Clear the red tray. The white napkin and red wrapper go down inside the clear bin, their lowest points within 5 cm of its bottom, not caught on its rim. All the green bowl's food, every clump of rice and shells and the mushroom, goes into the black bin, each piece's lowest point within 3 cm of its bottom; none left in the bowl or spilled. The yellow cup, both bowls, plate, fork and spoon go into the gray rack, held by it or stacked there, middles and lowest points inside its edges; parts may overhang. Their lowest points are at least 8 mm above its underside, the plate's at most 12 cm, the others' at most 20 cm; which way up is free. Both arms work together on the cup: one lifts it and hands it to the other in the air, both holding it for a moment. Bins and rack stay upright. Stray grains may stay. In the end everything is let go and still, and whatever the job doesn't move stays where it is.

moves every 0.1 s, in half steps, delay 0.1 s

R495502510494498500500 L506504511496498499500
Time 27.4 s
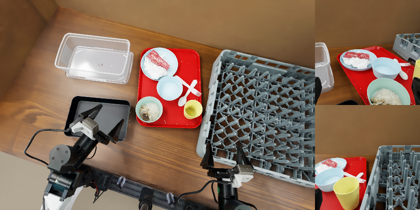C572 R554643263503502600599510497095 L461642290555504583583495445096

R488504521490496501500 L513506521491496499500
R477508541481496500500 L524516543479490498500
R471502553479496500500 L528520560470482497500
R473496565477498499500 L528516573465476496500
R478492570477500499500 L526494582470472493500
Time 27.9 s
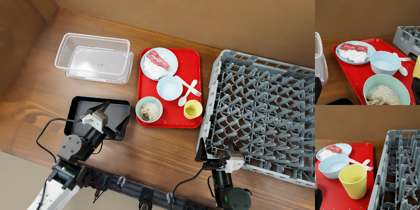C572 R549650270497519598599511501095 L466647296554516583584490447096

R478488574477500499494 L529482585475470489500
R476484577479498500494 L532484586477472488500
R476484581480498502490 L534486586479472488492
R474486584480498504492 L538486587481474487492
R474490584478496505489 L541486583481474485491
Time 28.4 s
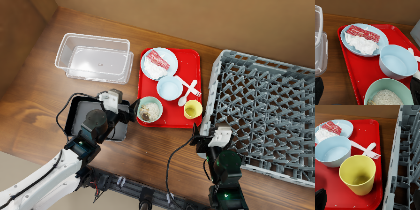C572 R544656284493544590599510502085 L473653310541537583591480464090

R474490584477496505492 L542488585479474486495
R471490587478494505489 L541496583475474487493
R467488588479492507492 L543500583472474486494
R465492587477490507488 L545500582474474485492
R463492587475490508492 L545500582476476485495
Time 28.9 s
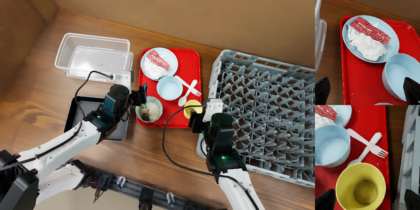C572 R541661299492565576599511502066 L481657325530553579595473482077

R462494590477490507489 L543504583477476486493
R460496591477490507492 L542508585477476486494
R459502589477490507489 L540510586477474486492
R458504587478488509493 L540512586475474487494
R460508584480488509494 L538514587475474487493
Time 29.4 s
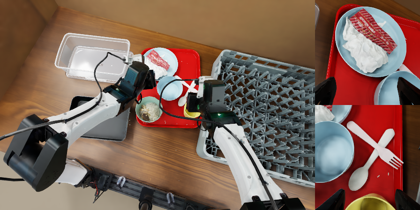C572 R537666314488582556599513503048 L489663339522569569595469501064

R460512580480488509500 L537516589475472487495
R462520571479490507500 L536520585475474487500
R464522560483490505500 L535520577479476486500
R468514546489490506500 L528514560485482486500
R475502533496492506500 L522514550488484487500
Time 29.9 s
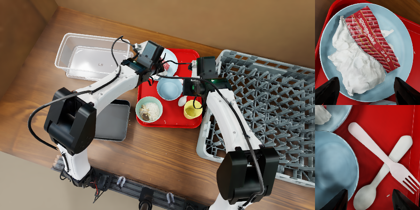C572 R533673326484592537599516503044 L495669353513582556593470521059

R479494526501492504500 L518514545490486488500
R479492521503494503500 L518516543491488490500
R482496516501494504500 L514518537491490492500
R481498514499494504500 L513514534493492492500
R481496512501494504500 L509510529496494493500
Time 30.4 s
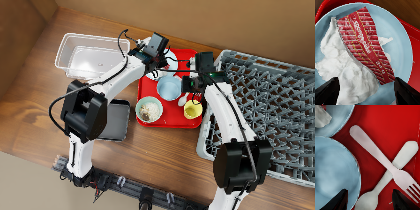C572 R532674328482593533598517504044 L498672358512586550591470529059

R483494514503496503500 L508510525496494495500
R483492512503496503500 L508512525496492495500
R483492514503496503500 L509516527494492496500
R486494509 L506518525494492494500
R490498503 L505512522496494495500
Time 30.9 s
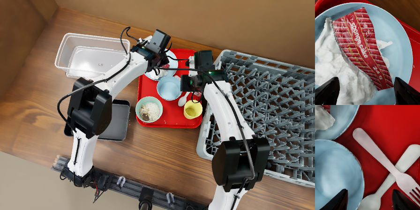C572 R531673329481592534598518505044 L500674361512587547590470533059

R496500501 L502508518498494494500
L504504518501496496500
L503504516
L503504516
L501504516
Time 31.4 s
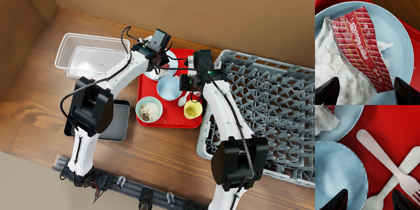C572 R530673330480592533598519506044 L500675362512588547589470534059

L500504513
L501504508
L501500504
hold
hold
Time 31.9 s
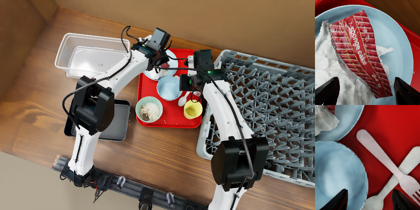C572 R530673330480592533598519506044 L500675363512588547588469535059

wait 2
R495522497 L499514509
R489542497496498499500 L497530516498500501500
R487564498 L497546522
R486584496494500500500 L497558524498500501500
R491576497 L502554518
R495568491494502500500 L504546513
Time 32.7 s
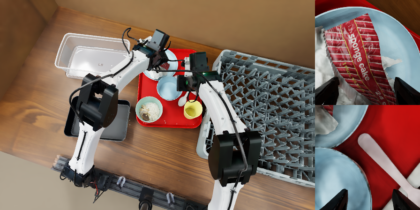C572 R527681332480592535598519508044 L500683367512588546588469537059

R499548490494502500500 L505526509
R500534487494502500500 L502512506
R502522487 L501506502
R502518487 L500506500
R502518487 L498508501
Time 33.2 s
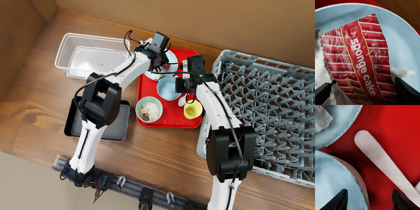C572 R527686333480592533598519508044 L500687368513588546587468537059

R502518487 L498508501
R501514489496502499460 L498506501501502502460
R500508494498502501460 L497506499501502502460
R501504497500502500482 L499506498498502501464
R507506496 L496508495499502503477
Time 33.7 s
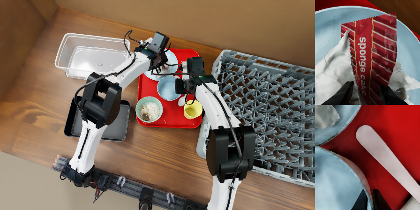C572 R526687332478592533598520508005 L501686369513587548587467536023

R507506496 L496508493497502503479
R507506496 L496508493497500503480
R507506496 L496508493497500503480
R508488499 L496504493
R511468503503502497497 L496502495
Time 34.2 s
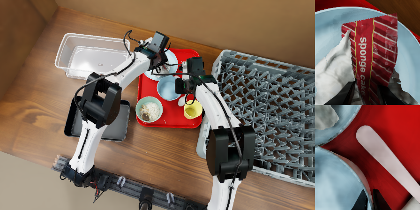C572 R526687332478592533598521508005 L501686369514587548587467535021

R525424505506502498497 L494464496500500500490
R536380507510502497497 L492428496504500499490
R552348506514502498497 L482390495
R546354527523502499497 L486392502509500495490
R559338527529502499497 L485356511514498491490
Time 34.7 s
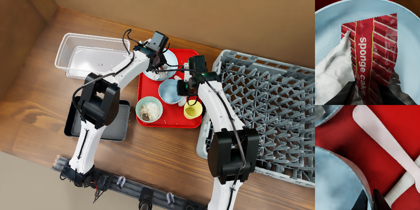C572 R529682326479595525598520505005 L498685366510590542589473537021

R572348509523500499497 L471334509515498489490
R558376505521498500497 L481348512517498488490
R568376503523496499497 L473334515520496485490
R561386495520494502497 L463352508512490486490
R563390488518494503497 L451360503507484483490
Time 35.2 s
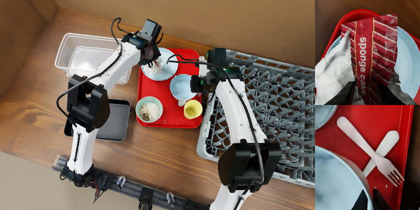C572 R541669324481595526598519503005 L490670364509591541589474538021

R555394495521496502497 L455370510509480482490
R534404502521494502497 L455386510507476481490
R516416505520494502497 L463402510506474479490
R508428506518494503497 L467414508504474480490
R511430507518496503497 L471418509504476480490
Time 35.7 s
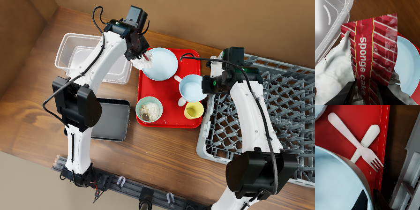C572 R548664321481594527598519504005 L478661364507593535583475550020

R511430509518498503497 L487424511509482482490
R511430509518498503497 L490438509510484484490
R509430508517498501497 L493446504506486487490
R507430508517498501497 L489446504506486487490
R507430508517498501497 L488444508508486487490
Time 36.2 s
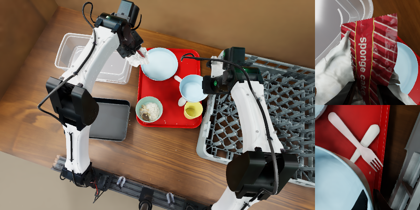C572 R549664321480594527598519505005 L474657364508594533577473558020

R507430510517498501497 L485446507506486487490
R508434512517498501497 L487446506506486487490
R505454509513498502497 L494446508509488489490
R501482502 L500452506509490489490
L504454505508492491490
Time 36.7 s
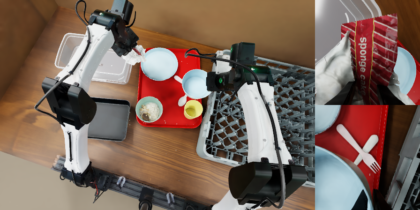C572 R550654323480592535598519507005 L470656365508594532573472562020

R500510500 L504454505508494491490
R500510500 L504456507510494493490
R500510500 L504464507508494493490
R500510500 L502466506508494493490
R500510500 L502466506509496495490
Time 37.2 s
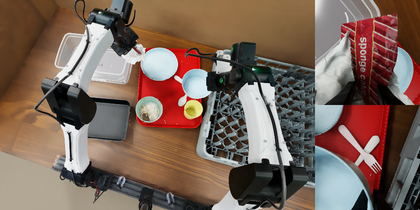C572 R550654323479591535598519508005 L470654365509594533572471564020

R500510500 L501470504507498496490
R500510500 L501472504508500498490
R500510500 L501478504506500498490
R500510500 L501488502
R500510500
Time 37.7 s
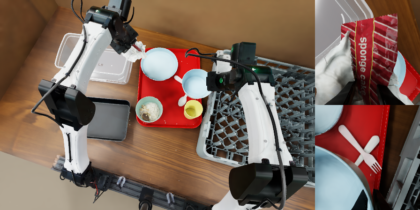C572 R550654323479591535598519508005 L470650365510593536570467564020

R500508500
R500508500
R500508500
R500508500
R500506500
R500504500
hold
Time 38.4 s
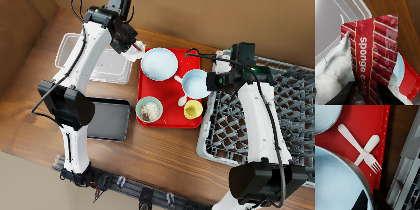C572 R550654323479592534598520508005 L470650365511593536570467563020

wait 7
R512498492 L487506498497498499490
R524496484 L473510496496494499490
R548492468 L447516492491486497490
R563488455 L427518488487478494490
R564472452 L425516488486474490490
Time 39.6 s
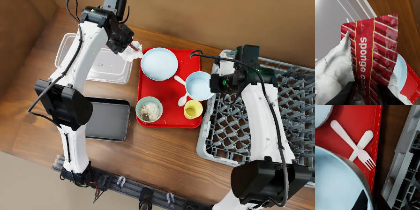C572 R555657320479593532598520505005 L465651365510593535567468567020

R562452451508496499497 L425524488484472488490
R559444448510494499497 L431534486481470487490
R545450456508494499497 L448536481480476490490
R546458454508494499497 L458556482478478490490
R547462451506494500497 L466578486478478490490
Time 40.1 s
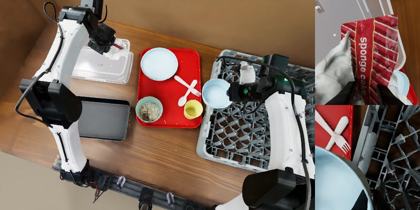C572 R570655312480593532598520503005 L449654366509595531551469580020

R554462445506494500497 L464598486474476491490
R560458445508498498497 L475614489477482493490
R560460443508500498497 L489626491482488495490
R554462445508500498497 L501630485482494497490
R554464445508502499497 L507614481480498498490
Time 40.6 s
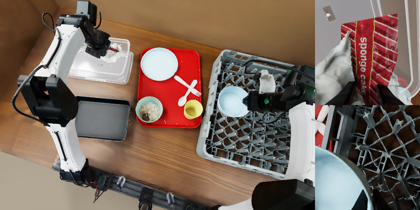C572 R584653303481593532598520500005 L443665367510595528541470586020

R556466444508502499497 L504596480481498500490
R553466448506502498497 L505582484485498499490
R553466449508502498497 L505570482485498499531
R554464453508502498497 L504564480485500499531
R559466456510504497497 L505556482485500499522
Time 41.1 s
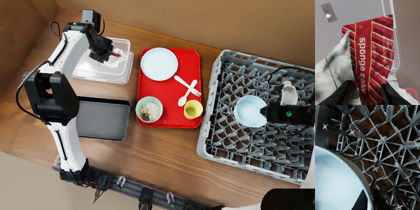C572 R598652293482593533598521494005 L443673367511596527540471587038

R564468458509504495497 L505552482485500500500
R566470464509504495497 L503550482485500500500
R567474466507504496497 L502520487487500500500
R569484465506504498497 L503490489491500499500
R566494464504504499497 L503464497
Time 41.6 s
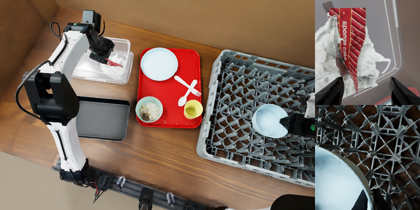C572 R613650283486592536597520487005 L443673366511596525540473588050

R566500464504504499497 L513446496501508504500
R567498466504502499497 L524436488507516508500
R565498467504502499497 L529434478506520511500
R566504469 L544432467512532517500
R562510470 L554438464516540522500
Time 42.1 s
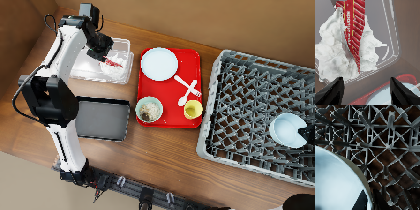C572 R629652275488592536596520481005 L445663363511596524545473585050

R545530477504494501497 L558456450517544526500
R527548481503494503497 L555476443514546529500
R508548491501494504497 L548492434510546530500
R492548496502494506497 L545498431512546532500
R487536500502496506497 L541502430512546532500
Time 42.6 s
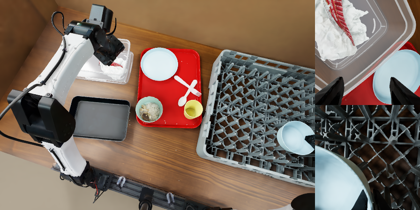C572 R637659270489592537596519481005 L458653353508593535569470565050

R487522500 L538502429513546534500
R489512499501498504527 L534508428515544533500
R492508501501498504527 L529514428515544533500
R491504499501498504517 L528520424513544534500
R491502499 L526524424513542534500
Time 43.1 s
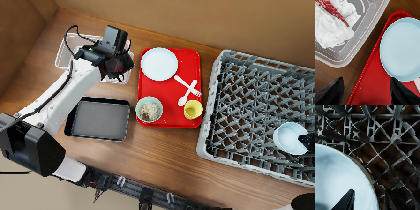C572 R637662270488592537596520482030 L467651340506589545589474538050

R497482497503498501500 L526528424515542533500
R501460496 L524530425515542535500
R501438502 L524534425515542535495
R499426511504496494500 L525534427515542535495
R482440529505496496500 L526538429515540535500
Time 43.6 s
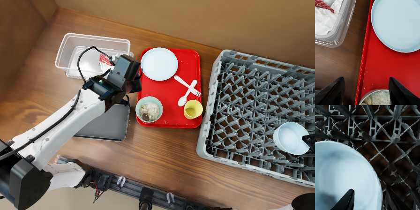C572 R637656269487592537596521482030 L476654325508583555598485509046

R467454546 L527538433517540534500
R448466561 L528540436517540534500
R437470573 L528540436518540536500
R431474568 L533540439517538534500
R434474563 L536542440517536534500
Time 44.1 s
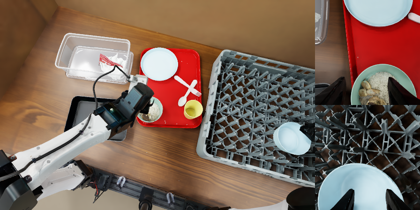C572 R630651278486592537597521485030 L485659311513577562598500479045

R433474559502506499500 L541542445514530531500
R430472556504508499500 L547542449513524527500
R432470551505508496500 L547546456512518525500
R429470548508508499500 L538554463505508523500
R427472548511510501500 L532554469504502520500
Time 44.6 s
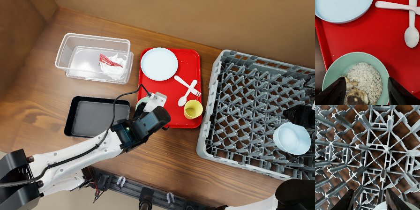C572 R618651293485591540596522486030 L498663301519572566591513460045

R427476546514510504500 L533544477504496511500
R420476546514510506500 L526526490504494507500
R416476546517508507500 L517512501505494503500
R415476544518508509500 L510502505504494501500
R411476543518508511500 L508504504503496503500
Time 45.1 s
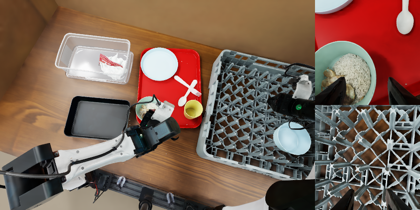C572 R606652305486587548596524484030 L502670297516573566589518459045

R410478541518508511500 L508504504
R412480539516508512500 L507506502
R411482537516508512500 L504506501
R413484536518508511500 L500506500
R414486532516508510500
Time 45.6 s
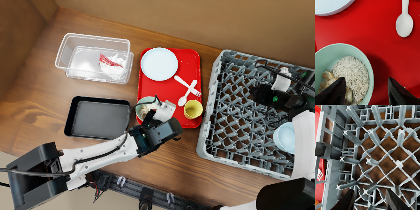C572 R592654316485580558594529484030 L503670297515572567590519460045

R413488530514508510500
R414490532513508508500
R419492530513508508500
R425500528508508506500
R429508529503510503500
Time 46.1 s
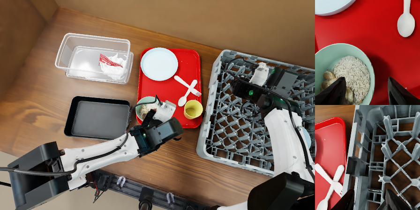C572 R575657325481573566592536487030 L503670297514572568590520461045

R430516531501510502500
R453520517496508501500
R454532521494508502505
R451532530496508499505
R437526541499506498500
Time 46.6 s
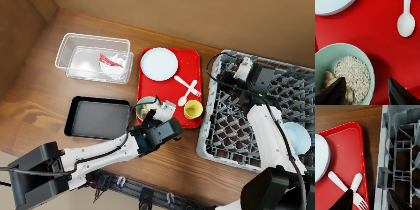C572 R563659332481570568592538487034 L503670297514572568590520461045

R431522547499506498500
R437514552503508497500
R441514552503508497500
R441518550501508497500
R439522551501508497500
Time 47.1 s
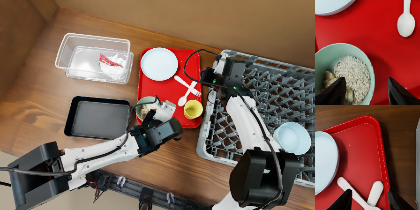C572 R548666340480571567592538487035 L503670297514572568590520461045

R441520550503508497500
R441522552503508497500
R445522551503508497500
R450520547503508497500
R465510534503508497500
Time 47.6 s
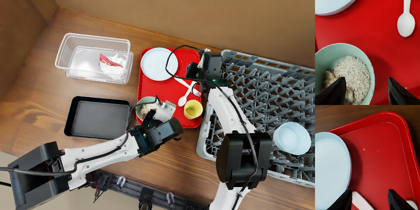C572 R536673350480572567592538486035 L503670297514572568590520461045

R472506532503508497500
R478504530505506496500
R479506528503506497500
R478510522
R479506519
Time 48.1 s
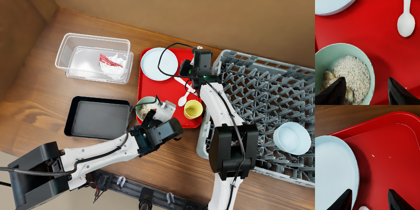C572 R531677355481571567592537486035 L503670297514572568590520461045

R482504516
R483502514
R485504513
R485506511
R487506511
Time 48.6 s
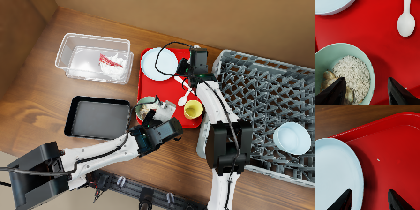C572 R528678358482571568591538485035 L503670297514572568590520461045

R487502506
R491498505
R491496505
R493496504
R492498502
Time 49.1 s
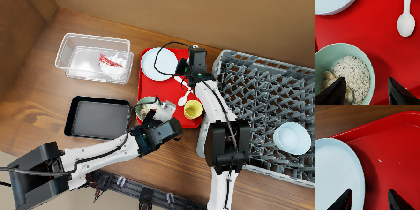C572 R528679358482571568591538485035 L503670297514572568590520461045

R492498502
R496500501
hold
hold
hold
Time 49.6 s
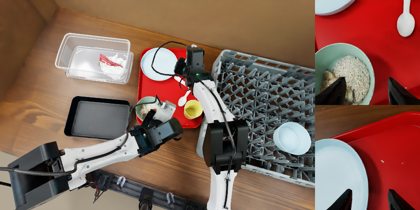C572 R527679359484571568592536484035 L503670297514572568590520461045

hold
hold
R492510509 L501514504
R486522515503498501500 L504530507501498502500
R481540521 L504548513
R480550523 L500560519
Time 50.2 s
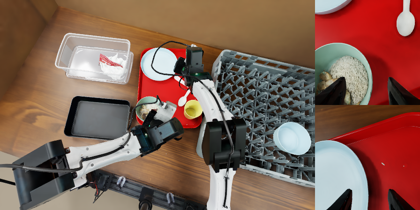C572 R526681360484571569592536484035 L504673298514573567590520461045

R483548524 L494558521
R487542525 L483562520498498507500
R492522519 L475550514497498509500
R495514512 L473538509496498508500
R497512503 L478522503
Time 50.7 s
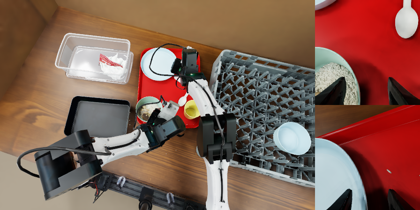C572 R524690365483570569592537485035 L507681301514572568590520460045

R496512499 L477518501
R497512499 L477518501
R497512499 L477518501
R497512499 L477518501
R497512497 L477518501
R497512497498500501465 L481516500499498504460
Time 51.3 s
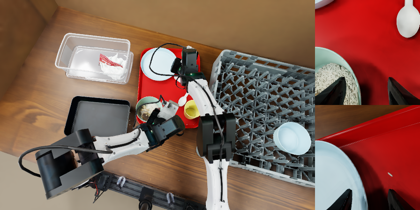C572 R524690366483570570592537485035 L507682302514572568590520460045

R496512495496500501465 L487510500499500503460
R499506496498500501489 L494504500501500502480
R509510495 L495502497498500501494
R511510494 L495504497498500501494
R511510494 L495504497498500501494
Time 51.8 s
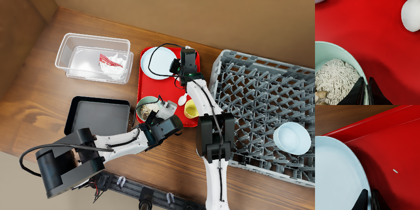C572 R522690366481569570591538486004 L505684302513572568589521461007

R510500497 L497498497
R507492496 L497492499500500500494
R506456498501502497497 L505464503501500496494
R505424503 L510434505504500492494
R508396499 L513408506503500491494
R509368501506502498497 L518384511506498487495
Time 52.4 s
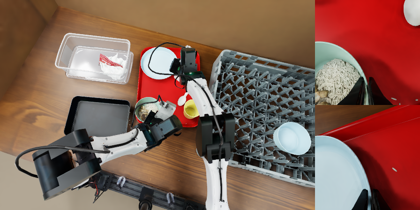C572 R522689365482572567591537484004 L503683300511575565588523459006

R507348508511500501497 L516370516510498484495
R502358518517500501497 L523390520513498481495
R498338528524498503497 L512392517512498484495
R496344528527498504497 L511418513509498489495
R495354531529496505497 L516426516511498488495
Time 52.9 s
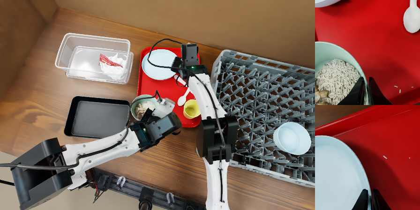C572 R524684361486579560592533479004 L500671299510576565588523459006

R493370525527496506497 L521430519510500486495
R493372523525496507497 L514432517511500488495
R493368523525496507497 L514428517510500486495
R493366523525496507497 L512426517510500486495
R491366526527496506497 L511432515509500489495
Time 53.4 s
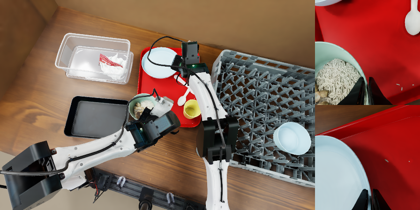C572 R524682361486579560592533479004 L499668300511575565589522459006

R491372524527496506497 L515438514509500489495
R493374523525496507497 L519440515511500488495
R493376523525496507497 L522442516511500488495
R493374523525496507497 L522442516511500488495
R492384519525496505497 L522442516511500488495
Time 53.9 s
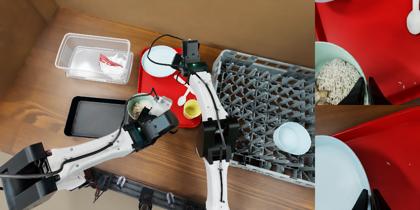C572 R524679362486577562592533480004 L498667300510576565589522459006

R492404515520496504497 L522442516511500488495
R493436511514498504497 L517450513509500489495
R495476504505498503497 L507470508506498494495
R497508499 L501490504
R497518497
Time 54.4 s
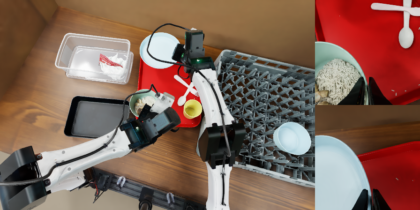C572 R523663365484570570592537485004 L501660301515572567590519460006

R499518496
R501518497
R501518497
R499518498
R499518498
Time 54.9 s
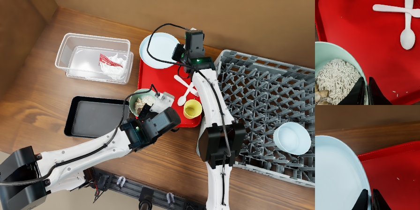C572 R523663365483570570592537485004 L501660302514572568590519461006

R501516497
R501516497
R501516497
R501516497
R499516498
R499516498
R501516497
R501516497
R501516497
R499512498
R500510500
R500508500
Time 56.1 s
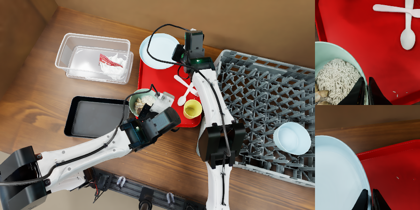C572 R523664365483570569592537485004 L501660302514572568590519461006

R502506499
hold
hold
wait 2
R513492494 L491498492496500495495
R525488486 L481496485491500490495
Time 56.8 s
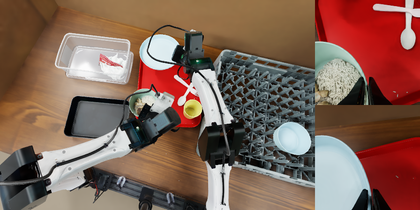C572 R523666365483571568592537484004 L501660302514572568590519461006

R546474475 L467492470481500479495
R565440473509500501497 L455488458473498467495
R575400472515500501497 L446492448467498462495
R576378474520498502497 L448500441462498460495
R571382471520496502497 L449504439458500459495
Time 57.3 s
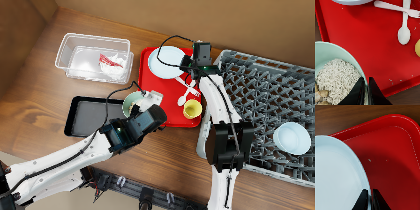C572 R534674357485576563592534480004 L494655298523576561593501463006

R566400469518496503497 L451506438458500459495
R564418465513494502497 L451506440455502458495
R566426464511494503497 L451508440455502458495
R566426464513494502497 L451510440455504458495
R568422464515494501497 L453510439454504456495
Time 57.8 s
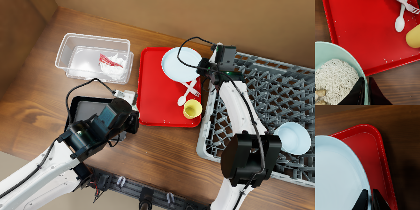C572 R549667349485575564591536479004 L480652291538580546592471474006

R567420466515494500497 L457508444454506456495
R565422467515494500497 L460506448456506453495
R567426466515494500497 L468504460460508452495
R566434462513494500497 L476500472463508451495
R566436462513492500497 L490496488465508450495
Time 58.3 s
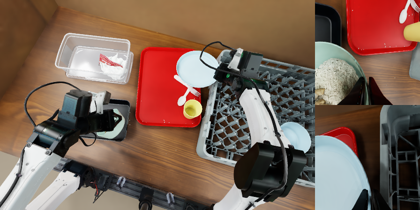C572 R565664342485574565591537479004 L464652287552580529584446498006

R566438462512492498497 L500484506471506448495
R564438463512492498497 L507472523477502447495
R564440463512492498497 L506466532481498447495
R564440463512492498497 L503472530479494448495
R566440464512492498497 L500476532479490448495
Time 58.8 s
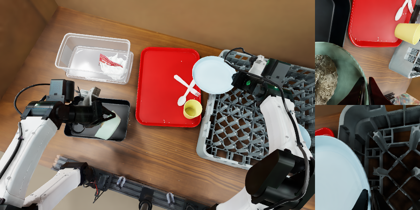C572 R581663334485574565590537479004 L459655291568572513569431521006

R567440468514492498497 L496480533479486448495
R569436474516492497497 L492482534480484450495
R568442476516492497497 L490482535480482450495
R569446480516492497497 L488482535482480449495
R572448483515490495497 L486482534482476451495
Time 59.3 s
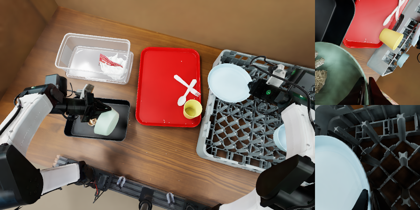C572 R597663326484575565590538478004 L454657298582557508548425545006

R574456483513490496497 L481482533482474451495
R575472485511490496497 L479482532482472451495
R572488483510492499497 L477484533483472453495
R558508486508492499497 L476486531485470452495
R546518487508492499497 L474490529485468454495
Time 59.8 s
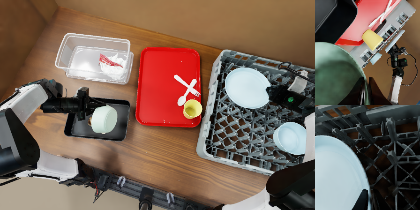C572 R613661319485573566590538479004 L448659302591539512521429567006

R523528495507492502497 L474492525488466456495
R506534500507492502497 L474494523489466457495
R497526503505494503497 L481490521493472466495
R493526498501496504497 L485490519500478475495
R494524496499496504527 L491484518505482482495
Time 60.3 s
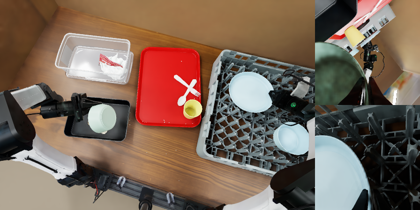C572 R618666318483571568591538483004 L443661304595522521497439579006

R494524494497498503527 L495486516508484487495
R496520495497498503517 L496486514507486489495
R499512496 L497486511505488490495
R499508498 L497488511505488490495
R499508498 L497488511505488490495
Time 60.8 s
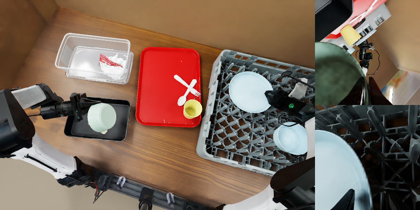C572 R617669318482571568591539483030 L442660305595519524493438578006

R503486495502498499500 L502484508507492496495
R504464492 L508480504508498499495
R505434488505500496500 L518476496514506510495
R508404487508500493500 L525468494519514519495
R512396492511500488500 L526470490516514518495
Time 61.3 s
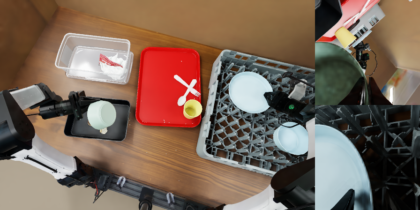C572 R616669316479573566589541483030 L442658307594518527492432573006

R494382500514498485500 L532476483514518523495
R472378503514494485500 L534478481517522528495
R445390505512488484500 L541474472521526533495
R427410509507480483500 L540476468524526534495
R407434513505472482500 L539482464524524534495
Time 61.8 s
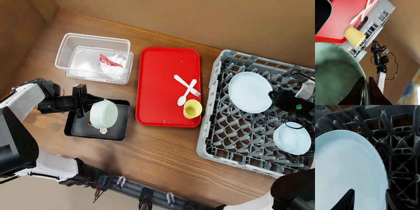C572 R613658314479572566591539485030 L449651305594530519513422561006

R406452513502470480500 L537488459522524535495
R411462512502470479500 L538494454522522535495
R413462511503470476500 L537498452522522535495
R415462510505470475500 L535502457522520537495
R415466508505470475500 L530506463524518536495
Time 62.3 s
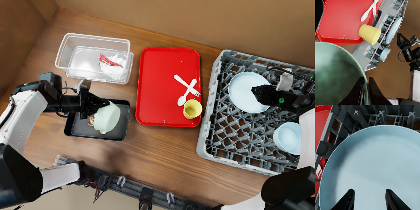C572 R595656318472575560594533504030 L456647299588547513539416538006

R415470508503470478500 L526512469524514536495
R415474508503470478500 L524516471525512538495
R416480508503470478500 L521518474525512538495
R418486507503470478500 L517520476527512538495
R419492509503470478500 L517522480527510538495
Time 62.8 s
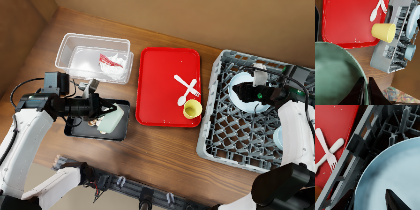C572 R577658321467579552594524524030 L463646294577562515561421512006

R420498511502468479500 L517520480529510539495
R421500517503468478500 L515518482529510539495
R425504522503468478500 L510518486532508540495
R429510527502470479505 L510520491532508540495
R429514529502470479505 L508520491534506540495
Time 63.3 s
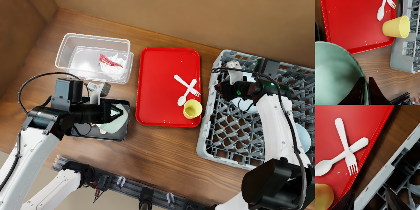C572 R560661323464582544588515545031 L469646291565573522576436487006

R431516533502470480500 L506520494534506540495
R429514535504472480500 L504518494536504541495
R435520540504470480500 L503516497538504540495
R439524540502470480500 L502514499540502540495
R451530539503474482500 L499512503539502538495
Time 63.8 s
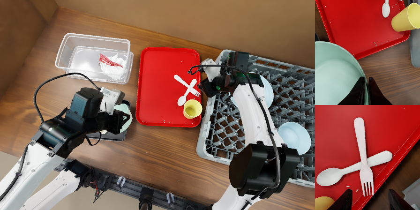C572 R546669328464587535578508562035 L474647287552579532584459464006

R463530535505478484500 L496510506536500535495
R473522527504482486500 L490508509531498530495
R481514525505488490500 L487506511526496523495
R485510524506492492500 L487506511521494519495
R488506521506496494500 L488504510517496513495
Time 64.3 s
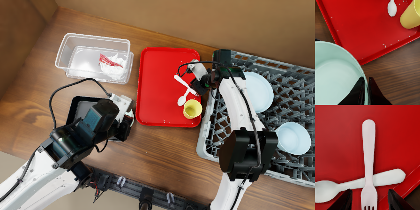C572 R540678332465589528570505571035 L477648286541581542587480454006

R486504523508496493500 L490504507516496512495
R488500521507498496500 L492504507514498510495
R487502517505498496500 L493504504513498508495
R488502516505498496500 L491504505511498507495
R487502519505498496500 L491504505510496505495
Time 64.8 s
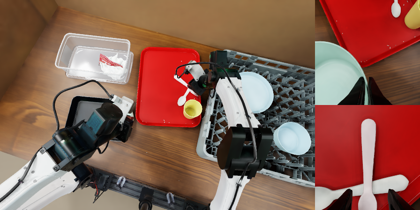C572 R539681334466589528569504572035 L477648286538580546587485453006

R488500516505498496500 L491504505508496504495
R488494516507498496500 L493504504508498504495
R490488516507500496500 L493502504508498504495
R492486513505500496500 L497500503
R491486511
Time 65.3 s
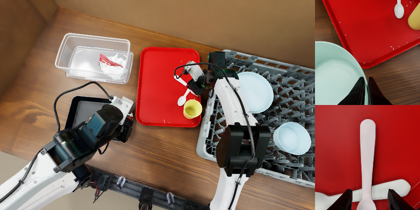C572 R538683335466589529569503573035 L476649286536580549588489453006

R491486511
R491486511
R493488511
R498490507
R501494504
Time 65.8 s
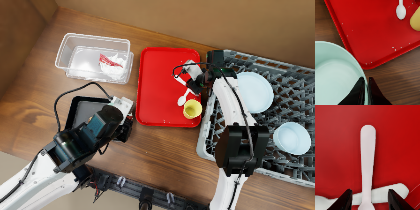C572 R537682336467589530568501573035 L476648287535579550588490454006

hold
hold
hold
R492514501498504501500
R484530501498508501500
R478552503498508501500
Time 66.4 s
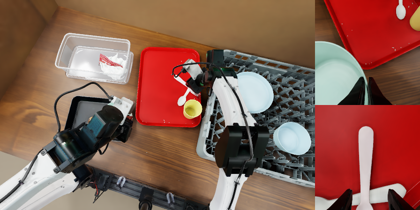C572 R537682337468589532569500572035 L476648287535579550588490454006

R476572497494508500500
R484586488487506500500
R489584487487504500500
R496562489492504501500
R499540490
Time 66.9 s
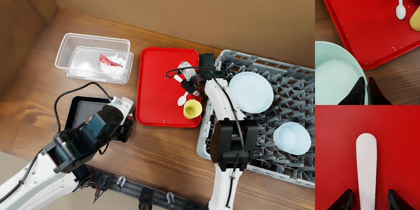C572 R533691340468589533571499570035 L476648287535579550588490454006

R499538484494500500500
R500538479491500499500
R499538477491500499500
R499538477491500499500
R499538477491500499466
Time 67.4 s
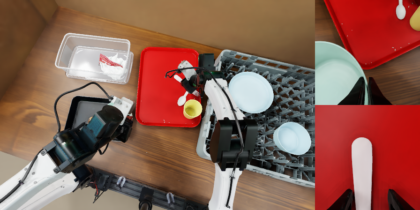C572 R533691341468588535572499569035 L476648287535579550588490454006

R498538475489500499466
R505536477491500497485
R505536477491500497485
R505536477491500497485
R505532477491500497490
R505528477491502497490
R507494481495510497490
R509462482499516498490
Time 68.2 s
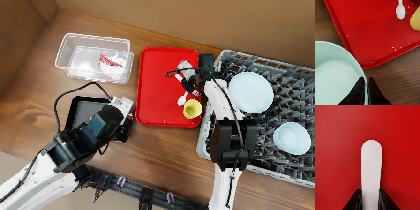C572 R532691341467588535572499569016 L476648287535579550588490454006

R517422482506530498490
R524382488512538498490
R539352496521546500490
R552328504530550501490
R540358508526538502490
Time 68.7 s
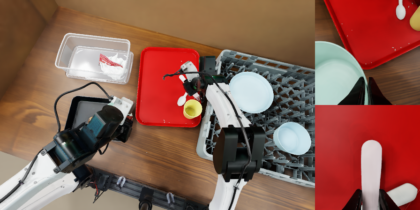C572 R535683336476589540584498555016 L476648287535579550588490454006

R554372499524538503490
R570386488524542503490
R589386476524546503490
R603376475528550504490
R583392484526540502490
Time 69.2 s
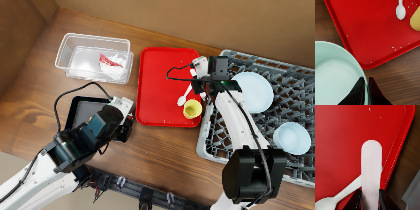C572 R544668333487584553594494533016 L476648287535579550588490454006

R555416489521528502490
R536438493515518501490
R529448491513514500490
R531440492515512500490
R530436495516510499490
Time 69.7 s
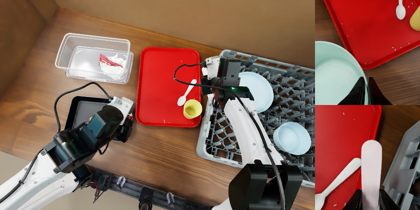C572 R551663330495581558598493519016 L476648287535579550588490454006

R525434500517508501490
R520436502516506499490
R517440501515504500490
R517442501515504500490
R517440501515504500490
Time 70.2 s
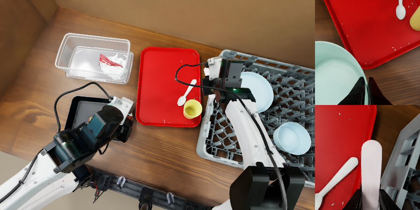C572 R553662330496581559598493516016 L476648287535579550588490454006

R513446502513504500490
R507466502508502499490
R503488501
hold
hold
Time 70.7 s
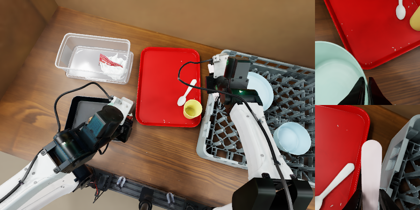C572 R555655330497577564599492514016 L476648287535579550588490454006

hold
R512500492500502500490
R524496484503506501490
R545492471503510501490
R555484463504514501490
R563480461507514502490
R563480459507514502490
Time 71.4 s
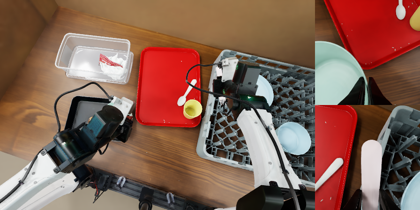C572 R563654326502576565599491507016 L476648287535579550588490454006

R562482457507514502490
R560482458507514502490
R558482458508514504490
R558480458506514504490
R556482457506512504490 L512498498
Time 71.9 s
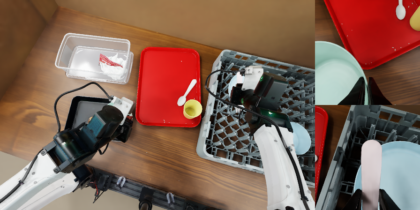C572 R579649317512572569599490493016 L476648287535579550588490454006

R552482458506510506490 L526496496
R550486459506510506490 L551494494
R550486459508510506490 L564484496501494497495
R550488459508510506490 L575470499503490495495
R549488457508510506490 L579458504506486492495
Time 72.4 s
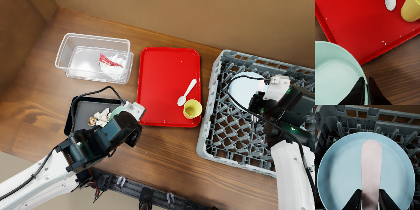C572 R594645307521568570597491479016 L484652282536582545585491448006

R549490457506510506490 L582458505508486491495
R549492457506510506490 L581460504508486493495
R550496459508508504490 L580462502506486494495
R550500459508508504490 L582462501506486492495
R550504459506508504490 L582466499508488493495
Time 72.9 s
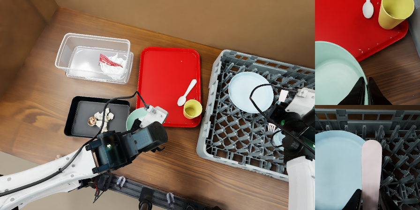C572 R608641297530565570594494466016 L501649279536582545585491448006

R550506459506508504490 L581470497509492495495
R550508459508506504490 L581470497512500498495
R550512459508506504490 L584470499515506500495
R549522461506506506490 L585470496516510499495
R547530464504506507490 L587472495519514500495
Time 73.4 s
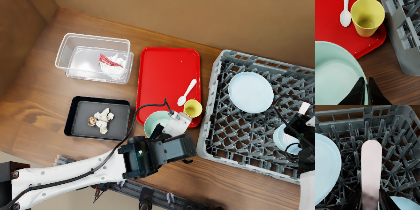C572 R623642286539561569588497453016 L518648275537581546583494444006

R541550470502504508490 L587474495519518500495
R536570476501504508490 L587474495520518502495
R519592488497498511490 L587476495520518502495
R504604494495496512490 L591478494520520502495
R492590502495494512490 L589480495520520504495
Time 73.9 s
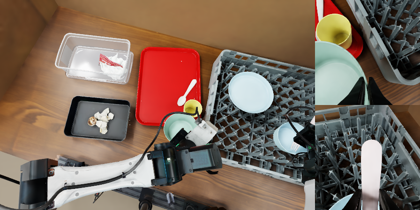C572 R633647280545558568584498446016 L535647271542578546574500433006

R489576504495492510490 L591482494520520504495
R489554506497492509490 L590482492520520502495
R489544506497492509490 L588484493518520503495
R489538506496492508520 L588486493518522505495
R489536506496494508520 L591488494520522504495
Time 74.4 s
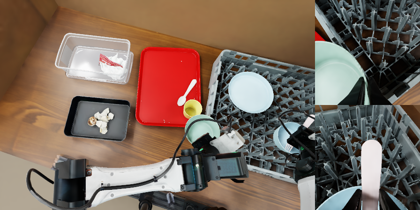C572 R633654279544558568584499446018 L553648267547576545562508422006

R491530505496494508515 L587494491518522505495
R492522507498494507500 L584498492517520507495
R494486508499494503500 L580502493514516506495
R497454509502494499500 L580502493511510503495
R502444512503494497500 L558500496509506501495
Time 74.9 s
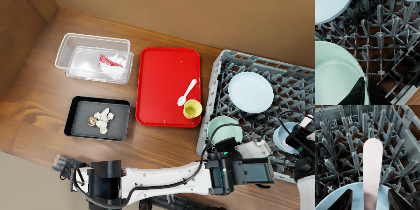C572 R632656279542561567584501446035 L570649264551574544551516415006

R507414517508494491500 L549510497506502500495
R502406514506494494500 L550520499
R502402512506494494500 L539542502505498503495
R502400514508496491500 L518566503504498505495
R502420512508496491500 L506554506506496504495
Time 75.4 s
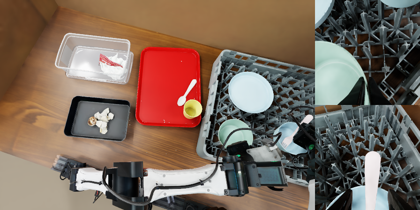C572 R632647279540563567585502447035 L580655262552574543548517414006

R502440512506496494500 L498540507506496504495
R499458511504496494500 L496530508504496505525
R499466511504496494500 L496526508504496505525
R499468509504496494500 L496522508504496505516
R499468509504496494500 L496524508504496505500
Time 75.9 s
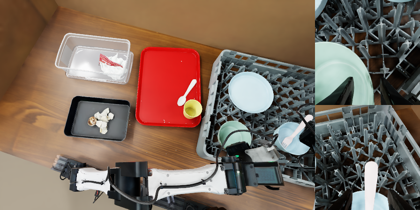C572 R632642279541562567585501447035 L580659262552573544548517414029

R499468509504496494500 L496522508504496505500
R499468509504496494500 L496522508504496505500
R499470509505496496500 L495510504
R498480507 L494492500503498501500
R497490505 L492454494501500496500
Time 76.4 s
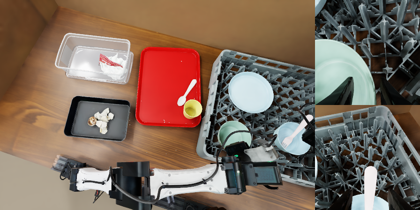C572 R633638280542560568585501447035 L580661263551573545548519415029

L488424489500500494500
L486412490501500491500
L478394503500498487500
L466382517500498487500
L448390535498500492500
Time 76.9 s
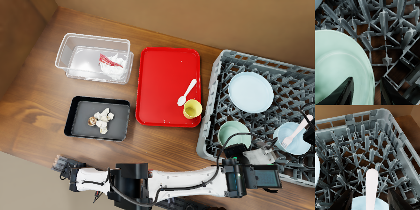C572 R632637280541559569585501448035 L577659261548575545547521414029

L437414547496506499500
L430444562491512511500
L428460565489518518500
L432468555485522519500
L435468546485526518500
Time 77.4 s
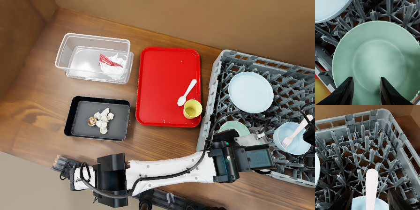C572 R632637280541559569585501448035 L565651271542581541543523412029

L435468540482528516506
L434472538481528514506
L436476537481528512505
L436480537483528512500
L440490536481530512500
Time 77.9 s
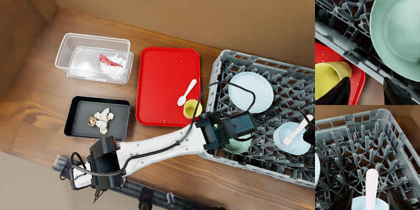C572 R632637280541559569585501448035 L551655282529591528527520406037

L448496535481530512500
L469490522485524505500
L483494520486520502500
L490500520486520502500
L486506523487518504500
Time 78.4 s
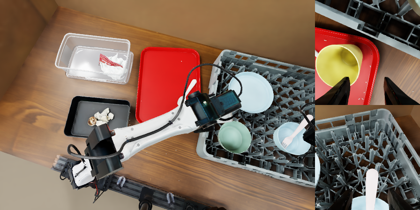C572 R632637280541559569585501448035 L540658289521597516513513402037

L490500522489514499500
L497494518491512499500
L502492512491510497500
L504496511491508497500
L500498513491506497500
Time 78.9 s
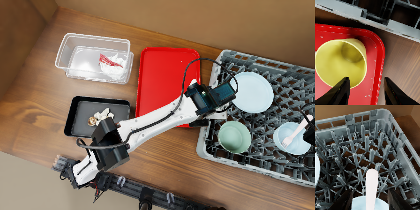C572 R632637280541559569585501448035 L537662292516598510505509401037

L500494513491506497500
L502492512492504496500
L504490511492504496500
L505490509492504496500
L507486508494502494500
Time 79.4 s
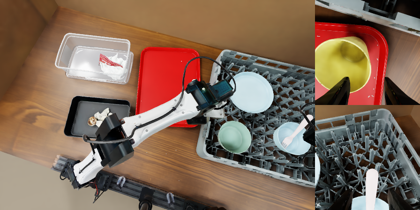C572 R632637280541559569585501448035 L536665294513599507501507400037

L506484506496500493500
L506480504495500491500
L505480503496500493500
L503482503496500493500
L503482503496498493500
L503482503496498493500
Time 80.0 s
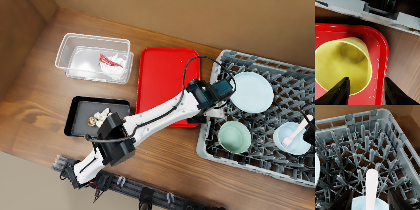C572 R632637280541559569585501448035 L537665294513599505500505400037

L505482503498500494500
L504486501
L504492499
L499496498
L497496499
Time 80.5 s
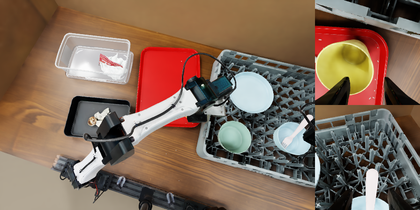C572 R632637280541559569585501448035 L537664295516599504501504400037

L497496499
L497496499
L498496501
L498496501
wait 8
L499510498499500503500
L497526497
L500548494
L502568493
L502568493499500504500
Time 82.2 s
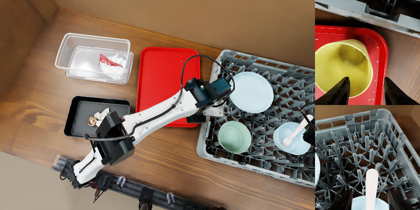C572 R632637280541559569585501448035 L537667295515599504500504400037

L502564493
L502548493
L500538494
L503530495499498504463
L503526495499498504463
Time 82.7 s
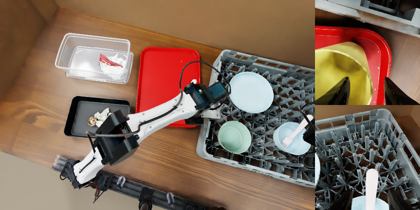C572 R632637280541559569585501448035 L537674294515599504500504400025

L503526495499498504488
L501526496
L501526497
L501526497
R489494504499498504500 L501526496
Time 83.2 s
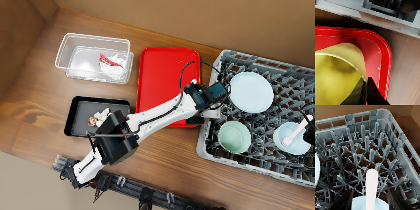C572 R632637280541559569585501448035 L537673295515599504501504400004

R477488507499496511500 L499526496
R456484514499494523500 L499522496
R433480521500490534500 L497520497
R417480529501488542500 L490500503496500495497
R414482532502488546500 L483480507498498486497
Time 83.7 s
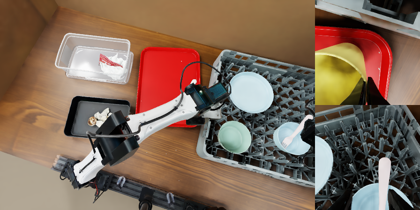C572 R625637280530568566586511450035 L537673295515599505502505400004

R414484534503490547505 L475468506496494474497
R412490534503490547505 L469454508492492463497
R410492533501490550510 L465444509492492454497
R410488529502490552508 L464436507491490451497
R409486529502490552512 L468426500492492448497
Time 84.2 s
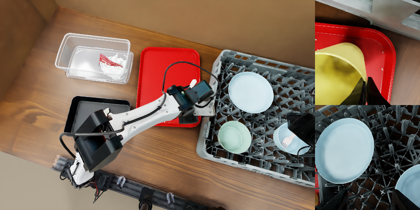C572 R608634284503576564582535454045 L533673296533594506507504400004

R407484530502490554509 L475416495491496444497
R405484530501490554512 L481408493492498442497
R405484530501490554509 L481408492491500440497
R403484531501490554512 L481410487491502440497
R402484527499490557508 L480410483492504442497
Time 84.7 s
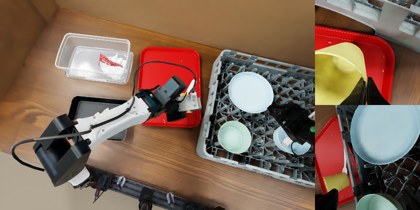C572 R591632287475575561569558457065 L528666298562578507514499401004

R401482525497490558512 L483408480494506441497
R401482525497490558509 L485404480494506441497
R401482525498490559512 L488404476494508443497
R402482523496490560508 L490406476494510443497
R403486518494490561511 L492408475495514445497
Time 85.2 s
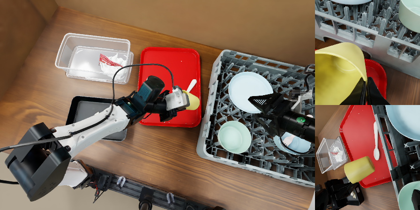C572 R573630292448564556549577458085 L526655298586550508513494401004

R400490515492490561507 L491412478494514447497
R401488513492490561506 L491414480494516449497
R411492510493492557500 L491422484494516456497
R429494508492494549500 L489442487492516469497
R440498504491494543500 L488460489490514476497
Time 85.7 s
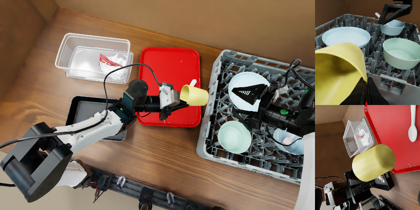C572 R557626296428546552527588460095 L526640297599516504505495400004

R447498504491494537500 L487464494495512478497
R453504503491494532500 L486464496496512480497
R458508501491496530500 L487468498497510484497
R464510499490496528500 L487474498498508488497
R469508495488496523500 L489480497498506492497
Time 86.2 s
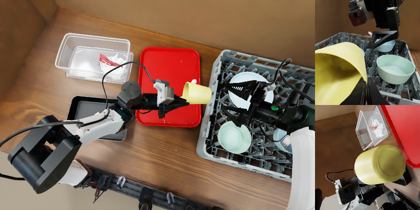C572 R550625298420534550514591460095 L525634296600500498498494400004

R471506495492496519500 L487478500499506492497
R473508496493496517500 L488476502501506489497
R473510496493496517500 L487474504503506489497
R475510493493496517500 L488480502500504494497
R479508492492496515500 L490482501
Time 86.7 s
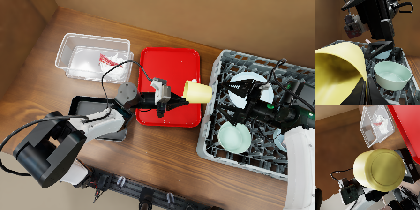C572 R548625299418530549508591459095 L525632296600494496495494400004

R482508489494496513500 L490484501
R484506490495496510500 L490482503
R484508490497496509500 L490482503505502496497
R484508490496496508500 L492482502505502496497
R487506494496496508500 L494484500
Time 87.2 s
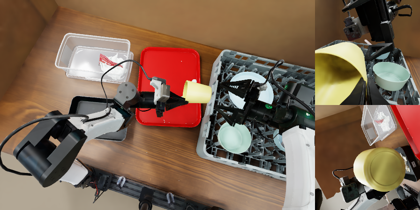C572 R546626299417528548505590457095 L524631297600493495495492400004

R492502496 L496486499
R497502497 L498486501
R499504498 L498486501
L500486500
R500504500 L500488500
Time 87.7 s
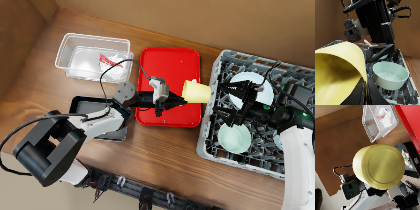C572 R545625298415526547503590456095 L523631297600493494494492400004

R501504502 L500488500
L500488500
L500490500
L501494502
hold
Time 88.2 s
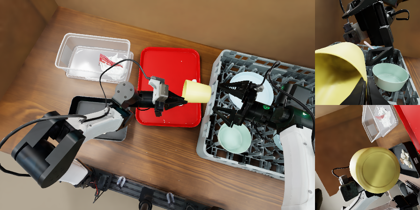C572 R545626298415526546503590456095 L523630296600492494494494400004

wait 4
R494508502
R487516504
R476524510497502499500
R473520513
R474514510492506501500
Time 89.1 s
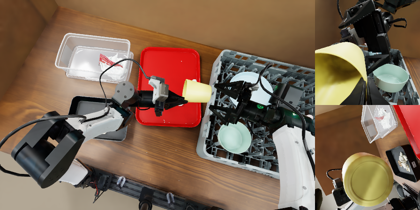C572 R543630300415525546505591459095 L523629297600492494494494400004

R487502504492506501500
R488494502494506500500
R489488506497506499500
R487490504499506496500
R487488504497506497500
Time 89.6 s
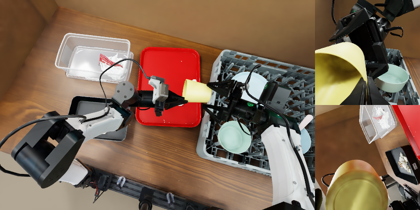C572 R538634302414525545503590457095 L523629297600492494494494400004

R489486504499506496500
R490484503501506496500
R490484503501506496500
R494484500501506496460
R497484499501504496460
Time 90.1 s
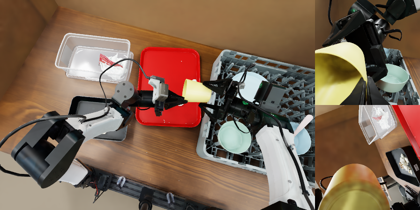C572 R536634304415525546503590456085 L523630296599492493493493400004

R498492494497504497460 L501496504
R499500496497504497460 L501496508504494499497
R499500496497504497460 L501494508504494499497
R499500496495504497460 L501494508504494499497
R499500496 L501494508504494499497
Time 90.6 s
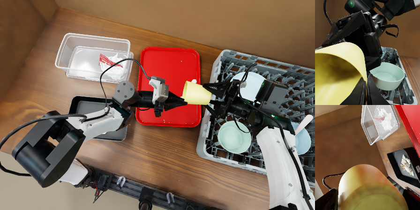C572 R536632304415525547503591458064 L523630295599493491491492401004

R499500496 L501494508504494499497
L500496506504494499497
L500496506504494499497
L500496506504494499497
R496502499 L500496506502494499497
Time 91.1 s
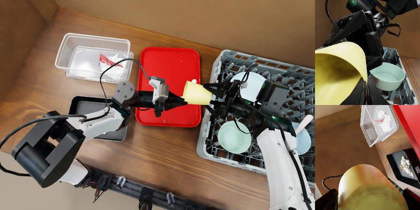C572 R536632304416526548504590457064 L523630296599493492491493401004

R496502499 L500498506
R496502499 L499498504
R495504497 L499498504
R496502499 L499498504502496499533
R495504497 L499498504502496499533
L499500496500502500520
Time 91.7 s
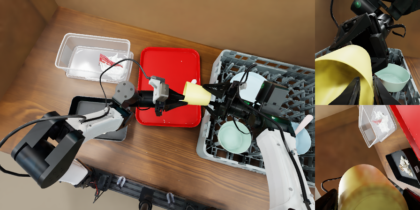C572 R535634303417528547504589454064 L523629298600492497496495400025

R508488506507498502490 L500508485494510502500
R510486505507500502490 L500510481492512502500
R508486506507500502490 L500510481492512502500
R506486504507498502490 L499510484492512502500
R503488503505498503490 L496512487494510502500
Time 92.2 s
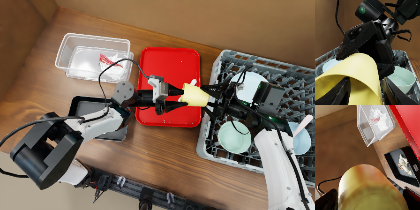C572 R534634303416528547504589454064 L523628298600491498498496400036

R503490503 L491514492495506504500
R506492504 L470516497495502504500
R506494504 L449518499
R516496510502500493490 L430514497495500504512
R527500512500500485490 L422508493495502504512
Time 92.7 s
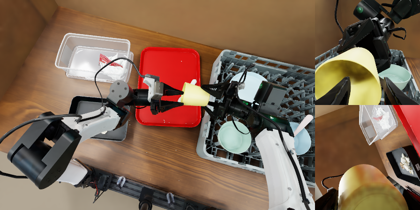C572 R535632303416527546504589455064 L519628298600491496496496400039

R545508517501500470490 L422498491497504503531
R560518523502500455490 L424492491495506504526
R574522529505500444490 L431492488493508504530
R581526531507498437490 L436492485492508502520
R585530530507498435490 L457504482490506503512
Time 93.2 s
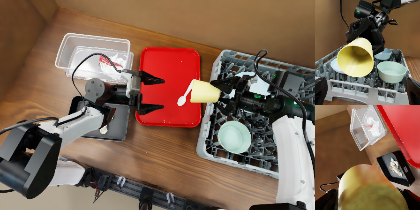C572 R544629306421542545518586452064 L503623301599490497497499400088

R588532526502498434490 L474514483489506506500
R587534523496498436490 L487516485489504506500
R588534520494498435490 L493516490490502503500
R590536518492500435490 L494518494490500503500
R590538513492500435490 L494518496490500503500
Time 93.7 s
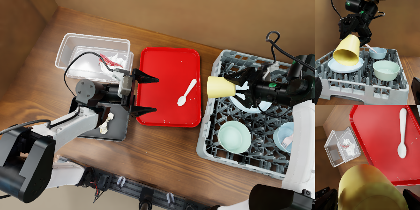C572 R558629311440566545549575455064 L499622299599490494494498400095

R592540513490502436490 L494520496492500502500
R593542510488502437490 L496520495492500502500
R597544509487502439490 L497516497494500502500
R599546508485504440490 L497510499
R597550509484504438490 L498506501
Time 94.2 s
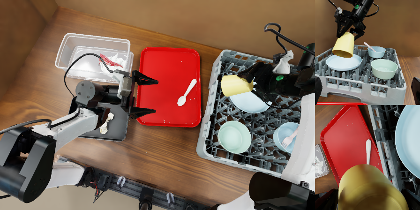C572 R573632315467583546572553456064 L499623298599491494493495400095

R595552508484504438490 L500504500
R589562509484502438490
R584568507482502438490
R571578498480504443490
R562584491479506448490
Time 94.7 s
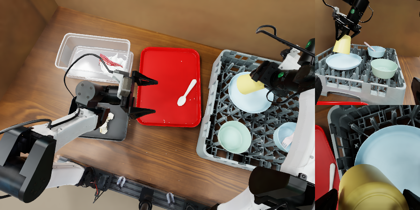C572 R590638320498589546586525455064 L498624298599491494493495400095

R539580485481504460490
R519568481484502469490
R508546479487502479490
R502526479491502486490
R500508481494504489525
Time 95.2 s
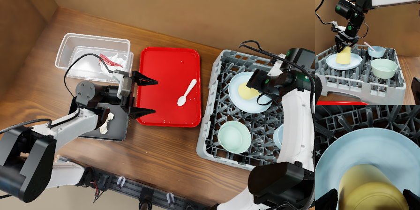C572 R596652320514590541588507454064 L498624298599491494493494400095

R498508480493504490525
R498508482493504490520
R499502484493504492500
R497500484493504492500
R497500484495502491500
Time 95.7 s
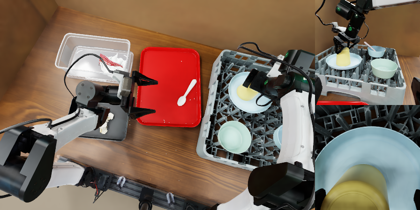C572 R597653320516590540588506454087 L498624298599491494493494400095

R498486488498502492500
R504468499502502493500
R501450504503502497500
R499432509
R481424514506502498500
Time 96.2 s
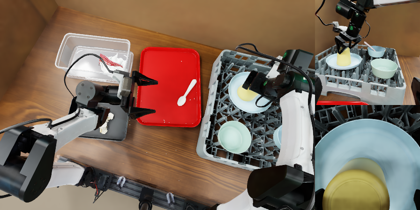C572 R596650317518591537588502453087 L498624298599491494493494400095

R465434515
R442454516
R431470516
R425492515501506502500
R426498517501508504500
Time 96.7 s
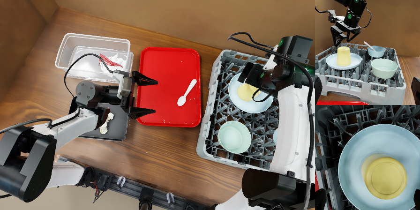C572 R585640319518591538589501455087 L498624298599491494493494400095

R430512516498510507491
R431528516493512511491
R458526513494512508495
R458540520492512509492
R452556520488512510493
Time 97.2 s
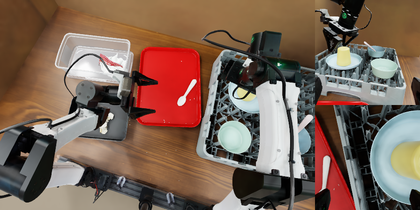C572 R570641321515592536589503454077 L498624298599491494493494400095

R440570523487512511489
R432576524485510511492
R435576521485512511489
R438576518487512511492
R440578515486512509489
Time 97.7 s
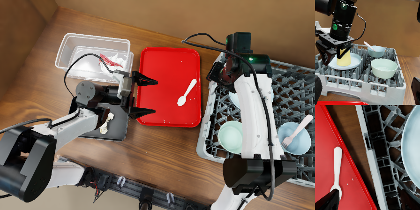C572 R558650323511595528587504451059 L498624298599491494493494400095

R437580514486512509493
R438588509487512506489
R440590504487510506492
R460576498489508504500
R461582496489508504494
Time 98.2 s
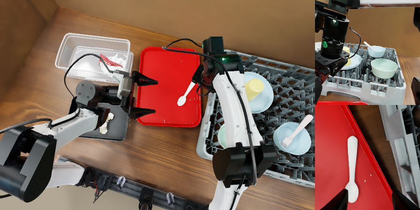C572 R545660325509597524586505449043 L498624298599491494493494400095

R460584498490508501494
R465576496490506501500
R469576495490506501500
R480574496492506501500
R484574495491506499500
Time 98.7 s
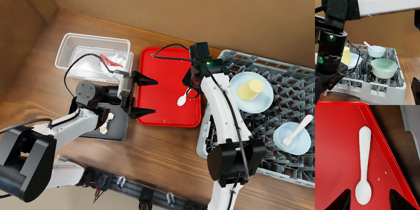C572 R538667326507597525585507448037 L498624298599491494493494400095

R483570493489506499500
R488566495491504499500
R494566496491504499500
R498566492489504497500
R498564492489504497500
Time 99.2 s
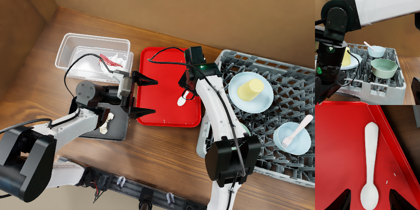C572 R535672326507596525585508447037 L498624298599491494493494400095

R496564493489504497500
R498560492489504497500
R499556492491504497500
R500552494491504497500
R501550491491504497500
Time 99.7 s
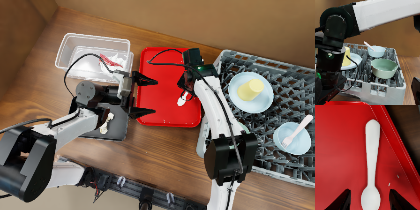C572 R534675326507597525584507447037 L498624298599491494493494400095

R502546493491504499500
R502546493491504499500
R502544493491504499500
R502544493491504499500
R502538493491502499500
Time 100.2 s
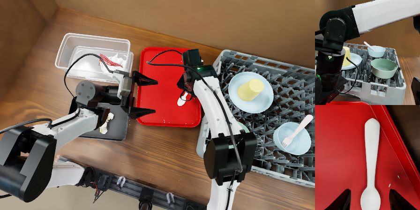C572 R534677326508597524584507446037 L498624298599491494493494400095

R501526496493502498500
R501508497
hold
R498494501
R498494501
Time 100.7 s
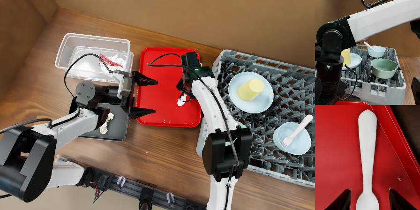C572 R534682325509598520583504445037 L498624298599491494493494400095

R499494503
R499494503
R499494504
R499494504
R499492504
R499494504
R499494504
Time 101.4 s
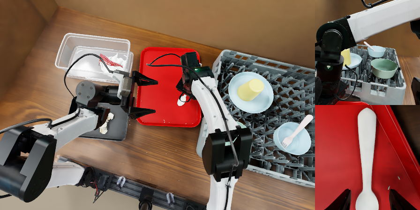C572 R534681325509598520583504445037 L498624298599491494493494400095

R499496504
hold
hold
hold
hold
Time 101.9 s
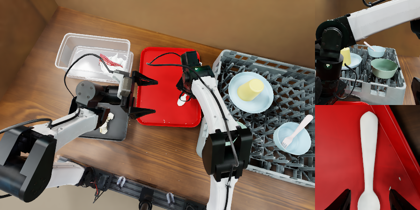C572 R534681325509597521583504445037 L498624298599491494493494400095

R503518497
R504536494496498499500
R506558494
R512582490491498499500
R513590488491498499500
R514584485491498497500
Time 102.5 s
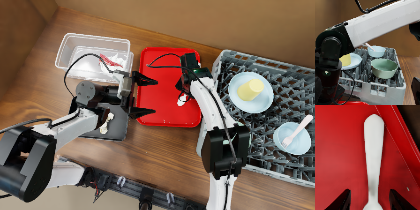C572 R534686327508597523583506445037 L498624298599491494493494400095

R514560485493498498500
R515542487493498498500
R513536483493498498500
R511536482491498499500
R513536481491498499500
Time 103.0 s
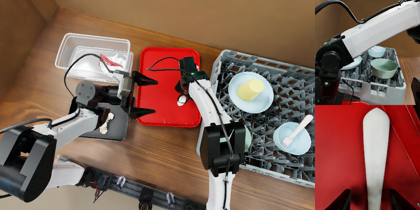C572 R534691328509597523584505446037 L498624298599491494493494400095

R513536481491498499500
R512536479491498499463
R508536479492500501463
R505536477490500501488
R505536475488500502488
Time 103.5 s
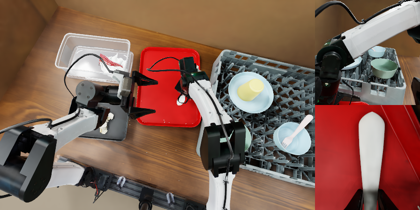C572 R534691329510596525584505446014 L498624298599491494493494400095

R505536475488500502488
R506516479490500501490
R507498481492500502490
R507452483494500502490
R511406482499500503490
R518372477
R522340483513500506490
R517352501521500506490
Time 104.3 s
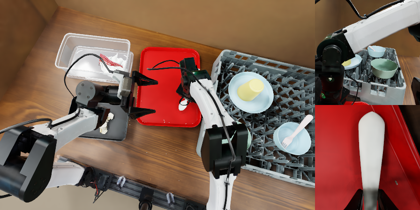C572 R536687321511598514585498447014 L498624298599491494493494400095

R528360489521500506490
R537372465514500506490
R555380441510500505490
R563380436512500505490
R549404455512498505490
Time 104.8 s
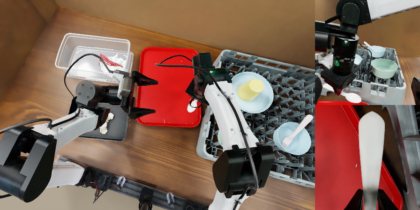C572 R544668313511598516584500446014 L498624298599491494493494400095

R529430472512498505490
R512452484508496506490
R508460485508496506490
R510454486510498505490
R512450486510500505490
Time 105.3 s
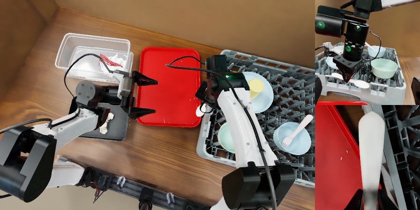C572 R549663308510598516584500446014 L498624298599491494493494400095

R508446493512500505490
R504450494512500505490
R501454496512500505490
R501456496512500505490
R501456497512500505490
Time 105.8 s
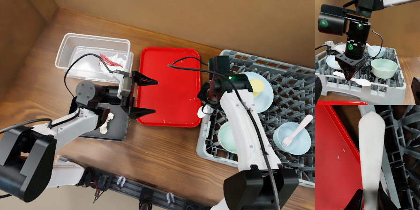C572 R550662307510598517584500446014 L498624298599491494493494400095

R502454499512500505490
R502460499509500503490
R500474500507500502490
R500490500
R501498502
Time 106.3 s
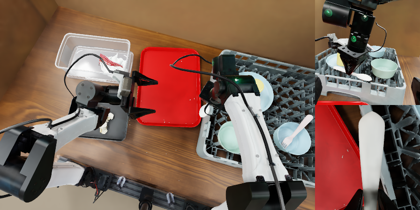C572 R551656307509597521584504447014 L498624298599491494493494400095

hold
hold
R511496494
R522492484
R543484471499504498490
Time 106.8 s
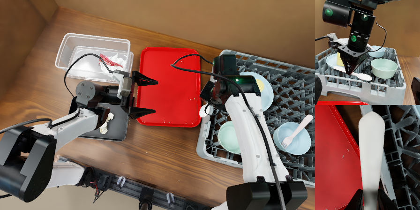C572 R551656306508597522584505447014 L498624298599491494493494400095

R555480461499506498490
R559472456501512496490
R559470454499518492490
R555464455501526489490
R559462456501534485490
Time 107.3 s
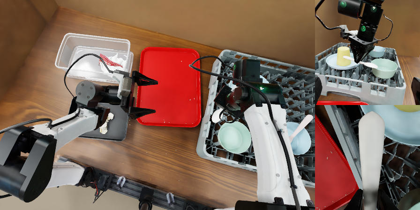C572 R562649299511597522580505440014 L498624298599491494493494400095

R566460458503544482490
R571458459504550480490
R576458461506552479490
R579454466508550479490
R585454469510552478490
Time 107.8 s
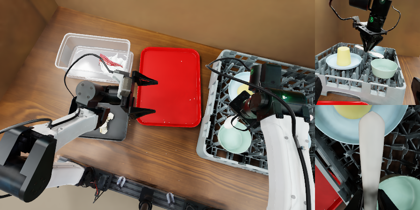C572 R573642290524596518563499423014 L498624298599491494493494400095

R587458470509552476490
R587466470509554476490
R589474470507554475490
R591480469507552475490
R593486470505552475490
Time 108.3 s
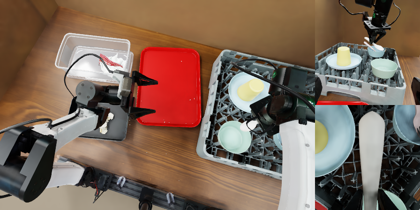C572 R589638283538592510536495407014 L498624298599491494493494400095

R596494471503550476490
R595502474501550477490
R595508476500548479490
R596512478500548479490
R596512478499548477490
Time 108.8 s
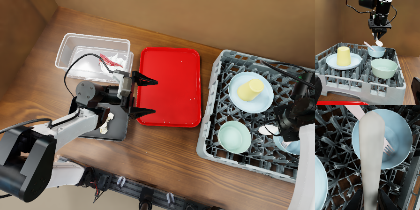C572 R605637276548588499506495400014 L498624298599491494493494400095

R596510478501550477490
R593514477501550477490
R593518475500552475490
R587532476500552475490
R579546477500552475490
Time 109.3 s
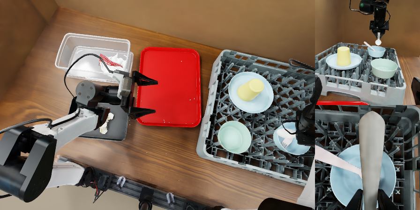C572 R622639270554583484476498403014 L498624298599491494493494400095

R559566481497544478490
R543582482495538483490
R522570484492528488490
R514574485489520493490
R512572490491514492490
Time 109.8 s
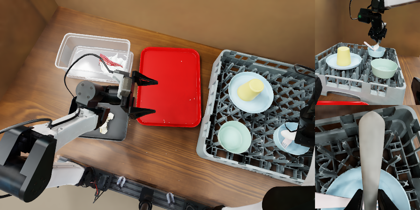C572 R630649267556579474455502411014 L498624298599491494493494400095

R510566491491510492490
R509560489488506495490
R507544489488506495522
R507534489489504497522
R508528491489504497516
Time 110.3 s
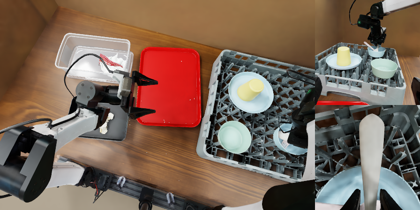C572 R630655267556578473452504412026 L498624298599491494493494400095

R508528491489504497500
R508528491489504497500
R508528491489504497500
R509512495492504496500
R508492499496502495500
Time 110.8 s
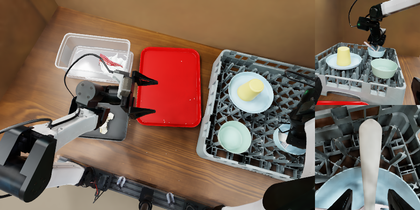C572 R631657267556577470451501413034 L498624298599491494493494400095

R508456504
R506430506503502495500
R508410512506500494500
R506406513508500493500
R505418509506500494500
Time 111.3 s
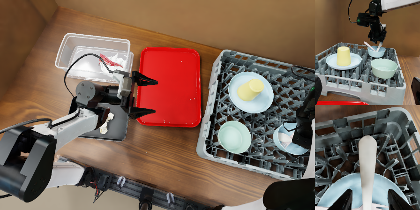C572 R631649266556576467451499413034 L498624298599491494493494400095

R506428511506500494500
R503454510505500496500
R504472511
R501488510
R501492508
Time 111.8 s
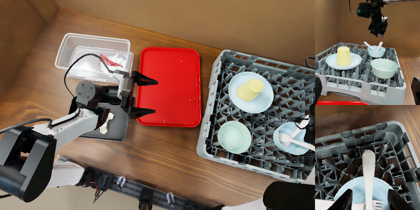C572 R632639266557576469450502413034 L498624298599491494493494400095

R501490508
R501488508
R500490506
R499496504
hold
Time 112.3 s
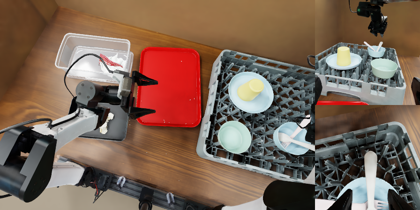C572 R632638267558576469450503413034 L498624298599491494493494400095

hold
hold
hold
hold
hold
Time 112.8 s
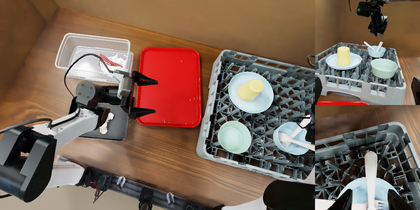C572 R632638267558576469450503413034 L498624298599491494493494400095

hold
hold
hold
hold
hold
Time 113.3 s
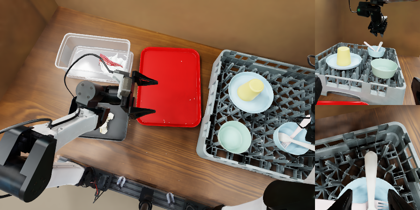C572 R632638267558576469450503413034 L498624298599491494493494400095

hold
hold
hold
hold
hold
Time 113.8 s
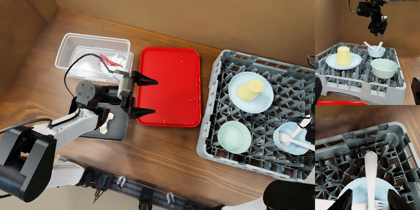C572 R632638267558576469450503413034 L498624298599491494493494400095

done
